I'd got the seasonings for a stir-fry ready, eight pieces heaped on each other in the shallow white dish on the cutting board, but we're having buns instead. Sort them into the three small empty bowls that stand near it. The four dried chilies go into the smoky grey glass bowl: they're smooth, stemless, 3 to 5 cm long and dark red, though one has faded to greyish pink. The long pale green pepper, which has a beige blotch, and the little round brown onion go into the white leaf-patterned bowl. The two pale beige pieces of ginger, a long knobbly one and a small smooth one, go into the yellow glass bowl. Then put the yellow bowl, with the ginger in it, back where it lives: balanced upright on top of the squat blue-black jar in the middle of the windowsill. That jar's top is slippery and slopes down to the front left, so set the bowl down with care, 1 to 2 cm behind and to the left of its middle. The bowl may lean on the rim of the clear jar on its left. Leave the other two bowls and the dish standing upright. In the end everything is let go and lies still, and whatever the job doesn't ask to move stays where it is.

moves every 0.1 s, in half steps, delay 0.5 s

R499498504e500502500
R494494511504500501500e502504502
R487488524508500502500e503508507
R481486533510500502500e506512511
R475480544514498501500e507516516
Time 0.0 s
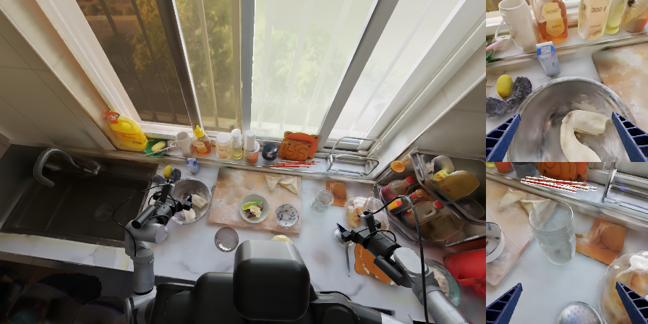C560 R618758329472558576594500535104e633672224 L434754359522555580595504471103e420744247

R469478549514500501500e506518520
R465476552514500501500e507520524
R462474555515500499500e508520528
R460476555513500499500e508520532
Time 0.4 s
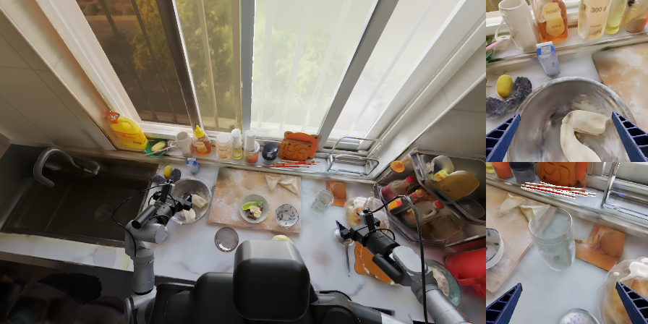C560 R617756332472555578594499534104e633674225 L434754359522555580595504471103e420744247

R457478552509498496500e507516536
R455482548506498493500e506512540
R451488541502496492500e506512542
R448494534498494489500e504512542
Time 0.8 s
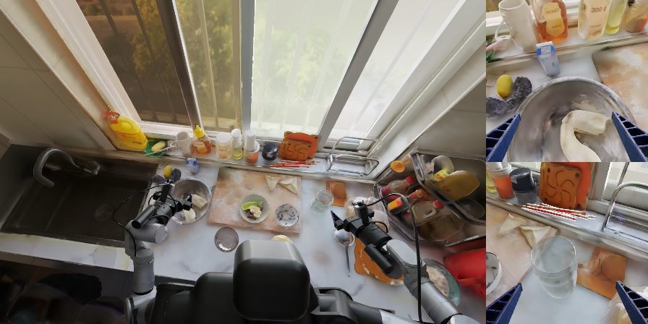C560 R612751342472547584594496534104e634677229 L434754359522555580595504471103e420744247

R446500526495490487500e501506543
R442504515491486486500e501500545
R444510503487484483500e499494543
R444512493484482480500e498492540
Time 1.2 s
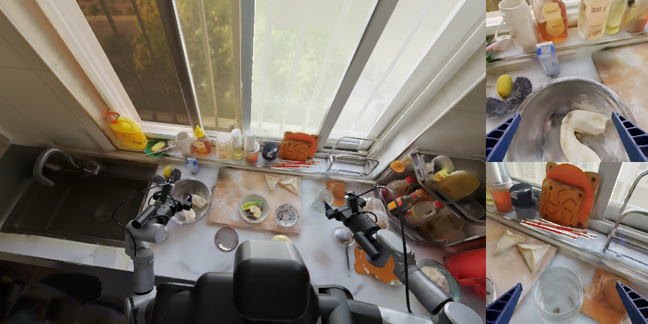C560 R605748352474543586594490533104e636680235 L434754359522555580595504471103e420744247

R443514480480478479500e496488538
R445514470480476479500e495482536
R449514459480474479500e494480531
R453514449478470479500e495478525
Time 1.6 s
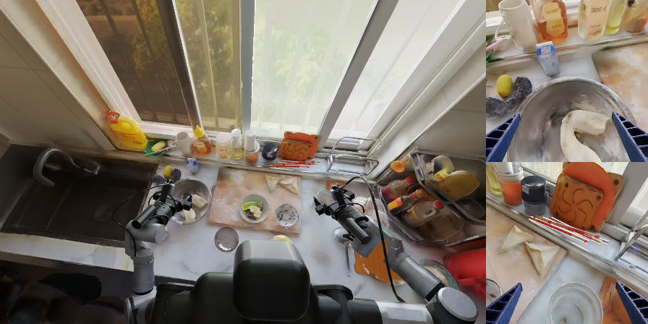C560 R593749357472551581589482541104e636682245 L434754359522555580595504471103e420744247

R458510444480468479500e493478523
R463506441479468481500e494478517
R468504436479468485500e493478515
R474502439482470486500e494478511
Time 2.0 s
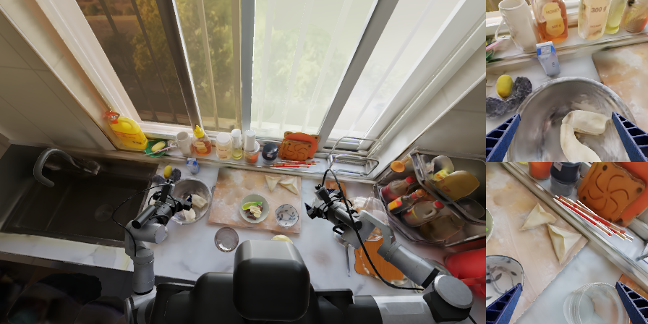C560 R582752352469567568578477558104e635679252 L434754359522555580595504471103e420744247

R480500441484474489500e494480507
R479498443486474491500e495484505
R485496454487478493500e497486504
R490496461489482496500e497488504
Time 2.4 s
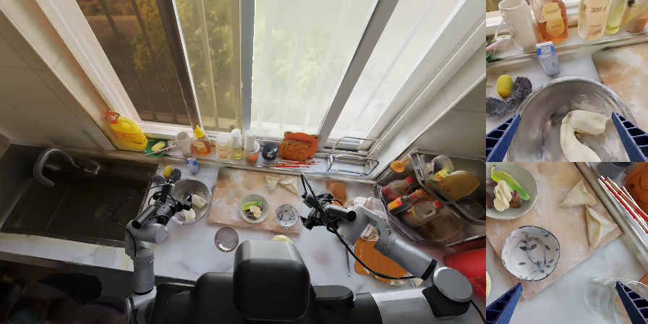C560 R574755339466581548559479578104e634675257 L434754359522555580595504471103e420744247

R494496472493488496500e498490500
R497498485496494497500e498494500
R498500491e500498500
R501500496
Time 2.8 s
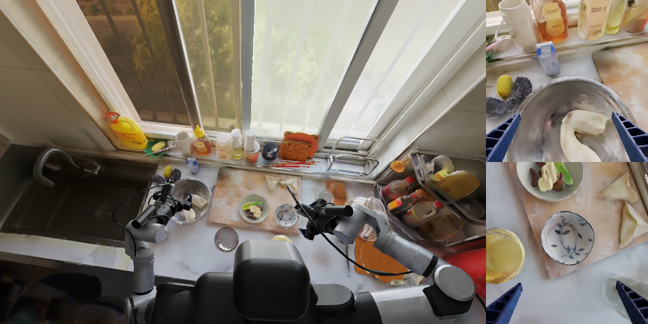C560 R570755327464588532541485590104e633671258 L434754359522555580595504471103e420744247

hold
hold
hold
R458516516497488493460
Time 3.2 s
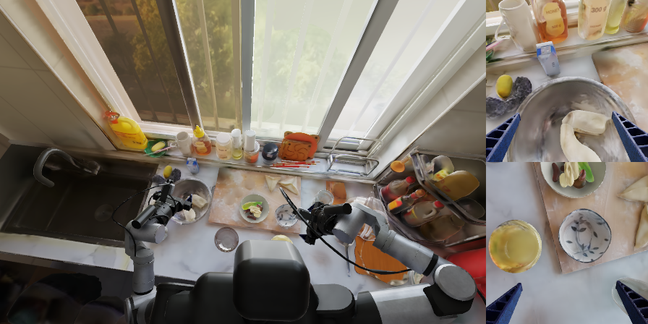C560 R568754322464590525534488593104e633670259 L434754359522555580595504471103e420744247

R413534533492478488460
R386538546492474488460
R395540546493474486460
R397540542491474486460
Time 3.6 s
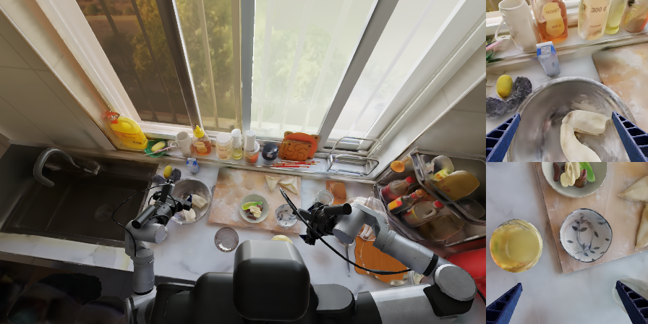C560 R568754322464590525534488593104e632672261 L434754359522555580595504471103e420744247

R399540544491474486476
R399542544493476486492
R399542544493476484500
R419536536493480486500
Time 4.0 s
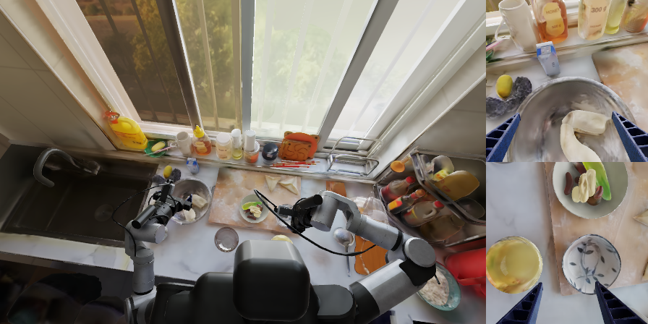C560 R554760327468593516521490597059e626686279 L434754359522555580595504471103e420744247

R436528532494486489500
R472514519497494493500
R493504507
R504502503
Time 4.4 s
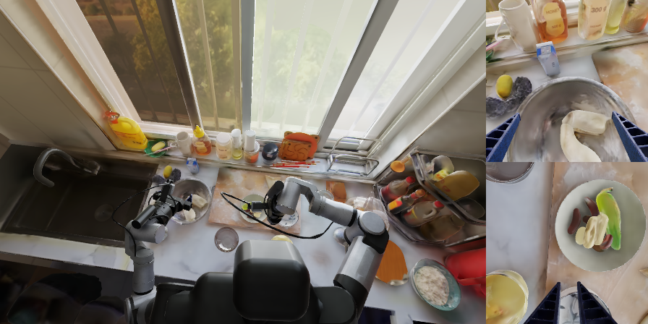C560 R530770336477597503498496600020e600697302 L434754359522555580595504471103e420744247

hold
hold
R501504504500522500540
R501506506500544500540
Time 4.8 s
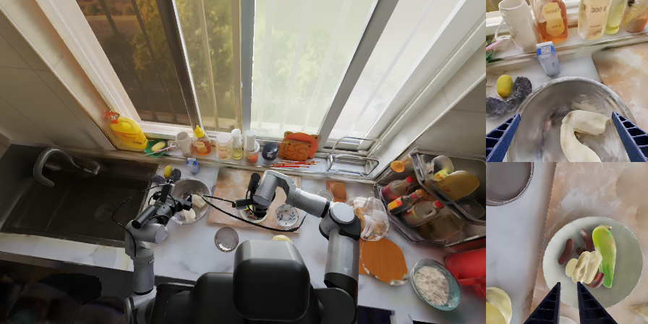C560 R519774341482598498489500599020e583699308 L434754359522555580595504471103e420744247

R499508504500550500536
R500508502500550500517
R498510502500550500507
R498510502500550500500
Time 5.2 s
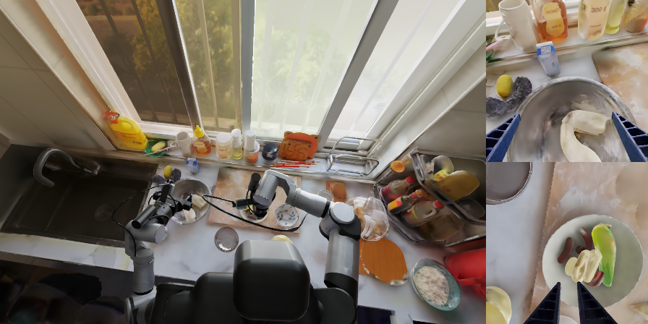C560 R519774341483598499492500600027e583699308 L434754359522555580595504471103e420744247

R498510502500550502500
R498508502500548502500
R498508502500548500500
R498508502500550500500
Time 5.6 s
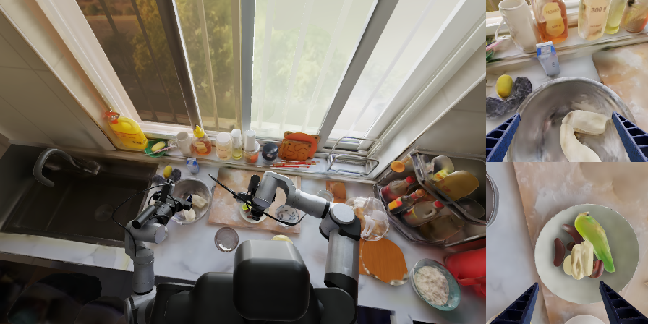C560 R520776343484599506530499595069e583700308 L434754359522555580595504471103e420744247

R498508502500550500500
R500508502498550500500
R500508502500550502500
R499508504500552502500
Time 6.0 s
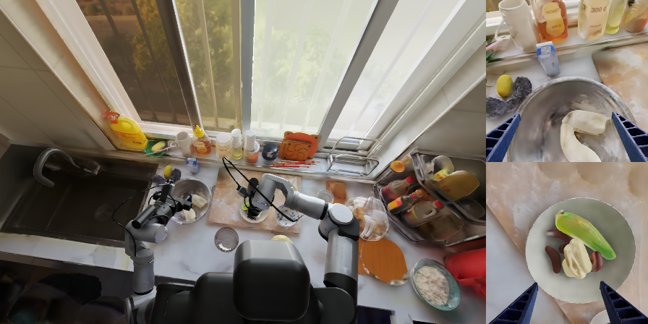C560 R520777344487598511563500577069e582701308 L434754359522555580595504471103e420744247

R498508502500550500500
R497508504500550500500
R500508502500550500500
R502508502500552500500
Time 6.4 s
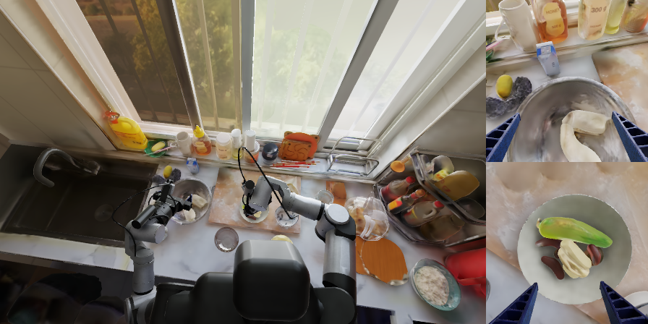C560 R520779345492598515588500548069e580703308 L434754359522555580595504471103e420744247

R500512502500548500500
R499516504500546502500
R501532506498526502500
R502546509498506500500
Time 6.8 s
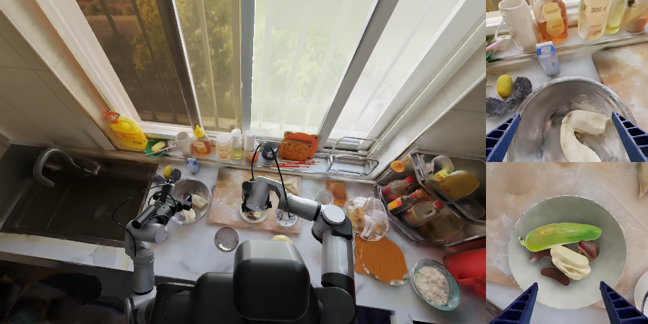C560 R520780345497598517599500517069e578705308 L434754359522555580595504471103e420744247

R503542505
R502530502
R500516502
R500508500
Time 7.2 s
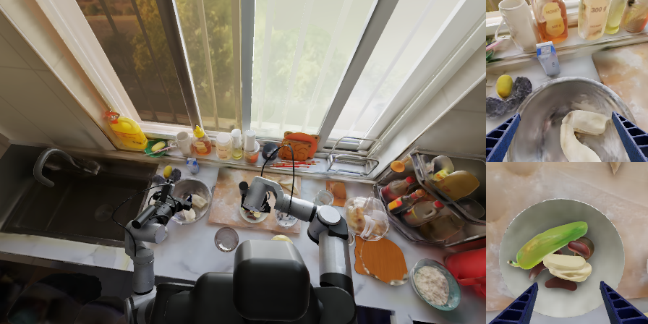C560 R520783346504598517598500479069e574707308 L434754359522555580595504471103e420744247

hold
hold
hold
hold
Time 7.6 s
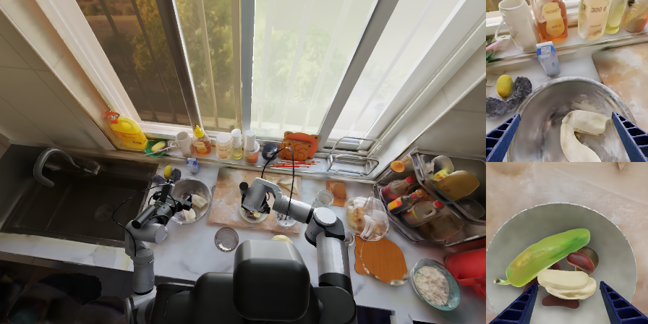C560 R520790347504598517597500477069e572710307 L434754359522555580595504471103e420744247

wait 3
R500500498500500500460
R500498500500500500460
R500498500500500500460
R500498500500500500460
R500498500500500500460
hold
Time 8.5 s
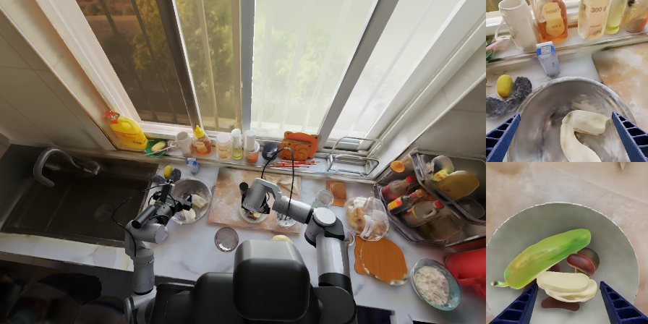C560 R520791347504599517597500477065e572710307 L434754359522555580595504471103e420744247

hold
hold
hold
R500472500
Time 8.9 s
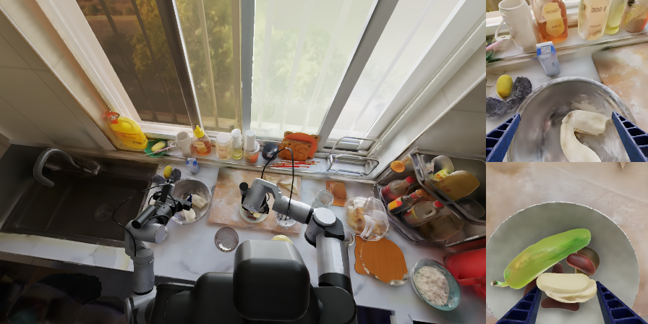C560 R520791347504599517597500477060e572710307 L434754359522555580595504471103e420744247

R500444500
R512418480500500502490
R530408455495502503490
R550442425493502505490
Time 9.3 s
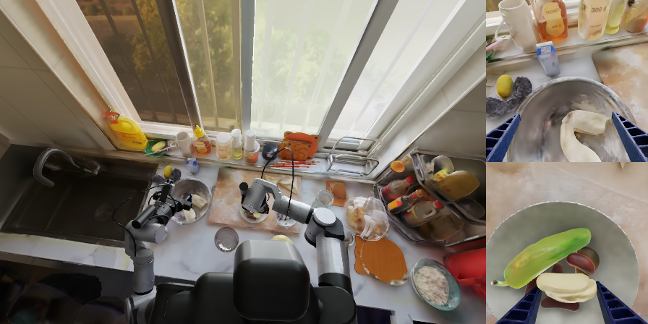C560 R520791347504599517597500477060e573710307 L434754359522555580595504471103e420744247

R563480403491502504490
R573502384487500503490e601482468
R570500388487502503490e598472463
R574510391487502501490
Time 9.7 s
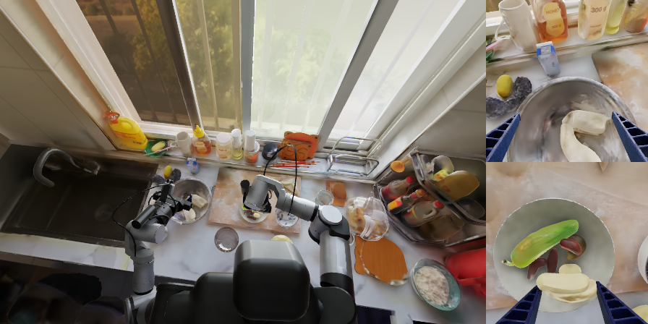C560 R522781345504599515597499477060e575706308 L434754359522555580595504471103e420744247

R570518388487502503490
R547558420491500502490
R526596454
R512592474
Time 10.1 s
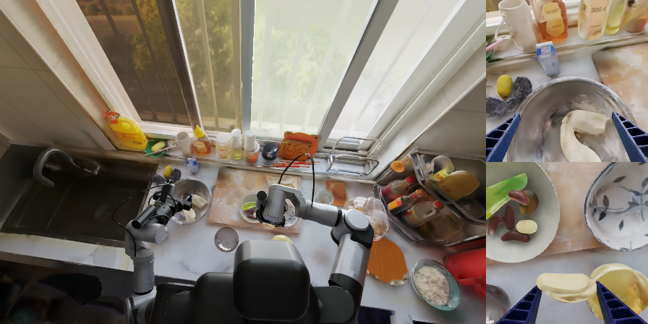C560 R536773324502600507596500473060e596702302 L434754359522555580595504471103e420744247

R505570487
R498536498
R501514496
hold
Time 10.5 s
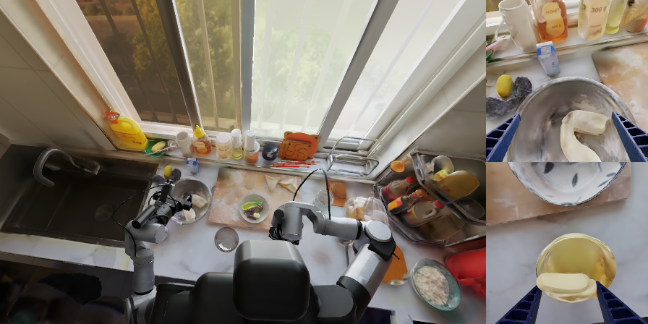C560 R548781307500600502596500472060e610703293 L434754359522555580595504471103e420744247

hold
R498502500500500502514
R498502500500500502509
R500502500500502500507
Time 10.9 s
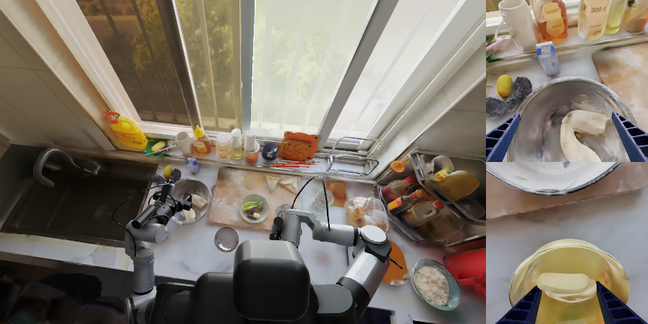C560 R549793304501600500596499473060e610709291 L434754359522555580595504471103e420744247

hold
hold
hold
R500464500
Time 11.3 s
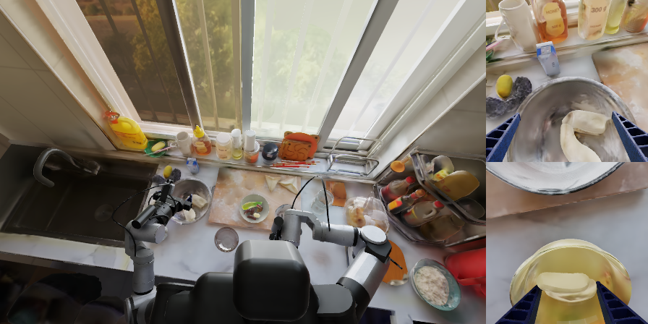C560 R549793304500600500596500473060e610709291 L434754359522555580595504471103e420744247

R500428500
R478410538504520503500
R460412567505540503500
R441450600507552506500
R431488614505558505500
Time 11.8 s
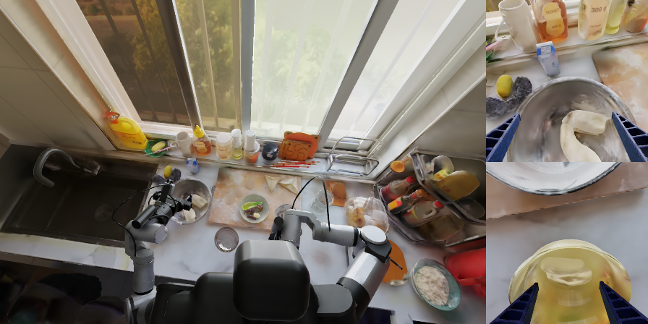C560 R549792304500600500596500472068e610708291 L434754359522555580595504471103e420744247

R430504620503560505500
R430502622505560503500e415496544
R430502622505560503500e408492540
R433504619504558503500
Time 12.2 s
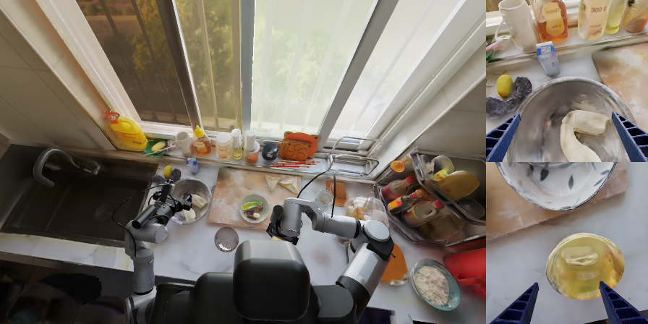C560 R544777313499600501589501453068e607703296 L434754359522555580595504471103e420744247

R445504597504548503500
R458502577504538503500
R479500543502520500500
R495496515502506500500
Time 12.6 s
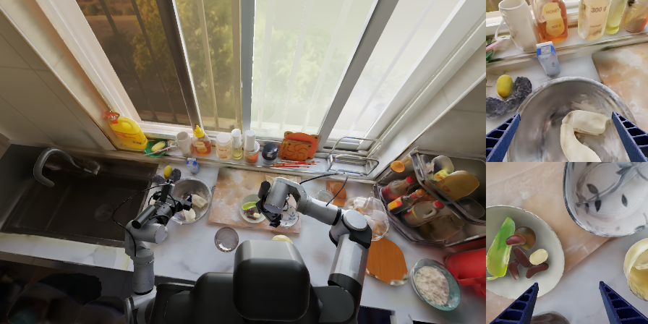C560 R529777337497600505560506421068e591704304 L434754359522555580595504471103e420744247

R501496504
hold
hold
hold
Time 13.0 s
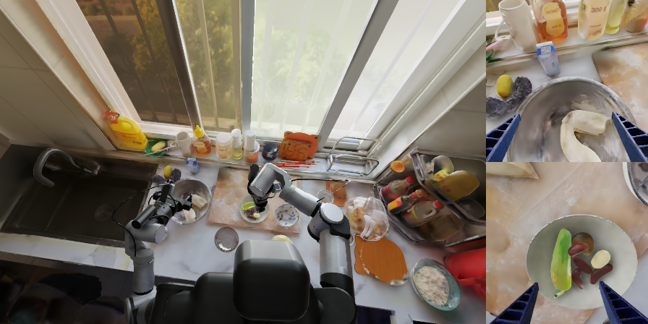C560 R519778354497600508534508406068e575703309 L434754359522555580595504471103e420744247

R497522504500496500474
R499544506500492500474
R502558502498494500485
R504556503
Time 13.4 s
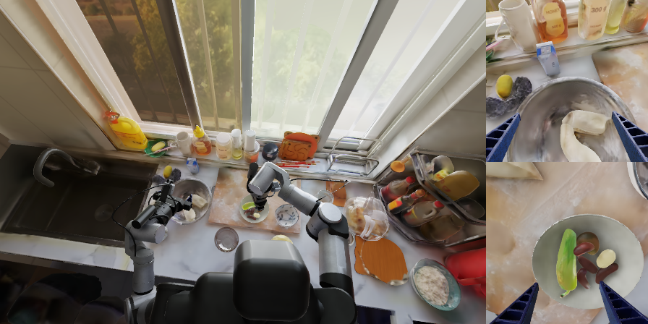C560 R519778355498600508532509406068e573703309 L434754359522555580595504471103e420744247

R502548500
R502538500
R502528500
R502522498
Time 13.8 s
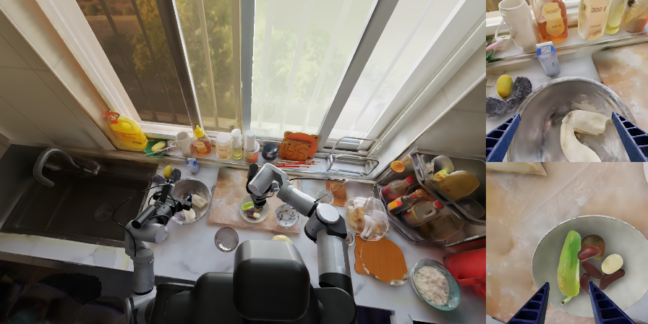C560 R518783356496600509536509407044e572705309 L434754359522555580595504471103e420744247

R502512498
R502506498
hold
hold
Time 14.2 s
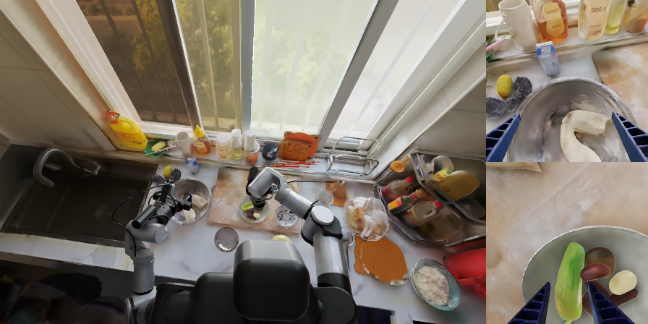C560 R518790357496600508536509407043e569708308 L434754359522555580595504471103e420744247

hold
hold
hold
hold
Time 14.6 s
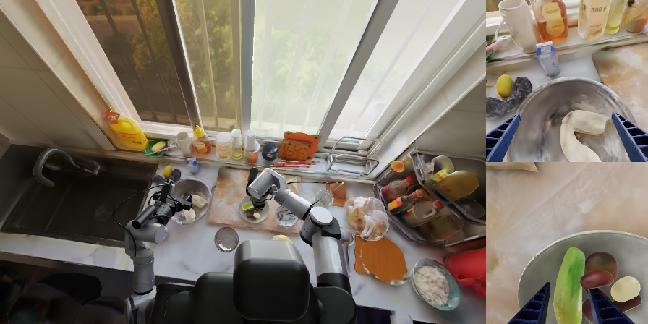C560 R518793357497600508536509407043e568709307 L434754359522555580595504471103e420744247

hold
R500500500500498500460
R500500500500498500460
R500500500500500500472
R498500500500500500476
R498500500500500500476
R500500500500500500476
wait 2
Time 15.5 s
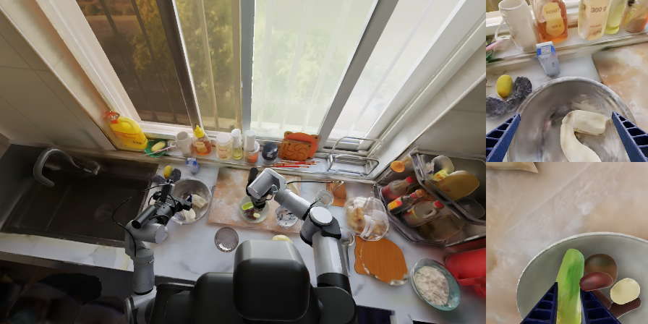C560 R518793357497600508537509407025e568709307 L434754359522555580595504471103e420744247

R500472500
R500444500
R501404504507488493490
R502380502513476486490
R538396492521462480490
R578422479523454476490
R611464468524452472490
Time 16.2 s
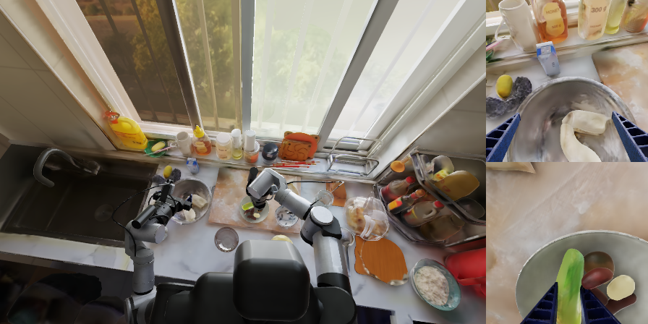C560 R518790356497600507536508407025e569707308 L434754359522555580595504471103e420744247

R616490461524452472490
R624506454523454470490
R621506456522452472490
R589546463512468482490e577498455
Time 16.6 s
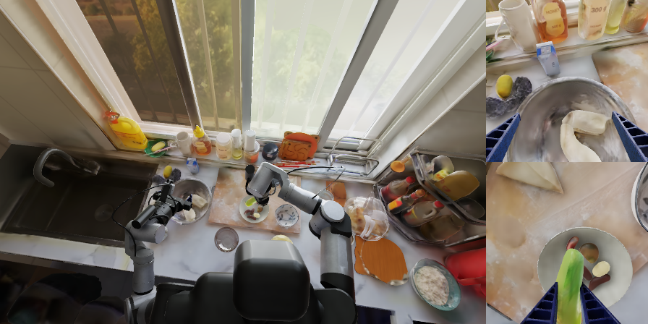C560 R521772356504599516551512415025e575699310 L434754359522555580595504471103e420744247

R561582472504486491490e546522465
R528580481501494496490
R512564490
R500534498
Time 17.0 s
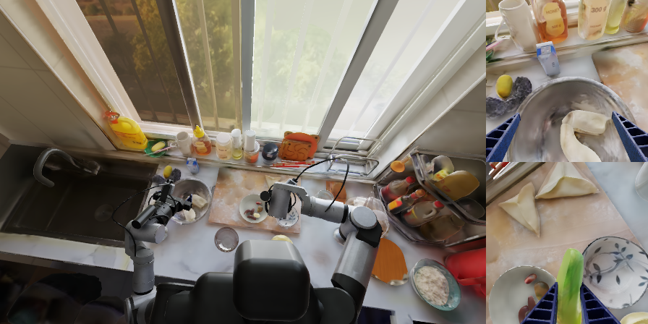C560 R549767349516590540581511442025e599694303 L434754359522555580595504471103e420744247

R502512498
hold
hold
hold
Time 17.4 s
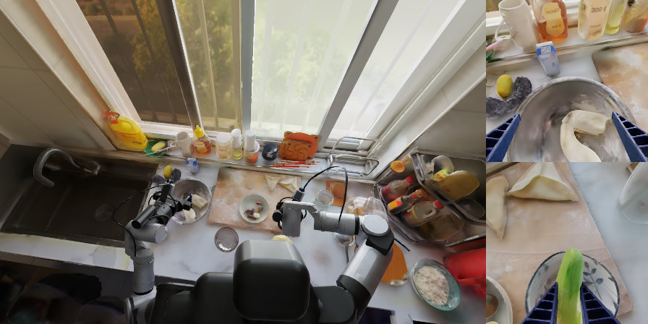C560 R560779345517587545588507452025e608696297 L434754359522555580595504471103e420744247

R500498502500500500514
R500498502500500500509
R500498502500500500506
hold
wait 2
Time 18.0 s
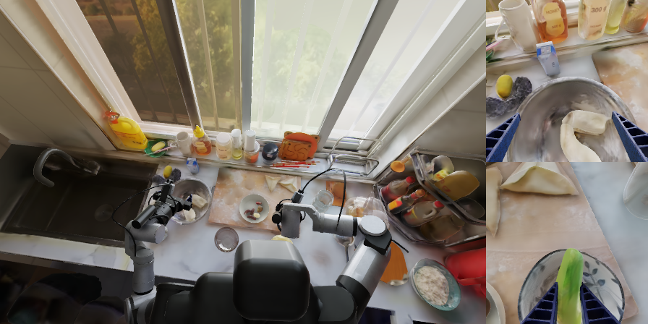C560 R560784345517588545588507452025e608699296 L434754359522555580595504471103e420744247

R491466492
R483432482
R432438492494516509500
R388466499487530516500
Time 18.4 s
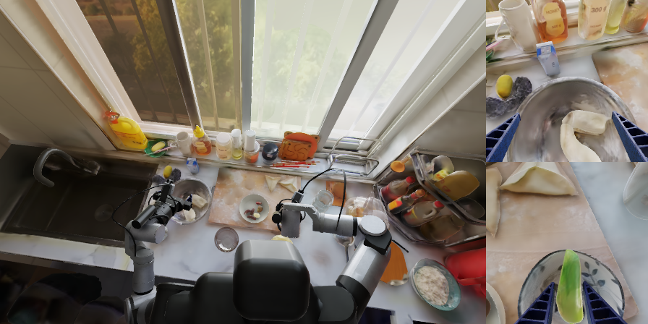C560 R560783345517588545588507452033e607698297 L434754359522555580595504471103e420744247

R363492510486534520500
R368508516484536517500
R369516514482536517500
R368516516484538517500
R393514515487532514500
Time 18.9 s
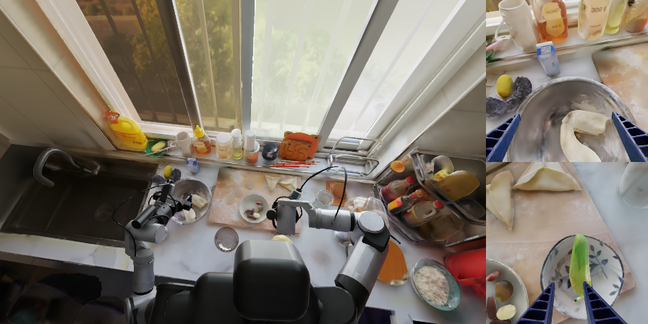C560 R551774342518590540583508445033e601696301 L434754359522555580595504471103e420744247

R416510511490524510500e416492503
R460504508495514505500e457488501
R493502507
R506504501
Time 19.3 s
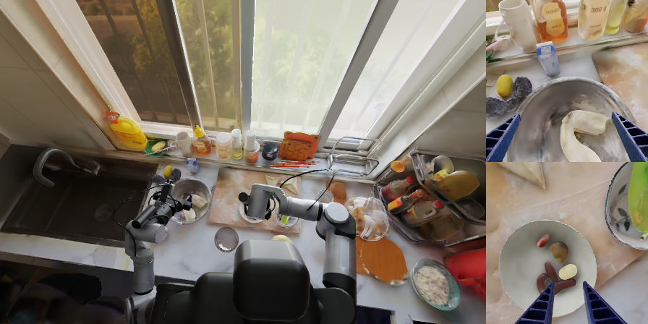C560 R522776344513596524565510425033e578701309 L434754359522555580595504471103e420744247

R504502501
hold
hold
hold
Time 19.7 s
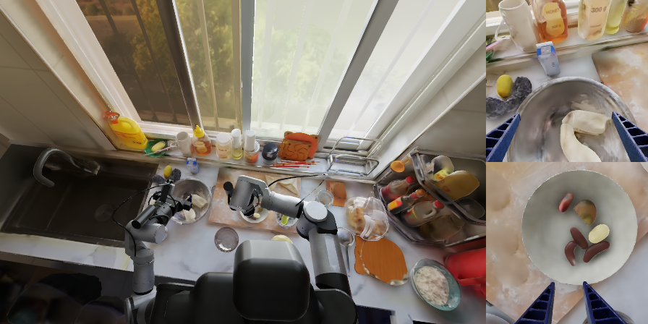C560 R507777345509598517554509416033e563701310 L434754359522555580595504471103e420744247

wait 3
R504524503500496500494
R505546505500490500494
R507558506498492500500
R505558507498494500500
R505548505
R504538503
R502526502
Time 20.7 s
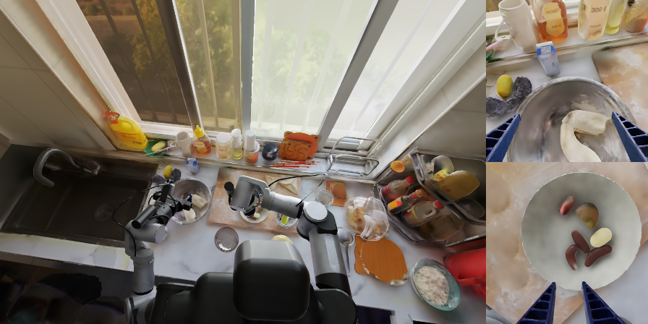C560 R508780346509598517555509417029e563702309 L434754359522555580595504471103e420744247

R502522502
R500512500
R500504498
hold
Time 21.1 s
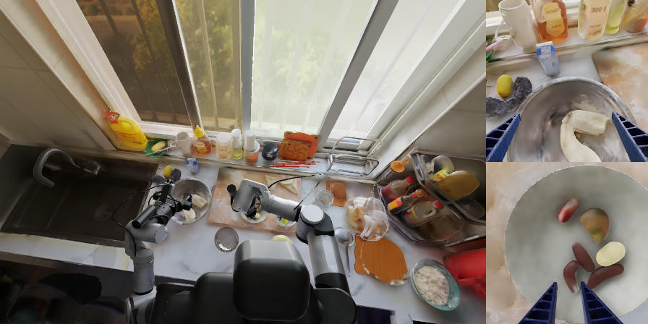C560 R509791348509598517558509419028e562707308 L434754359522555580595504471103e420744247

hold
R498500500500500500473
R500500500500500500473
R500500500500500500485
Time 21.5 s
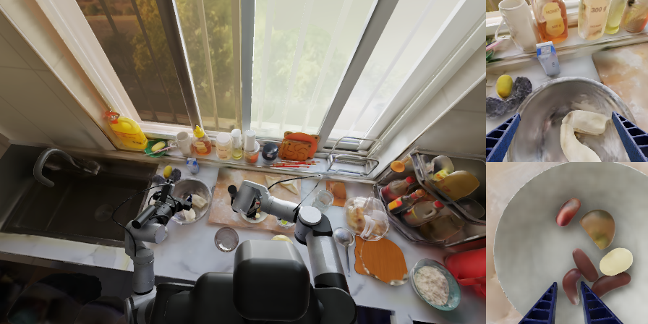C560 R510794348509598517558509419028e561708307 L434754359522555580595504471103e420744247

R498500500500500500485
R498500500500500500485
hold
hold
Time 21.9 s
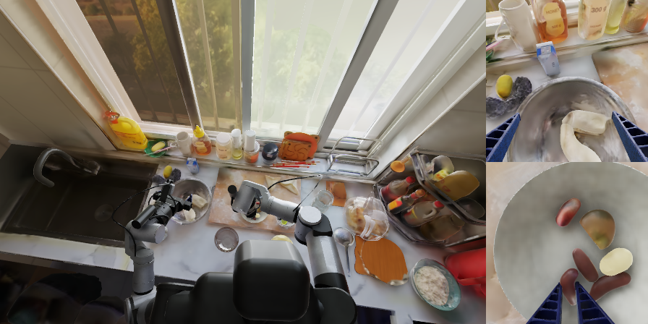C560 R510794348509598517558509419016e561708307 L434754359522555580595504471103e420744247

hold
R500476500
R500452500
R488418491499494506490
R478400477498488510490
R452428447497480514490
R429466418496474518490
R423490400494472517490
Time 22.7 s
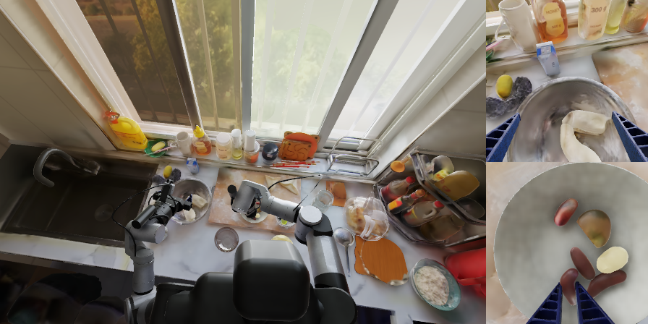C560 R510791348510598516558508419017e562707308 L434754359522555580595504471103e420744247

R422496402494472519490
R422512402492472519490
R427526407492474519490
R454562437496482511490
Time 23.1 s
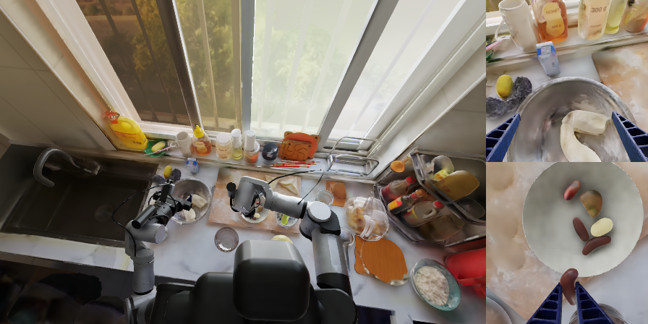C560 R503777340501599515565511425016e566702310 L434754359522555580595504471103e420744247

R480592467499492504490
R499584487
R502562492e495516493
R502530500e496502499
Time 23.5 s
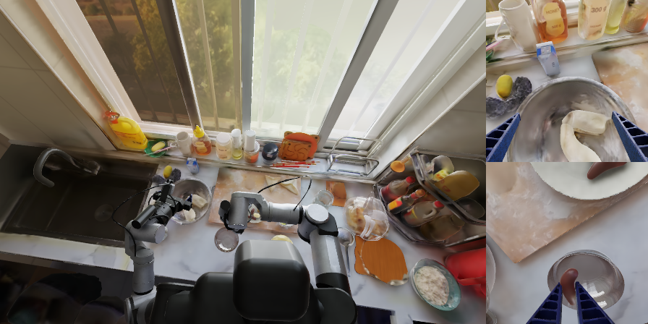C560 R488777321485598509577517438017e564706308 L434754359522555580595504471103e420744247

R502510500
hold
hold
hold
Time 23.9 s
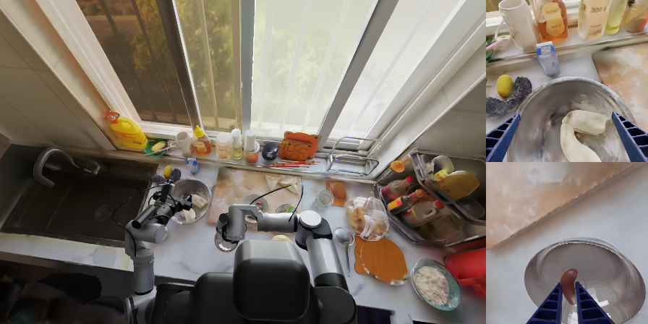C560 R483792315481598507579520443016e562714305 L434754359522555580595504471103e420744247

hold
R500500500500500500514
R500500500500500500509
R500500500500500500506
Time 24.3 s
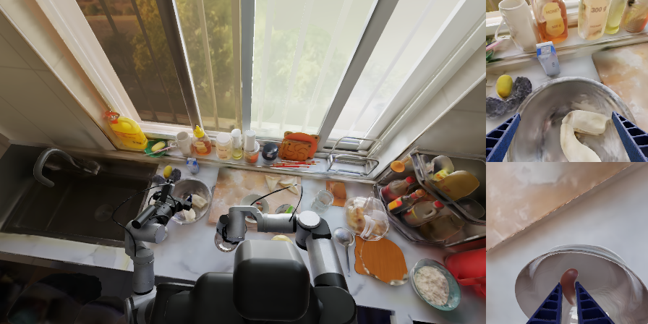C560 R483795314482598507579519442016e562715305 L434754359522555580595504471103e420744247

hold
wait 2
R504466499
R507430497
R528408522504490493500
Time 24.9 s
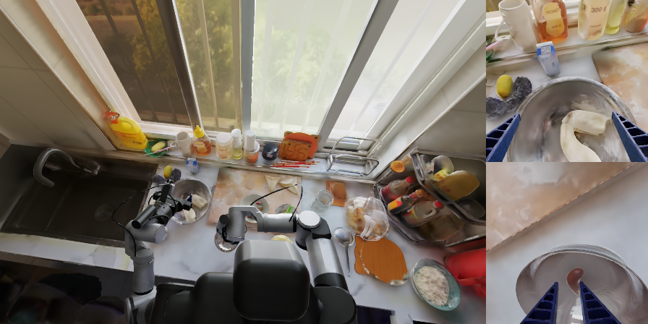C560 R483795315482598507579519442025e562714305 L434754359522555580595504471103e420744247

R550406543508480483500
R574442579512478480500
R587482594510476482500
R602504601508480479500
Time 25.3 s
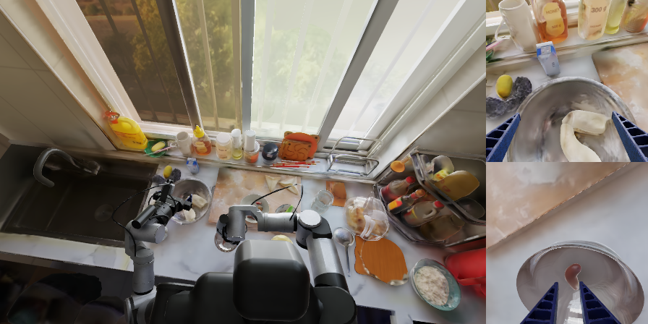C560 R484791314482598507579518442025e563712306 L434754359522555580595504471103e420744247

R600504598509482477500
R580502580508486481500
R564502564507488487500
R536502534504494493500
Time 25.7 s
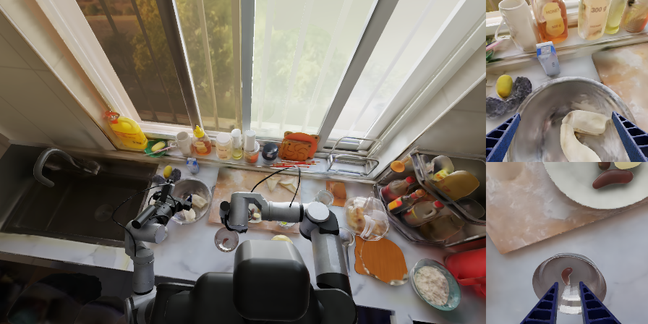C560 R495777325492599510589512456025e566702310 L434754359522555580595504471103e420744247

R514502513
hold
hold
hold
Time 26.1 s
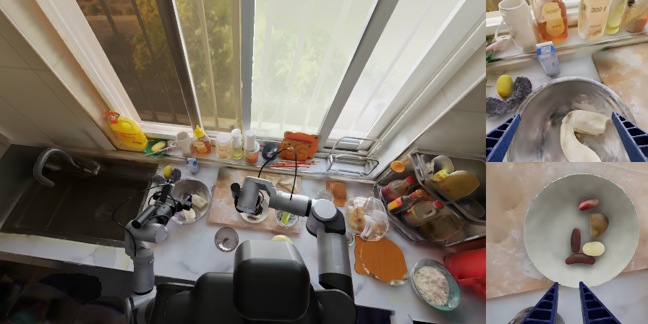C560 R511777341502599515595503468025e570698310 L434754359522555580595504471103e420744247

hold
R505522505500492500500
R506546509500486500500
R506560509498490500500
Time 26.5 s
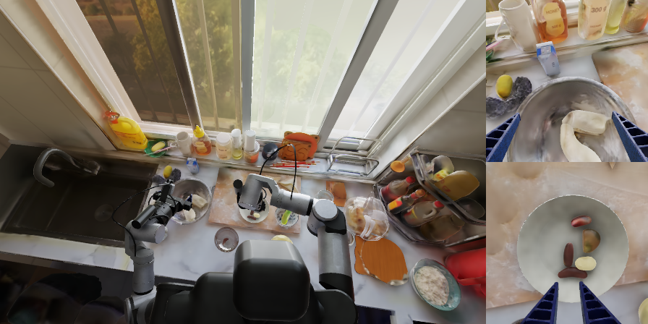C560 R516778345505599517596500471025e571697311 L434754359522555580595504471103e420744247

R504558509498492500500
R505548507
R505540503
R502530502
R502522502
R500512500
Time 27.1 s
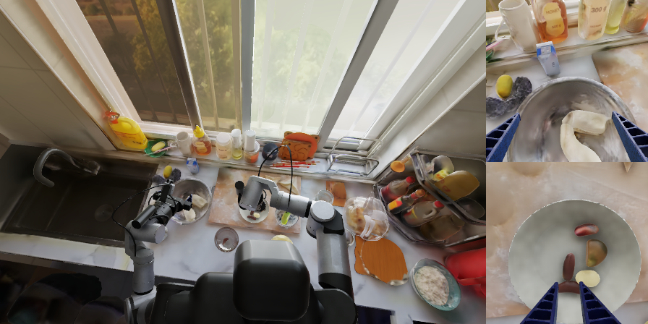C560 R516786348504598517598500479025e570701310 L434754359522555580595504471103e420744247

R500506498
hold
hold
R500502500500500500475
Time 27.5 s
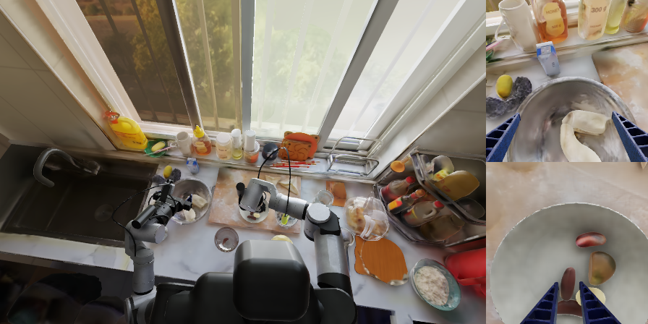C560 R517793349504599517598500480025e568704309 L434754359522555580595504471103e420744247

R500500500500500500475
R500500500500500500488
R500500500500500500489
R500500500500500500489
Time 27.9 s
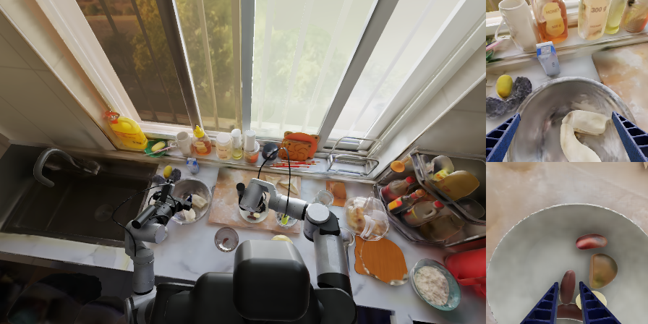C560 R517794349504599517598500479025e568705309 L434754359522555580595504471103e420744247

hold
R500474500
R500448500
R484414489499500506490
R472396470498500510490
R445428440497498514490
R424468411495498515490
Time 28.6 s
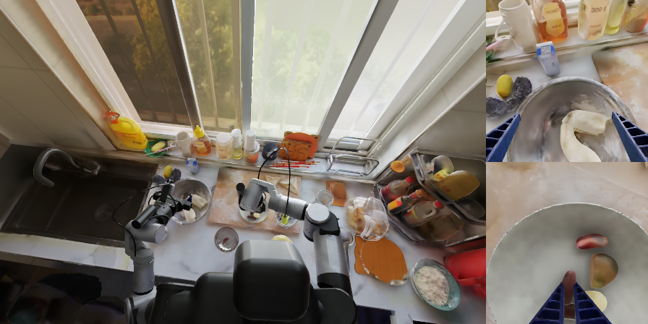C560 R517794349504599517598500480012e568705309 L434754359522555580595504471103e420744247

R418492393492498517490
R418496395492498517490
R419506397492496517490
R419516397492496517490
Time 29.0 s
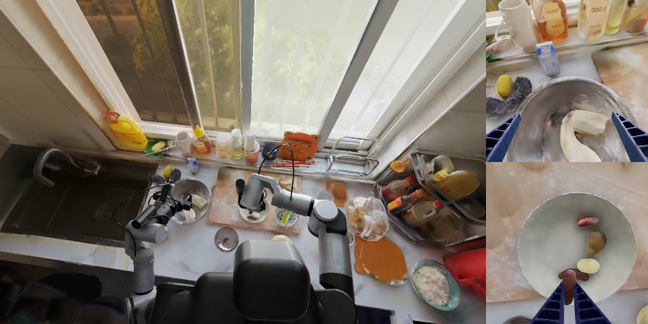C560 R513778344500599515598503478012e571698310 L434754359522555580595504471103e420744247

R449556430496498511490
R475594462497498505490
R495590483
R499566494
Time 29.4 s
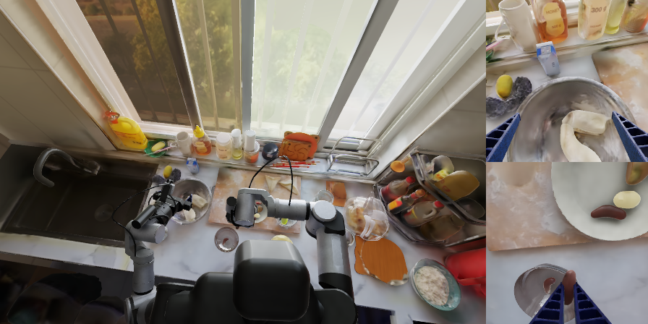C560 R497776324489599510596513477012e570701310 L434754359522555580595504471103e420744247

R502532500
R502510500
hold
hold
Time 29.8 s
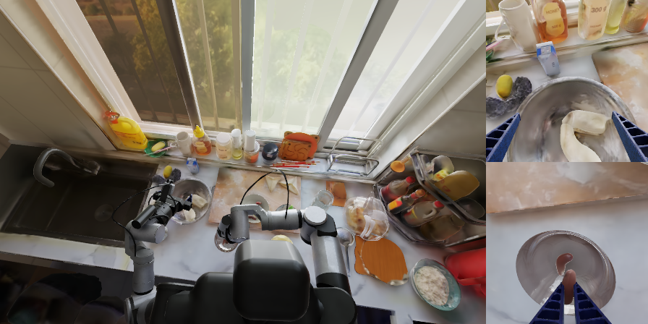C560 R488789311481598507596520478012e566709307 L434754359522555580595504471103e420744247

R500498500500500500514
R500498500500500500509
R500500500500500500506
hold
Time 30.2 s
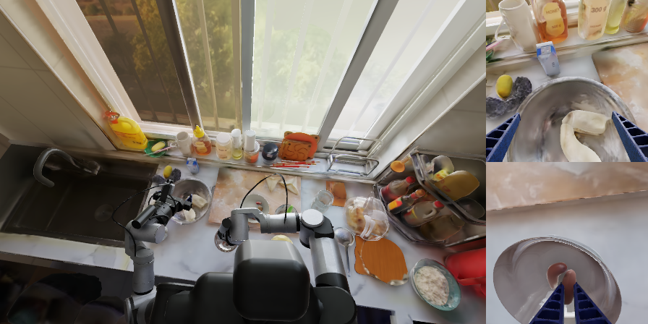C560 R488795311482598507596519478012e565713306 L434754359522555580595504471103e420744247

hold
hold
R502468498
R506436499
R523410519505500497500
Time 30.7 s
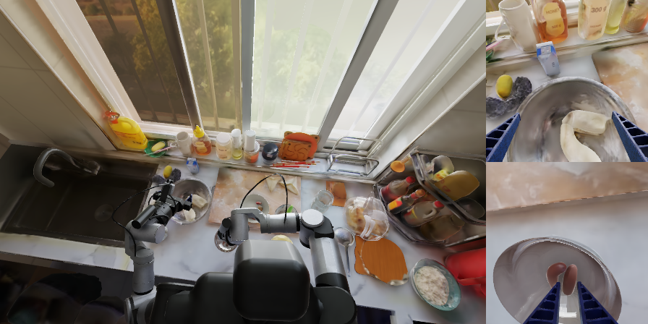C560 R488795311482598507596519478021e565712306 L434754359522555580595504471103e420744247

R540404533506502491500
R562438564506502489500
R576478585507502487500
R592500597507506485500
R589502594507504485500
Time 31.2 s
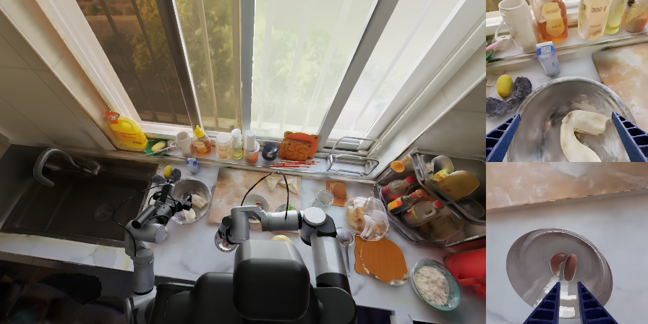C560 R489787311483598507596518478021e567709307 L434754359522555580595504471103e420744247

R591504594505504485500
R589504592505504485500
R576502577507506487500
R557502559504504491500
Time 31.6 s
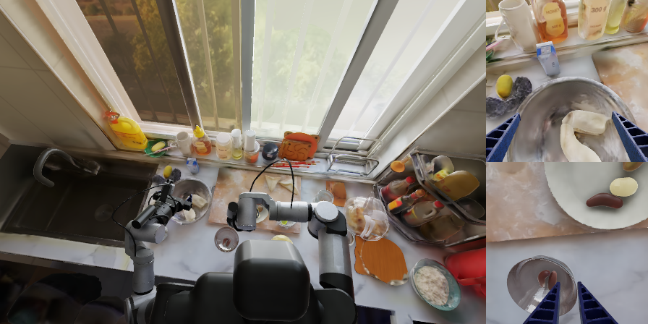C560 R503777324491599511597511478021e573700310 L434754359522555580595504471103e420744247

R530502531
R514502511
hold
hold
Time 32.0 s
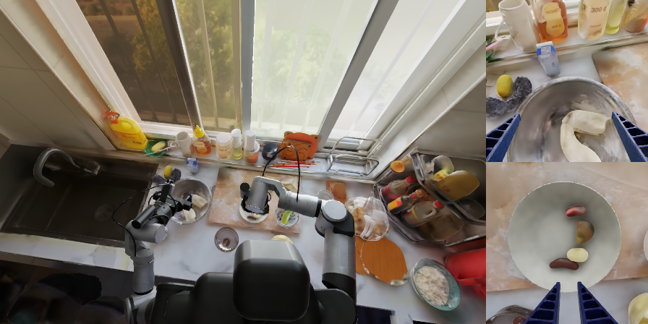C560 R518777341500599515597504477021e578697310 L434754359522555580595504471103e420744247

R503530505500500500518
R504560509500500500518
R507570507498502498511
R507562507
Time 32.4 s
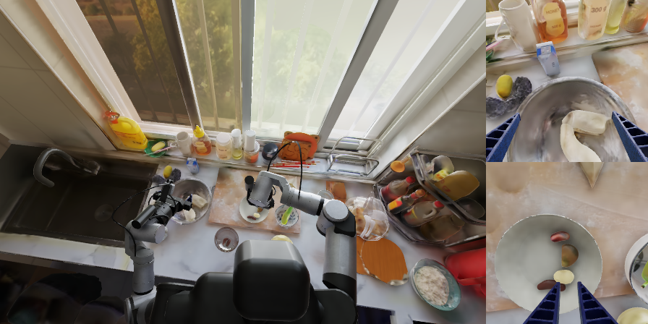C560 R525777348504599517597500476021e578696310 L434754359522555580595504471103e420744247

R505544507
R505532503
R502516502
R502508498
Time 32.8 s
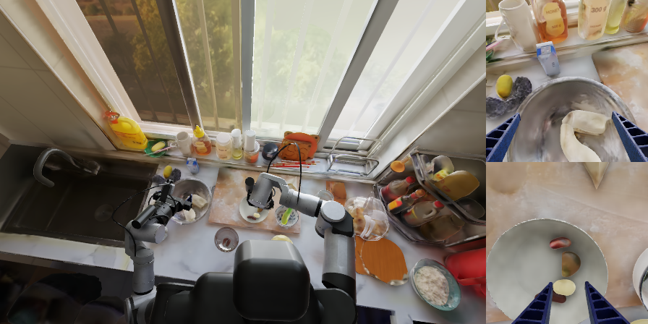C560 R525784350504598517597500476038e577699309 L434754359522555580595504471103e420744247

hold
hold
R502502500500500500462
R502502500500500500462
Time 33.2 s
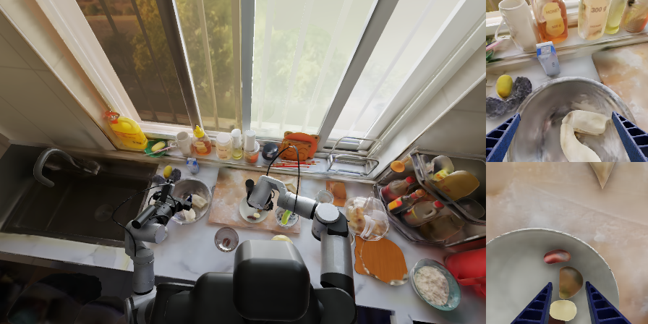C560 R526792351505599517597500475038e575703309 L434754359522555580595504471103e420744247

R500500500500500500476
R500500500500500500476
R502500500500500500476
hold
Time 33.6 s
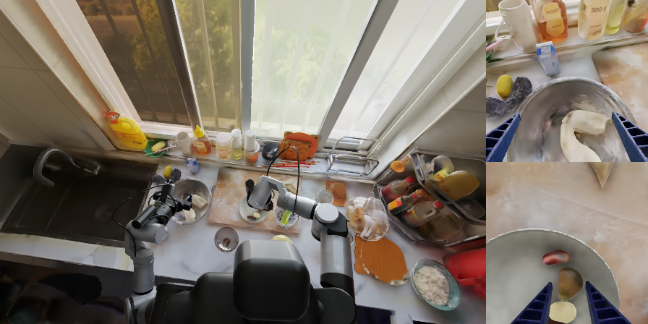C560 R526793351505599517597500475032e575704309 L434754359522555580595504471103e420744247

R500470500
R500440498
R495396503502480500490
R497374504503460496490
R531388490503444495490
R565414471501434494490
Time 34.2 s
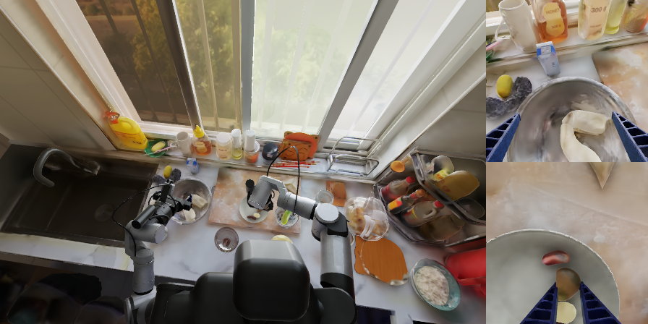C560 R526793351505599517597500475025e575704309 L434754359522555580595504471103e420744247

R599456457502432492490
R604484450502432492490
R609510445500432492490
R609520447500432492490
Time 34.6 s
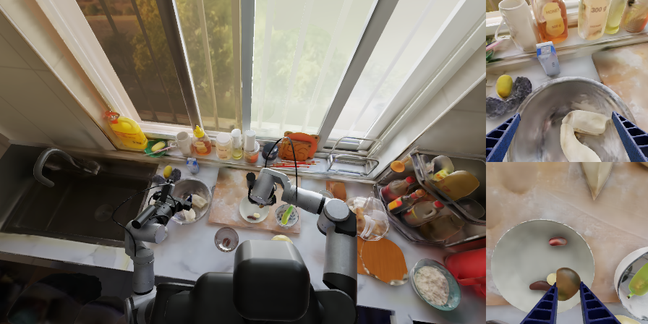C560 R528773350504598517600497495025e581693309 L434754359522555580595504471103e420744247

R573566462499454494490
R535606477499476496490
R510600482496490499490
R504572493
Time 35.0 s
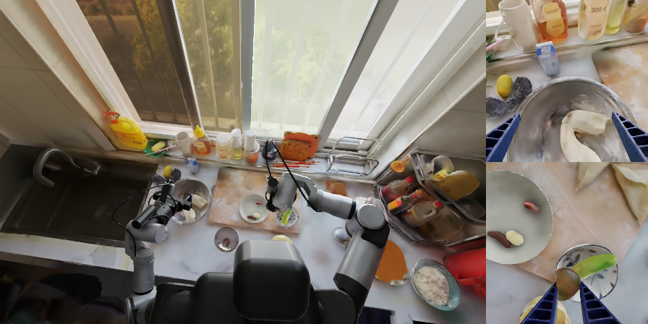C560 R549765342500598519589491544025e601687302 L434754359522555580595504471103e420744247

R500534500
R500512498
hold
hold
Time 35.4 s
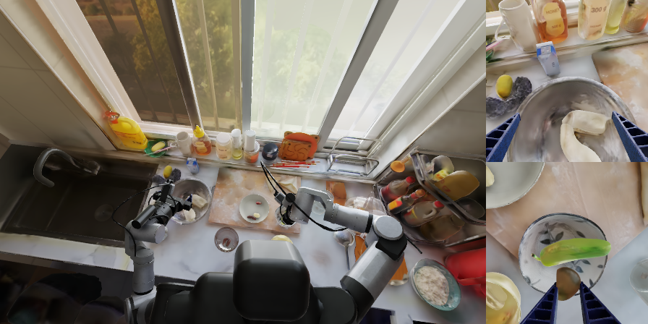C560 R561777337498598520573488568025e613689294 L434754359522555580595504471103e420744247

hold
R500500500500500500514
R500500500500500500509
R498500500500500500507
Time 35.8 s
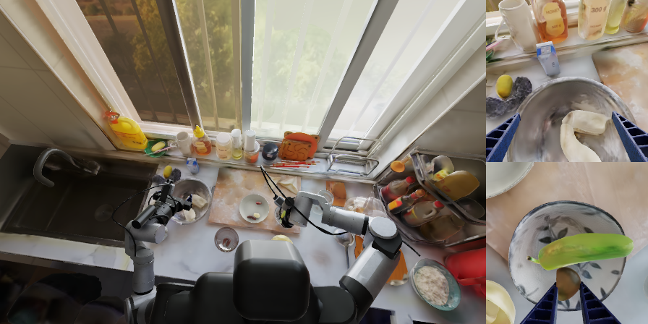C560 R562786336498598519572488568025e612693294 L434754359522555580595504471103e420744247

hold
hold
hold
R500466498
R499434496500498500500
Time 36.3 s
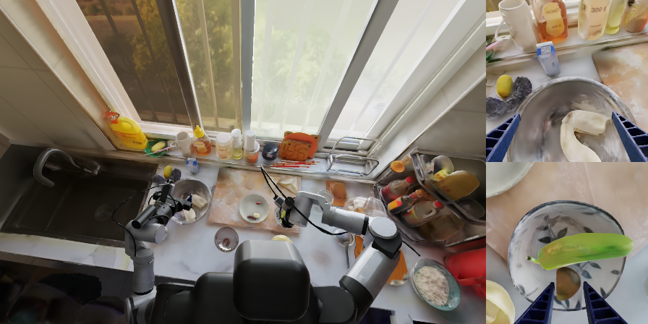C560 R562786336498598519572488568034e612693294 L434754359522555580595504471103e420744247

R465426521502470502500
R432438541502442502500
R412472559501436504500
R406502568501438504500
R404516568499438504500
R409516567500438502500
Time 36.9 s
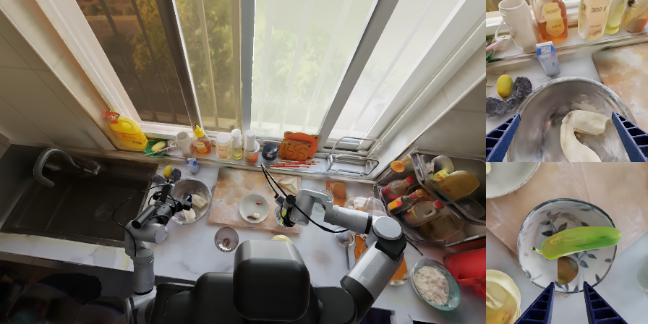C560 R561779335497598517569489571034e612690295 L434754359522555580595504471103e420744247

R424512560500450502500
R437510548500462502500
R470504528500482502500
R489498512
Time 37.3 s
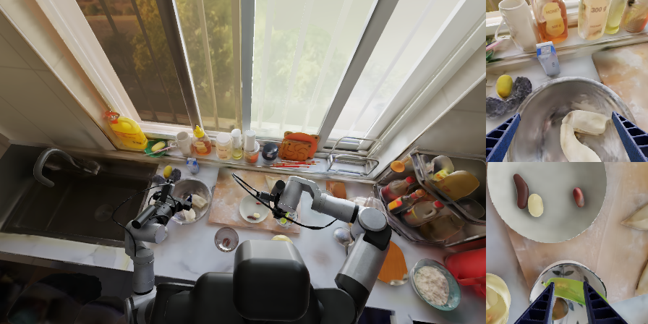C560 R543775346487598513528491596034e601690302 L434754359522555580595504471103e420744247

R501496506
R498496502
R498496502
R498496502
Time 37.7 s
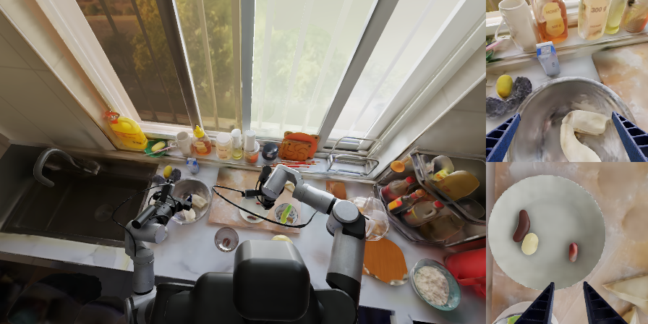C560 R528778356482598507494492599034e586694309 L434754359522555580595504471103e420744247

hold
hold
hold
hold
R493528503500508500493
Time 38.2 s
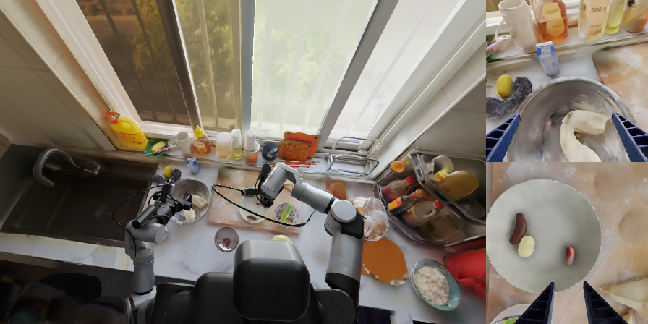C560 R528778357482598507494492599034e584694309 L434754359522555580595504471103e420744247

R487554505500518500493
R489566502498514498500
R495558503
R498542502
R500530500
R498524498
R498522491
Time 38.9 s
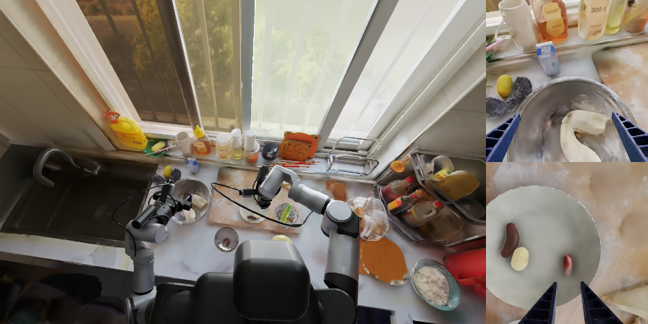C560 R525784358482598509501491600028e581697309 L434754359522555580595504471103e420744247

R498516489
R497512487
R498508491
R499506494
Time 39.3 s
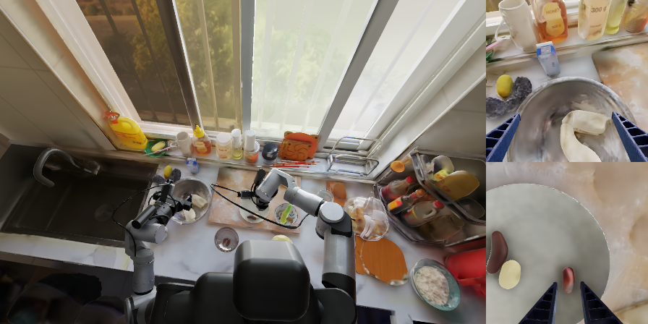C560 R524791358483598509502491600027e578701309 L434754359522555580595504471103e420744247

R500504498
R500506498
R502506498
R502504498
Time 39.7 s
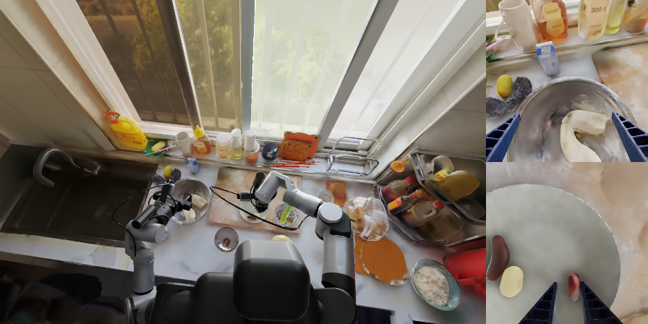C560 R524793357483598509502491600027e578702309 L434754359522555580595504471103e420744247

hold
hold
hold
R500500500500500500473
R500500500500500500473
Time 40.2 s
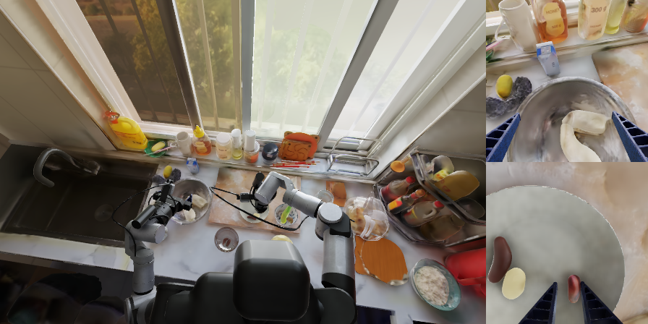C560 R523793357483598509502492600027e578703309 L434754359522555580595504471103e420744247

R500500500500500500486
R500500500500500500489
R500500500500500500489
R500500500500500500489
R500472500
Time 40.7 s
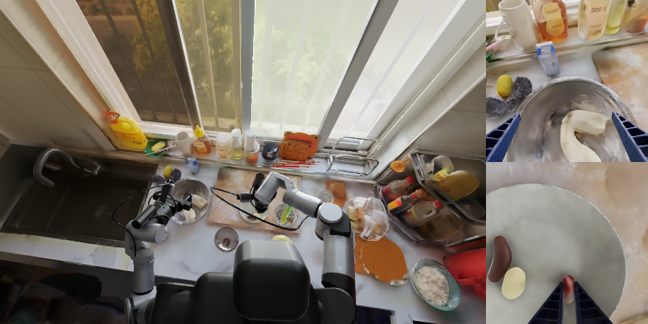C560 R524794357483598509502492600013e578703309 L434754359522555580595504471103e420744247

R500444500
R479412483502502502490
R459398461500504502490
R429432426499504504490
R413472408499506504490
R408496391496504501490
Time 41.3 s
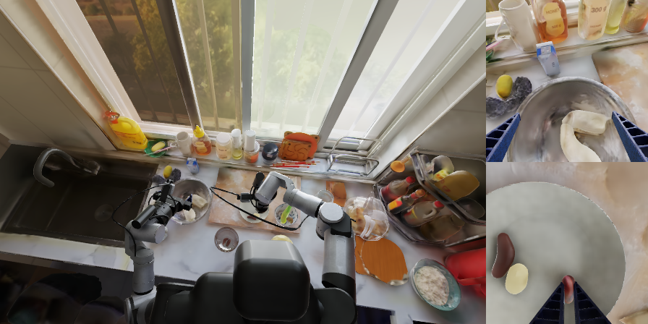C560 R524791356484598508502492600012e578701309 L434754359522555580595504471103e420744247

R410498394498506502490
R411500396498506502490
R414502394496506501490
R433540419
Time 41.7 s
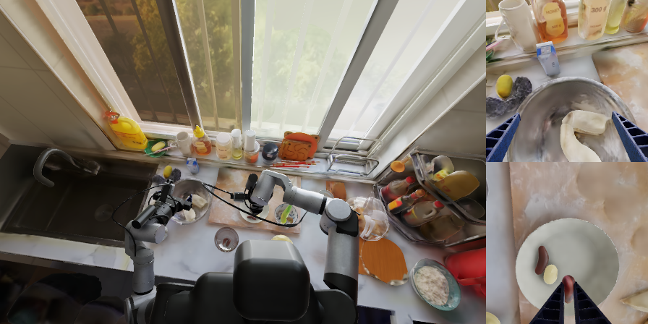C560 R515776346482598509509492599012e579694310 L434754359522555580595504471103e420744247

R453578443
R482584470
R496568489
R504536503
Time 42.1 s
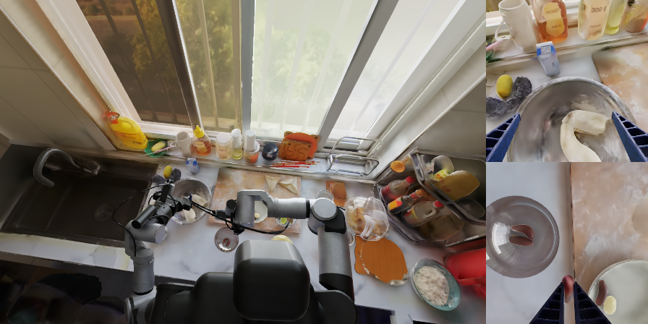C560 R498776327482598508515495599012e570695311 L434754359522555580595504471103e420744247

R500510498
hold
hold
R498498500500502500514
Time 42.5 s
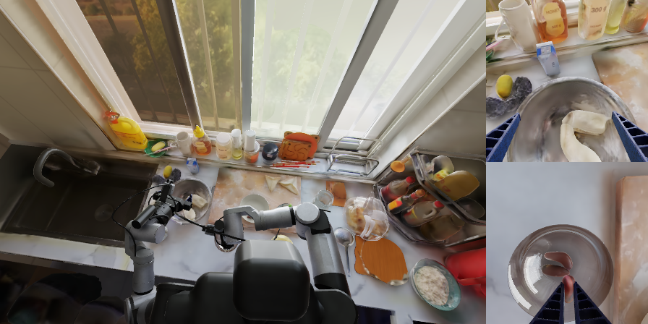C560 R487789314481598507516496599012e559703309 L434754359522555580595504471103e420744247

R498498500500502500509
R500498502500500500506
R500498502
hold
hold
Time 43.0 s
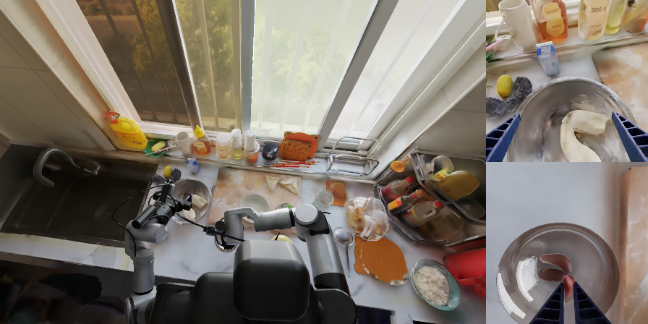C560 R488792314482598507516496599012e559705308 L434754359522555580595504471103e420744247

R502472498
R507442497
R527422518500504502500
R548420536498508502500
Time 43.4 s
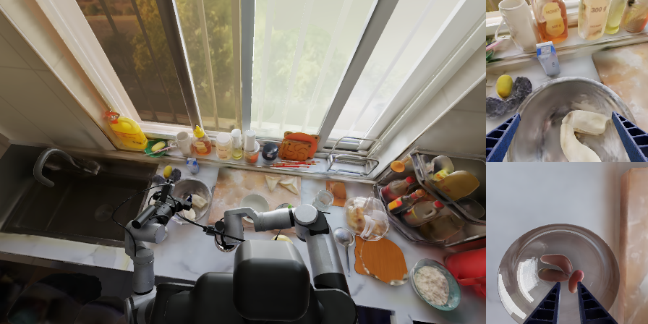C560 R488792314482598507516496599021e559704308 L434754359522555580595504471103e420744247

R571452564498510500500
R578486575498510500500
R590504580496512499500
R586506579496512499500
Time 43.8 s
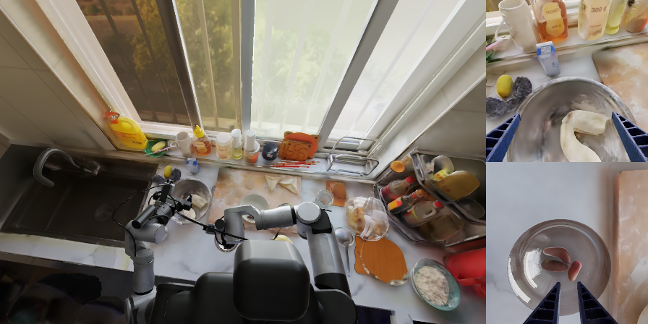C560 R490785315482598506517497598021e562701309 L434754359522555580595504471103e420744247

R572506566498512500500
R555504550498510500500
R528502524
R509502508
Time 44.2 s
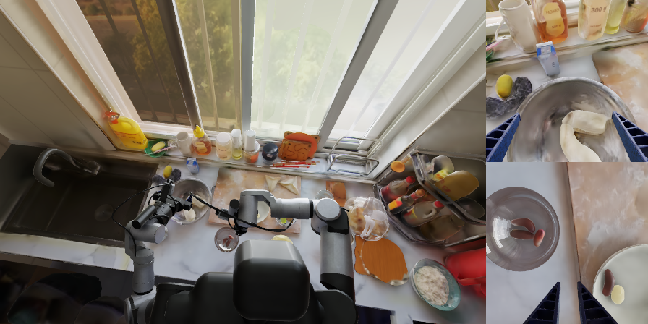C560 R504777328483598506523498597021e574695311 L434754359522555580595504471103e420744247

hold
hold
hold
hold
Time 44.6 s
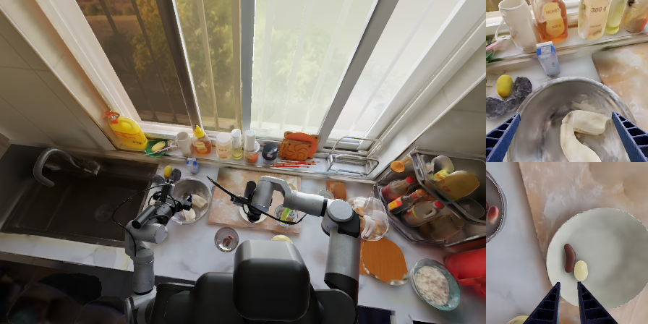C560 R517777340484599505530500595021e582695309 L434754359522555580595504471103e420744247

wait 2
R493530503500498500505
R487558505500498500505
R491568502
R495562503
R497544504
R500532502
R503518505
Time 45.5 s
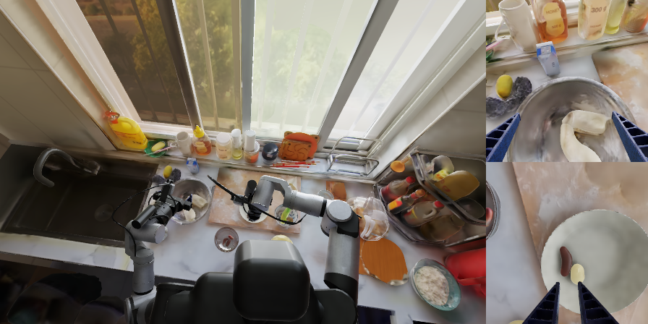C560 R516781341483598505529500596023e581696309 L434754359522555580595504471103e420744247

R507514506
R505508505
R504506503
R504502501
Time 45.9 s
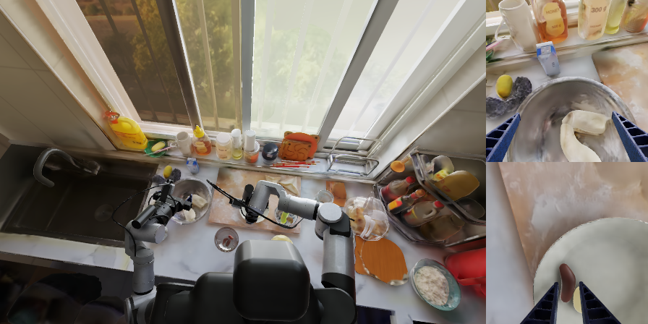C560 R514791341483598505530500596025e577702309 L434754359522555580595504471103e420744247

R504502501
R504502501
R504502501
hold
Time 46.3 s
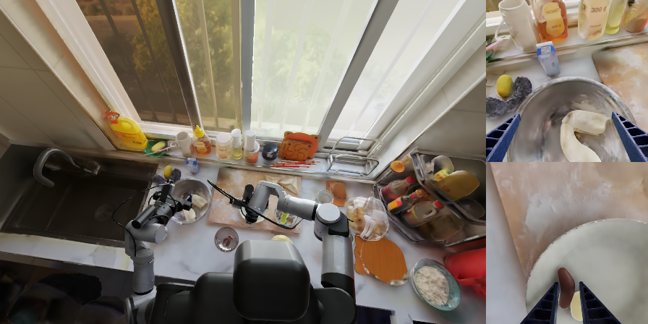C560 R514793342483598505530500596025e576703308 L434754359522555580595504471103e420744247

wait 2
R502500500500502500475
R502500500500502500475
R500500500500500500485
R498500500500500500485
R498500500500500500485
hold
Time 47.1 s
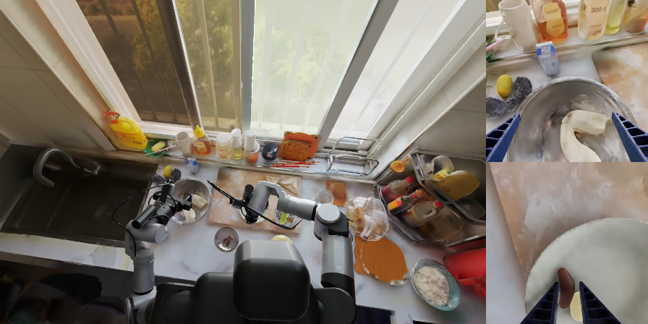C560 R515794342484599505530500595020e576703308 L434754359522555580595504471103e420744247

R498470500
R500442500
R479412485
R461400463502502502490
R428432432503502505490
R412474414503504505490
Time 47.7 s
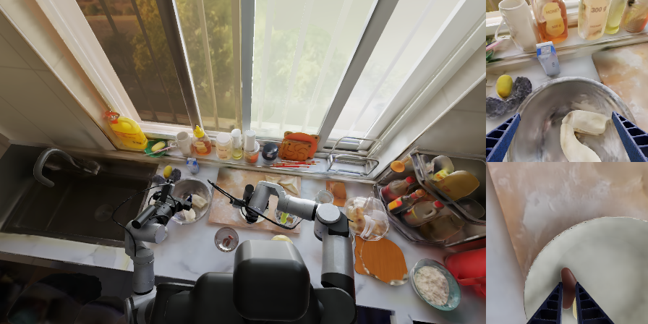C560 R515793342484599505530500595016e576703309 L434754359522555580595504471103e420744247

R403498396
R408500401500502502490
R426538421
R447576442
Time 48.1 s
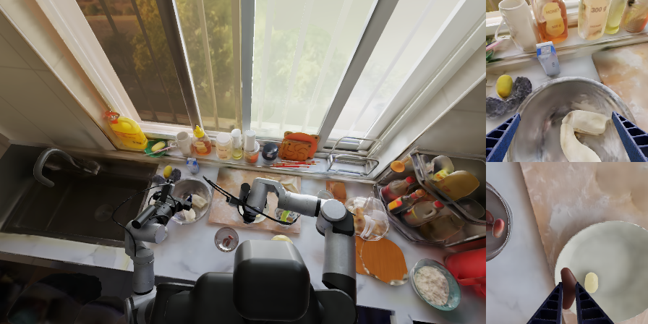C560 R512779338484599505532500595016e577696310 L434754359522555580595504471103e420744247

R479582471
R496566491
R504536503
R502512498
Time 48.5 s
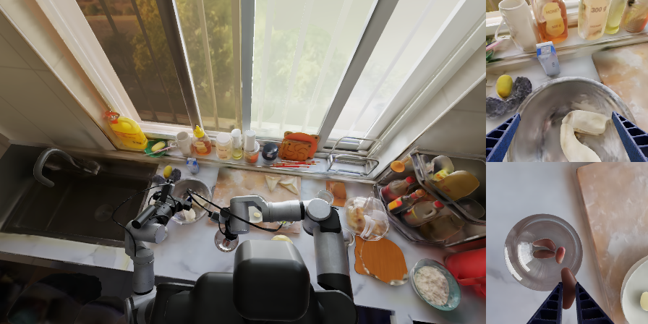C560 R491777317481598507536500593016e565697310 L434754359522555580595504471103e420744247

hold
hold
R498500502500502500514
R498500502500502500509
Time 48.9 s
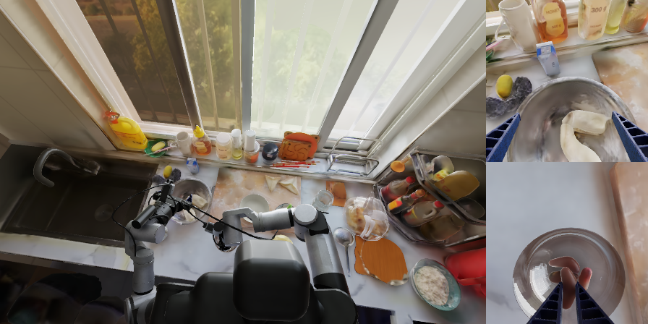C560 R486791312481598507536500593016e558705308 L434754359522555580595504471103e420744247

R498500500500500500506
hold
hold
hold
R504464501
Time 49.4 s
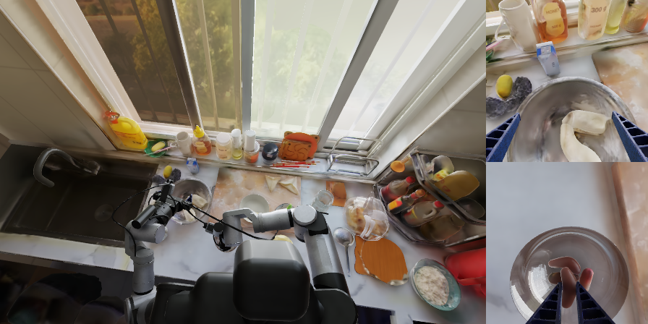C560 R486792312482598507536500593021e558705308 L434754359522555580595504471103e420744247

R508428500
R539418528502494500500
R573430554502488500500
R598462579500488498500
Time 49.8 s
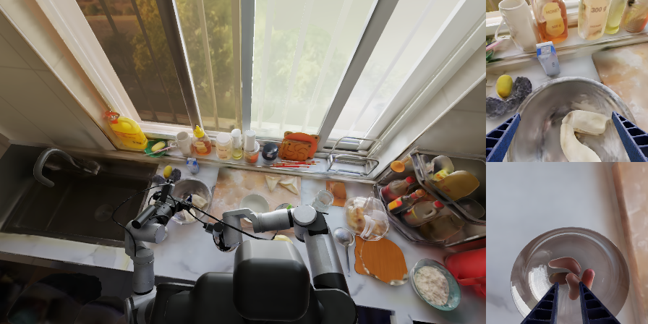C560 R486792312482598507536500593024e559705308 L434754359522555580595504471103e420744247

R599490584500486498500
R605504587500490498500
R607504587498492500500
R587502573498494500500
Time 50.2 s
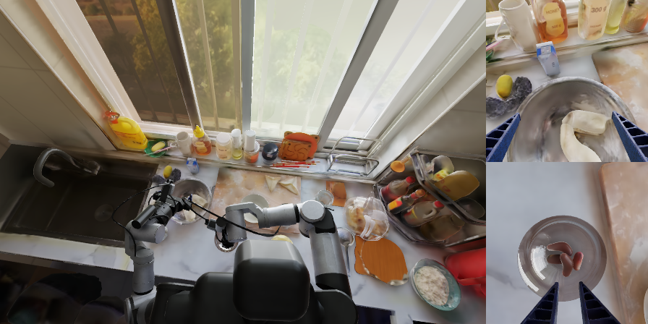C560 R492780315482598506533500594024e564699310 L434754359522555580595504471103e420744247

R569502559500496500500
R533500529
R512500511
hold
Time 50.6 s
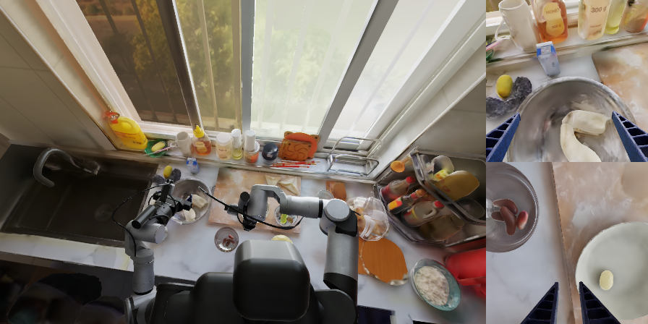C560 R513777332483598504522500598024e581694310 L434754359522555580595504471103e420744247

hold
hold
hold
hold
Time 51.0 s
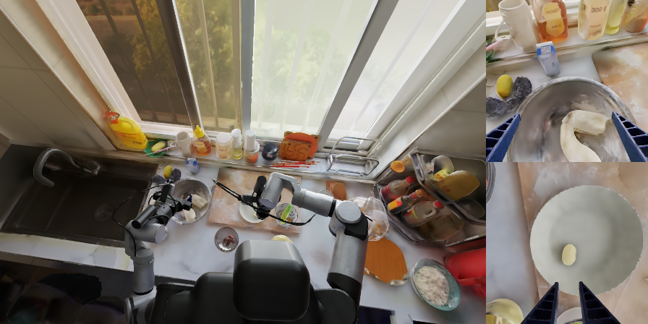C560 R525778342483598504519500598024e588694308 L434754359522555580595504471103e420744247

hold
R496522501500506500512
R493546503500514500512
R497560504498514498507
R497558504498510498500
R497548504
R500540502
R502530502
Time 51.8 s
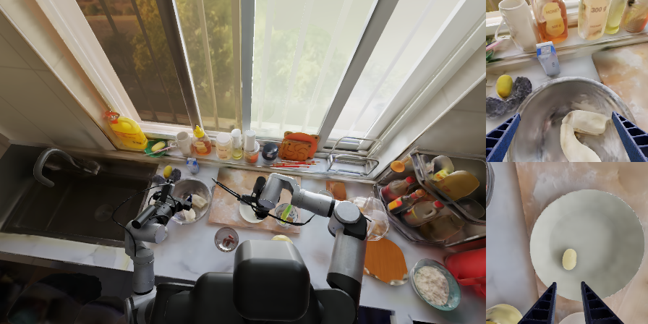C560 R524780342482598504522500598032e587695308 L434754359522555580595504471103e420744247

R504522501
R504512501
R504506501
R504502503
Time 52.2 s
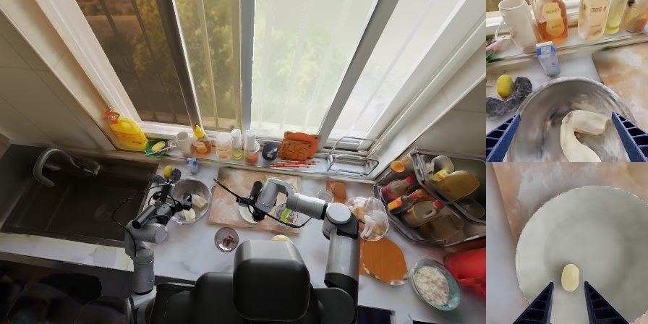C560 R522790343483598505528500596035e583701308 L434754359522555580595504471103e420744247

R505502503
R504502501
R504502501
hold
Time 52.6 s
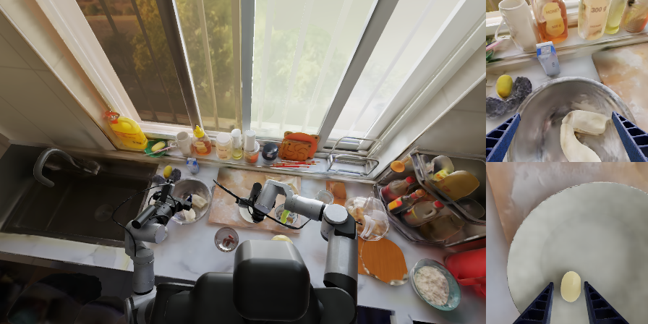C560 R522794343483598505528500596035e582703308 L434754359522555580595504471103e420744247

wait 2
R502500500500500500465
R500500500500500500465
R500500500500500500479
R500500500500500500481
R500500500500500500481
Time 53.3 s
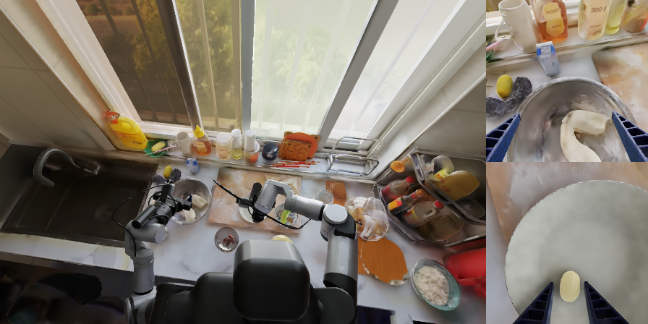C560 R522794343483598505528500596035e582703308 L434754359522555580595504471103e420744247

R500500500500500500481
R500472500
R500444500
R504406489500504498490
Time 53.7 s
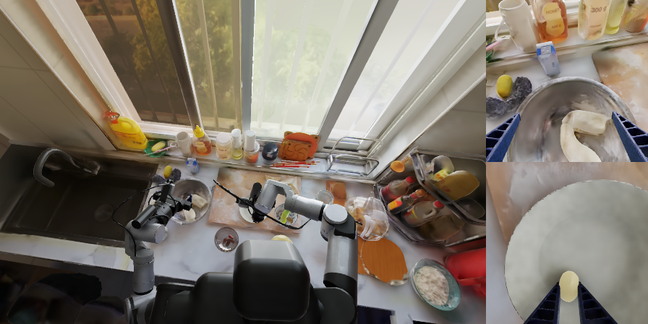C560 R522794343483598505528500596020e582702308 L434754359522555580595504471103e420744247

R514388472499506496490
R536422434497508493490
R555464401498514491490
R567492381494512489490
R568500379495512487490
R570506380495512487490
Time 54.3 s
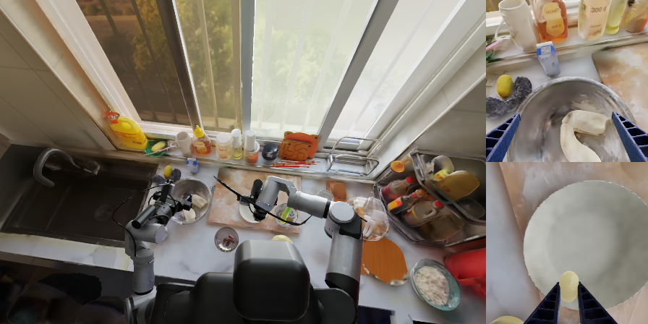C560 R524781341486599504531501595020e586696308 L434754359522555580595504471103e420744247

R568510379494512489490
R550552414495508493490
R530592445
R515590468
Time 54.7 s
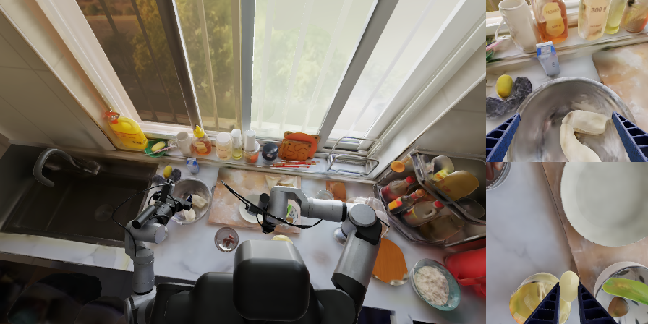C560 R536774322493600503541500591020e598690304 L434754359522555580595504471103e420744247

R504568482
R499534496
R501510496
hold
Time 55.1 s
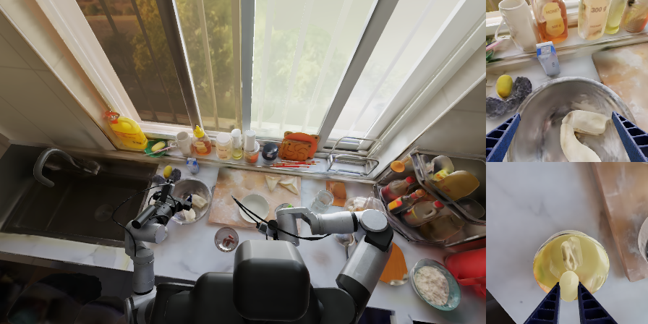C560 R548781304499600502548499588020e605692299 L434754359522555580595504471103e420744247

hold
R498500500500502500514
R498500500500502500509
R498500500500500500507
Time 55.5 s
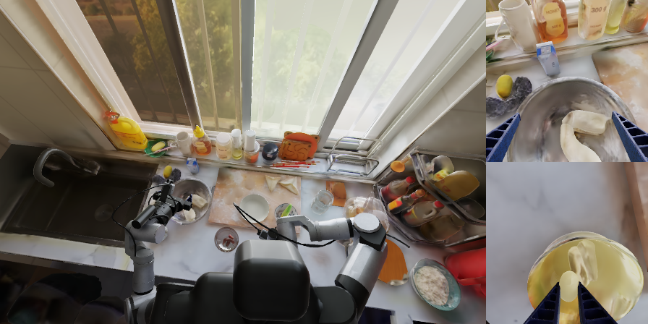C560 R549792300500600500548500588020e605699298 L434754359522555580595504471103e420744247

hold
hold
hold
R500464500
R500430500
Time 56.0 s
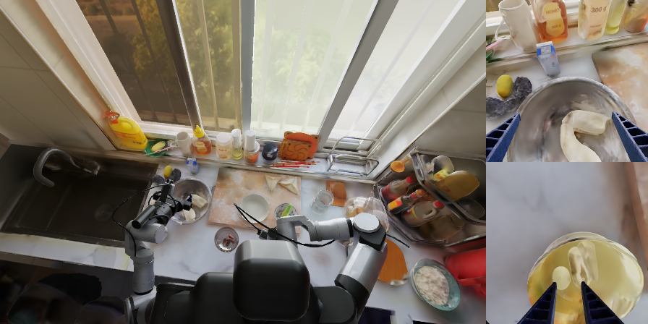C560 R549792300500600500549500587029e605699298 L434754359522555580595504471103e420744247

R501424513514512521500
R507436518524526544500
R523456519526530552500
R530472525526530552500
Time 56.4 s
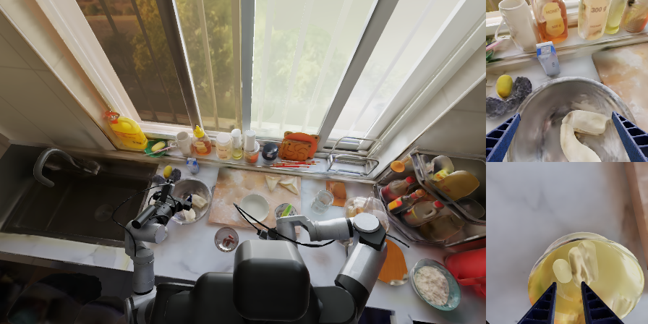C560 R549792300500600500549500587029e605699298 L434754359522555580595504471103e420744247

R537492526524532552500
R539504528524532550500
R540524523519530545500
R536538516516526540500
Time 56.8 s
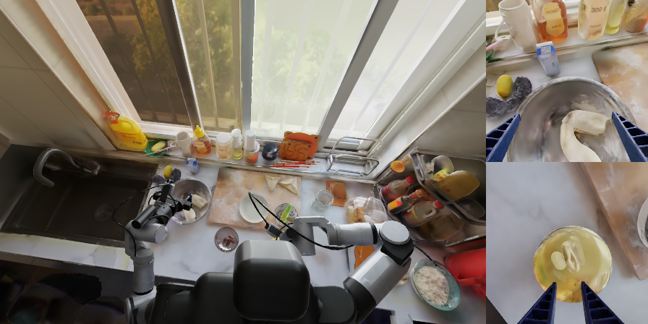C560 R550778304480597512559502581029e620687286 L434754359522555580595504471103e420744247

R522528504508514520500
R509514498502506509500e504516482
R502504498
hold
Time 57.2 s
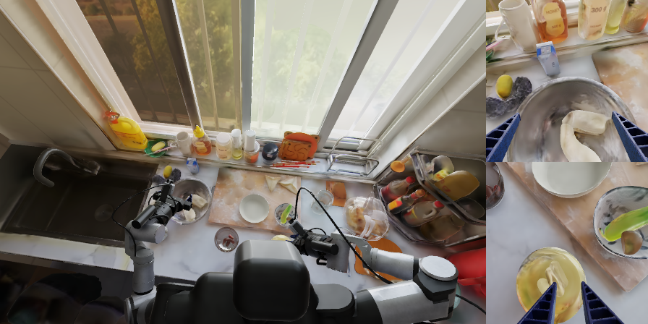C560 R556776312451578538573513567029e634678260 L434754359522555580595504471103e420744247

hold
hold
R494518501500498500505
R489540502500500500505
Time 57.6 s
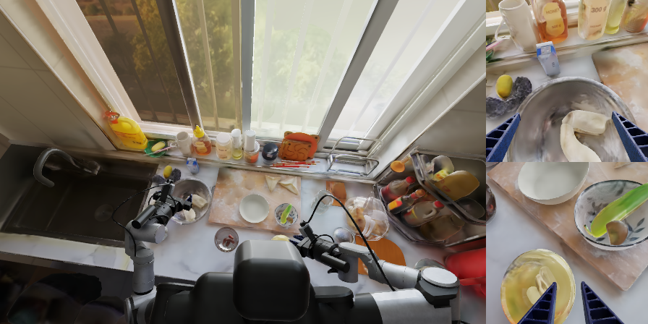C560 R559780313445569547577519561029e635681253 L434754359522555580595504471103e420744247

R489548502
R489546502
R493536503
R496530499
R500518500
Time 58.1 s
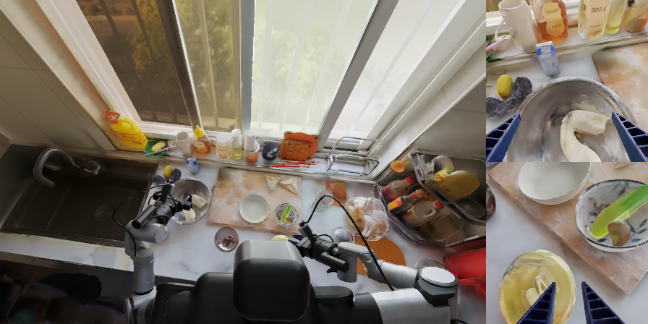C560 R559781313445569547576519562030e635683254 L434754359522555580595504471103e420744247

R500508498
hold
hold
hold
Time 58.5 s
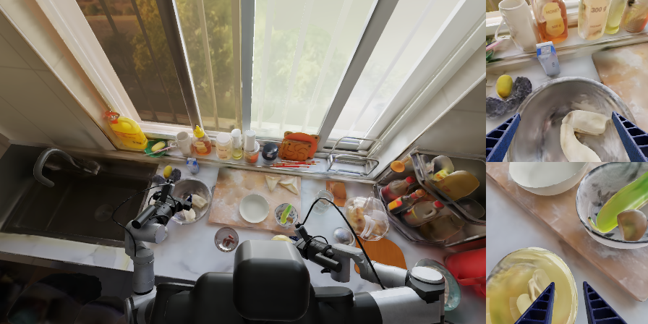C560 R556790314445569547576519561033e634693255 L434754359522555580595504471103e420744247

R500500498500498500467
R500500498500498500467
R502500500500500500481
R502500500500500498492
R502500500500500498492
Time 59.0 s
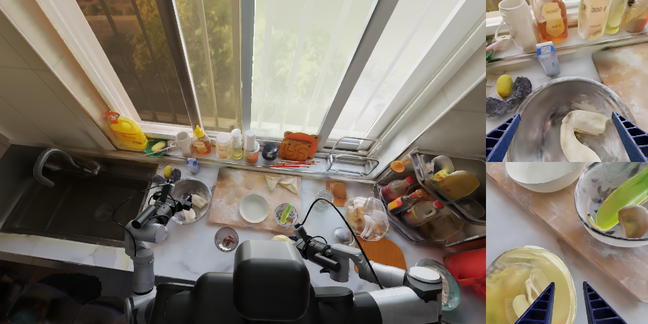C560 R556792314445569547577519561033e634695255 L434754359522555580595504471103e420744247

R502500500500500500492
hold
hold
hold
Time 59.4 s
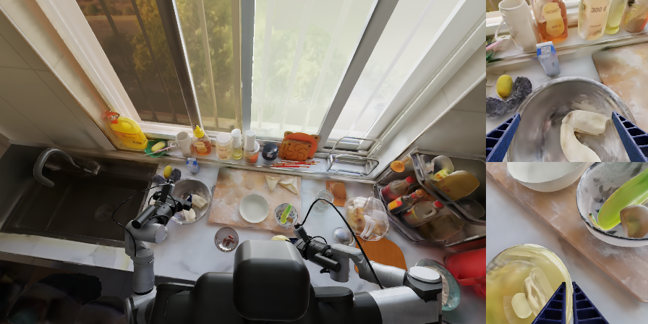C560 R556792314445569547576519562009e634694255 L434754359522555580595504471103e420744247

hold
R501478506
R501454515
R496416528500500500494
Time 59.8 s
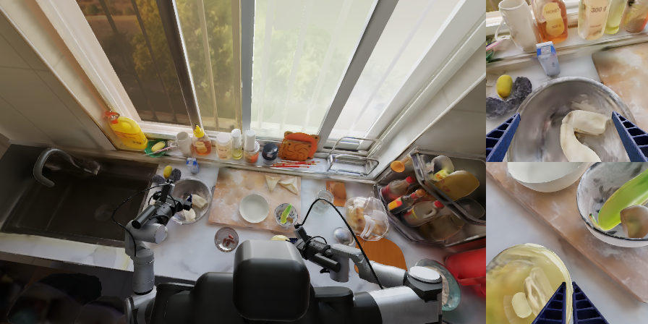C560 R556791314445569547576519562009e634694255 L434754359522555580595504471103e420744247

R487388532502498502494
R485384554504496503494
R482392568
R482406596504508501494
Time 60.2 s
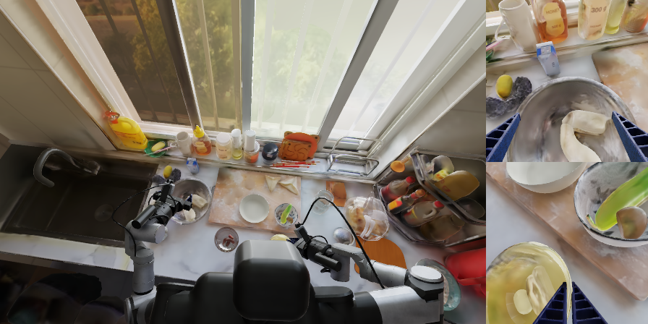C560 R556791314445569547577519561007e634693256 L434754359522555580595504471103e420744247

R484416619506520501494
R476436628510528502494
R476458624510536502494
R474462625510538500494
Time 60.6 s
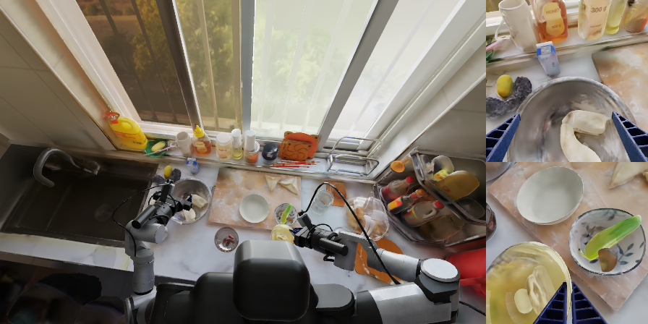C560 R557771322446570546577519561007e633676260 L434754359522555580595504471103e420744247

R476464624508538500494
R476462626510538502494
R478464626510540502494e436550583
R478466624510540502494e422548582
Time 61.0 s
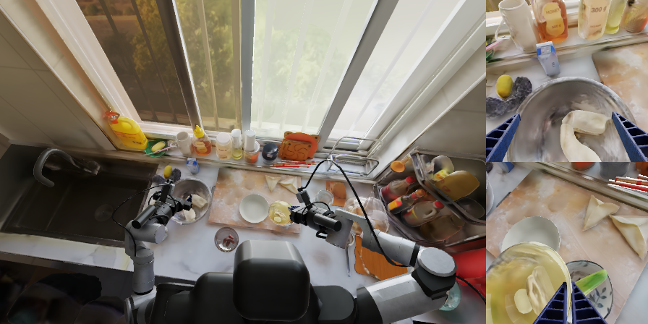C560 R555758345456569557587518546007e630676269 L434754359522555580595504471103e420744247

R478464624510540502494
R484470627508542502494
R488472628508542502494
R494482627508530502494
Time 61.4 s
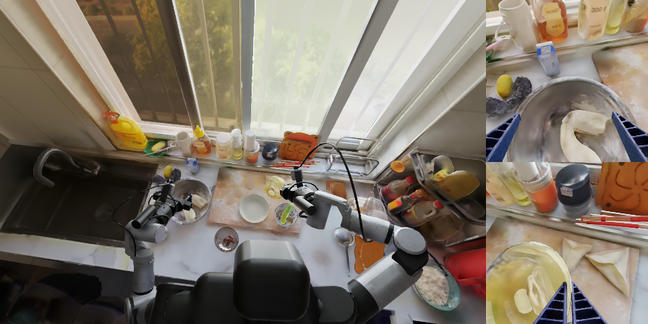C560 R552753371476567571597515519007e620685286 L434754359522555580595504471103e420744247

R498490628506518501494
R503506603502508500494
R504512578
R504518552
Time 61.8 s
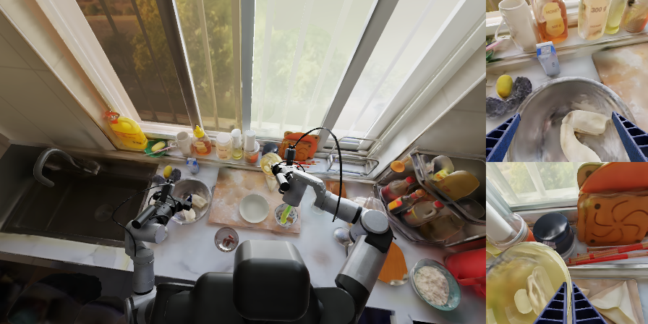C560 R550749396499563578599514490007e601692302 L434754359522555580595504471103e420744247

R499518533
R497508516
R494498507
R491492504
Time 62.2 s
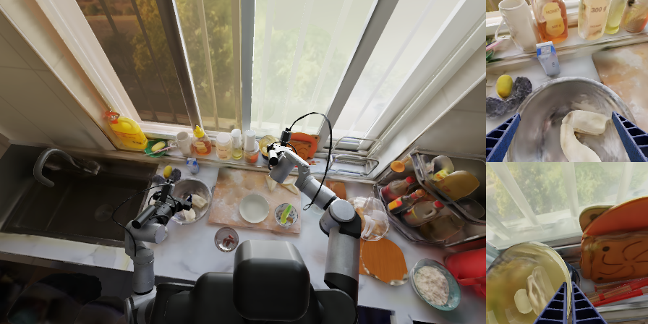C560 R549749418507561579597514481007e580694310 L434754359522555580595504471103e420744247

R487494503
R487494503
R487494501
R494496501
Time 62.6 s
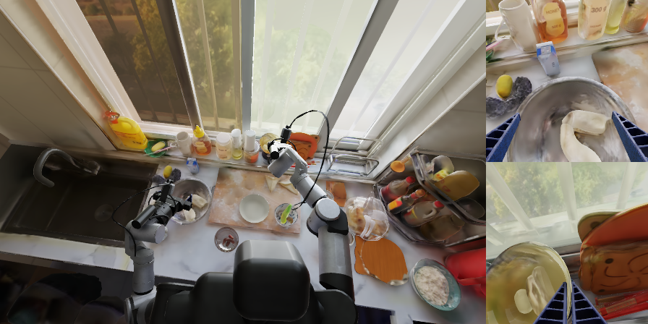C560 R551753424508561579597514479007e571696311 L434754359522555580595504471103e420744247

R496498501
hold
hold
hold
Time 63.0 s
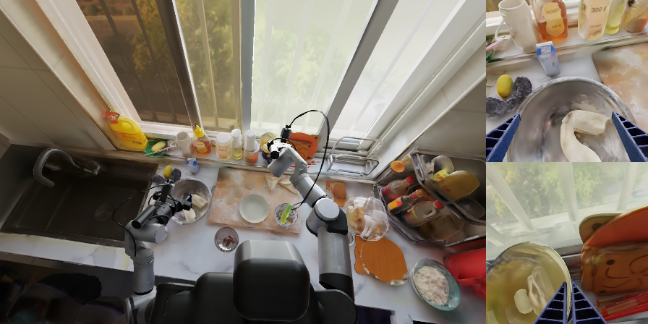C560 R550752424508561579597514479007e571696311 L434754359522555580595504471103e420744247

hold
R500502500
R500504500
R502508500
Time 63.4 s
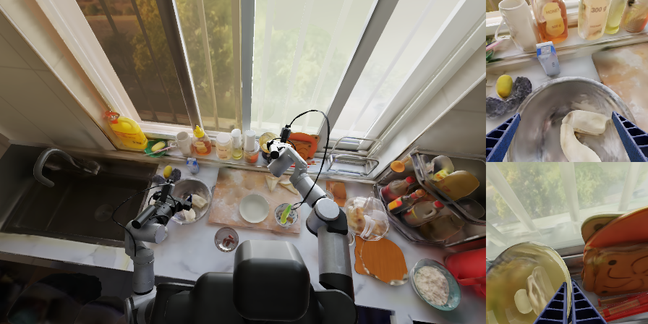C560 R550752424507561579597515480007e571696311 L434754359522555580595504471103e420744247

R502510500
R504510499
R502510498
R502512498
R502512498
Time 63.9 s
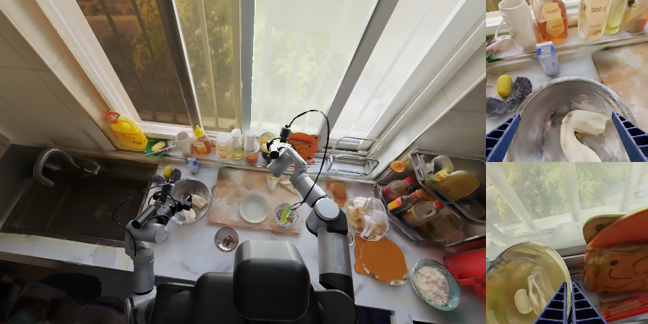C560 R549752424507561579597515480007e570696311 L434754359522555580595504471103e420744247

R504512499
R504514499
R505516497
R500500500500500500494
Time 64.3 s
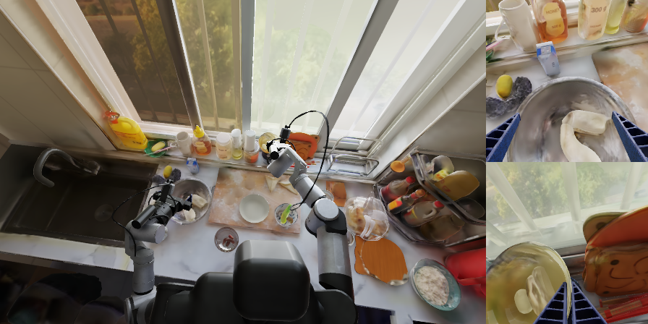C560 R549753425507561579597515480007e570696311 L434754359522555580595504471103e420744247

hold
hold
hold
hold
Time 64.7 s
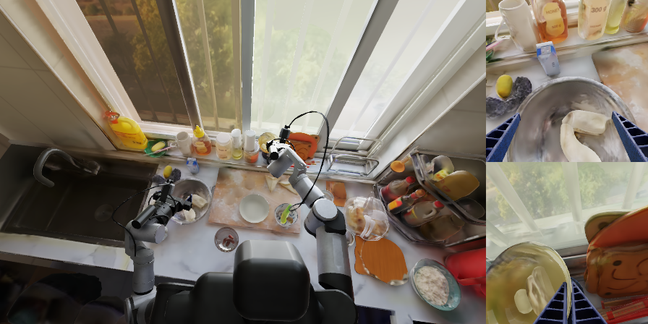C560 R549754425506560580597516480007e569697311 L434754359522555580595504471103e420744247

R502502500500500500530
R502502500500500500530
R500502500500500500522
R502502498500500500505
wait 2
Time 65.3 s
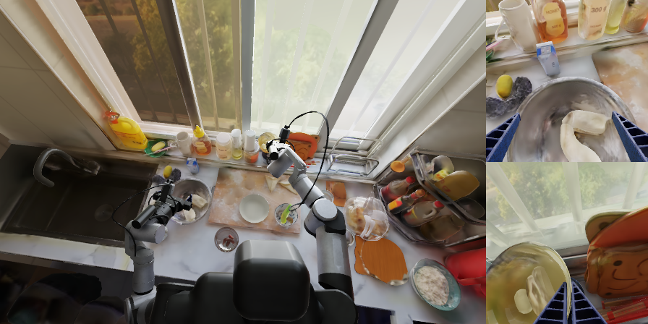C560 R548754425506560580597516481010e569697311 L434754359522555580595504471103e420744247

hold
hold
hold
R499484496
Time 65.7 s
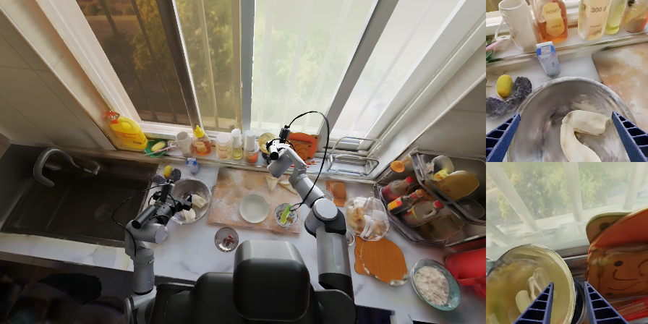C560 R548753425506560580597516481035e569697311 L434754359522555580595504471103e420744247

R502466490
R502438478
R499422467
R491436443
R488460420
R487478405
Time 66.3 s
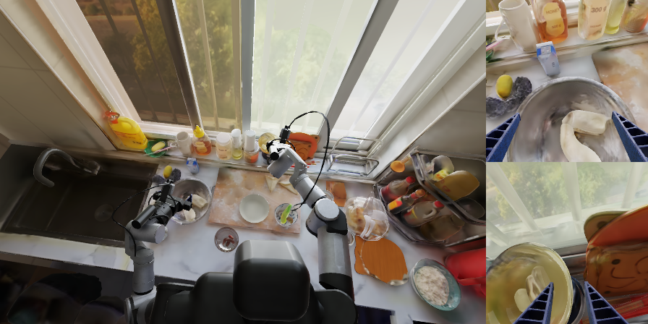C560 R549752424507560580597516480035e572696311 L434754359522555580595504471103e420744247

R485478403
R487486442
R491494484
hold
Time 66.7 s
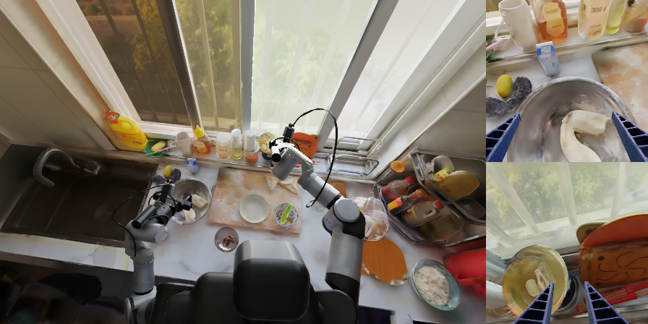C560 R550740415507560580596516479035e585690309 L434754359522555580595504471103e420744247

hold
hold
hold
hold
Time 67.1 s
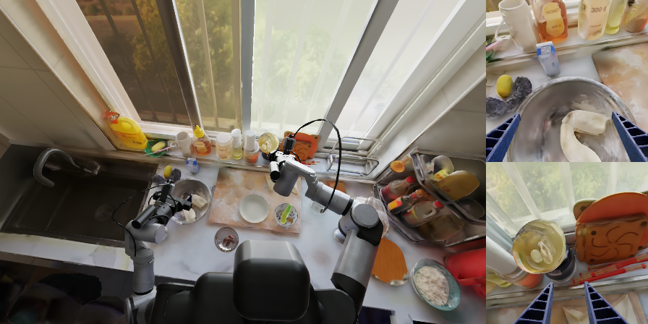C560 R549737401506560580597516481035e595688305 L434754359522555580595504471103e420744247

hold
hold
hold
hold
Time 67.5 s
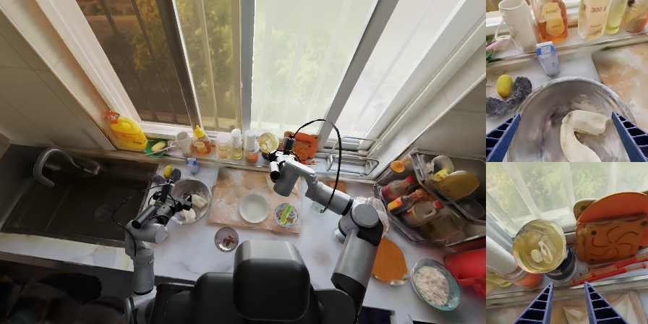C560 R549737401506560580597516481035e595688305 L434754359522555580595504471103e420744247

hold
hold
hold
hold
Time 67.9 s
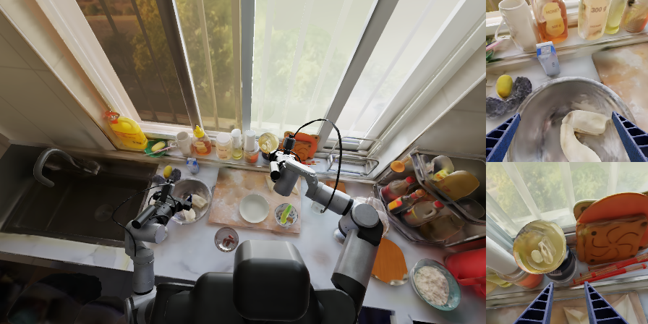C560 R549737401506560580597516481035e596688305 L434754359522555580595504471103e420744247

hold
hold
hold
hold
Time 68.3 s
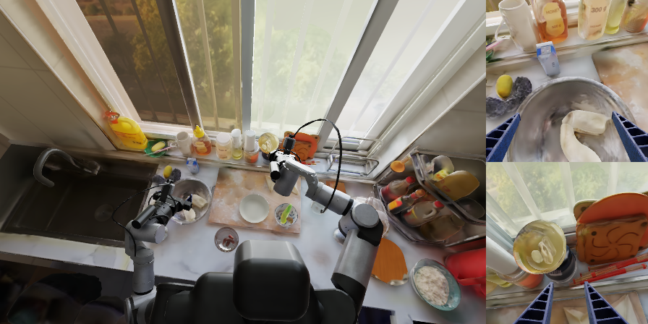C560 R549737401506560580597516481035e596688305 L434754359522555580595504471103e420744247

done
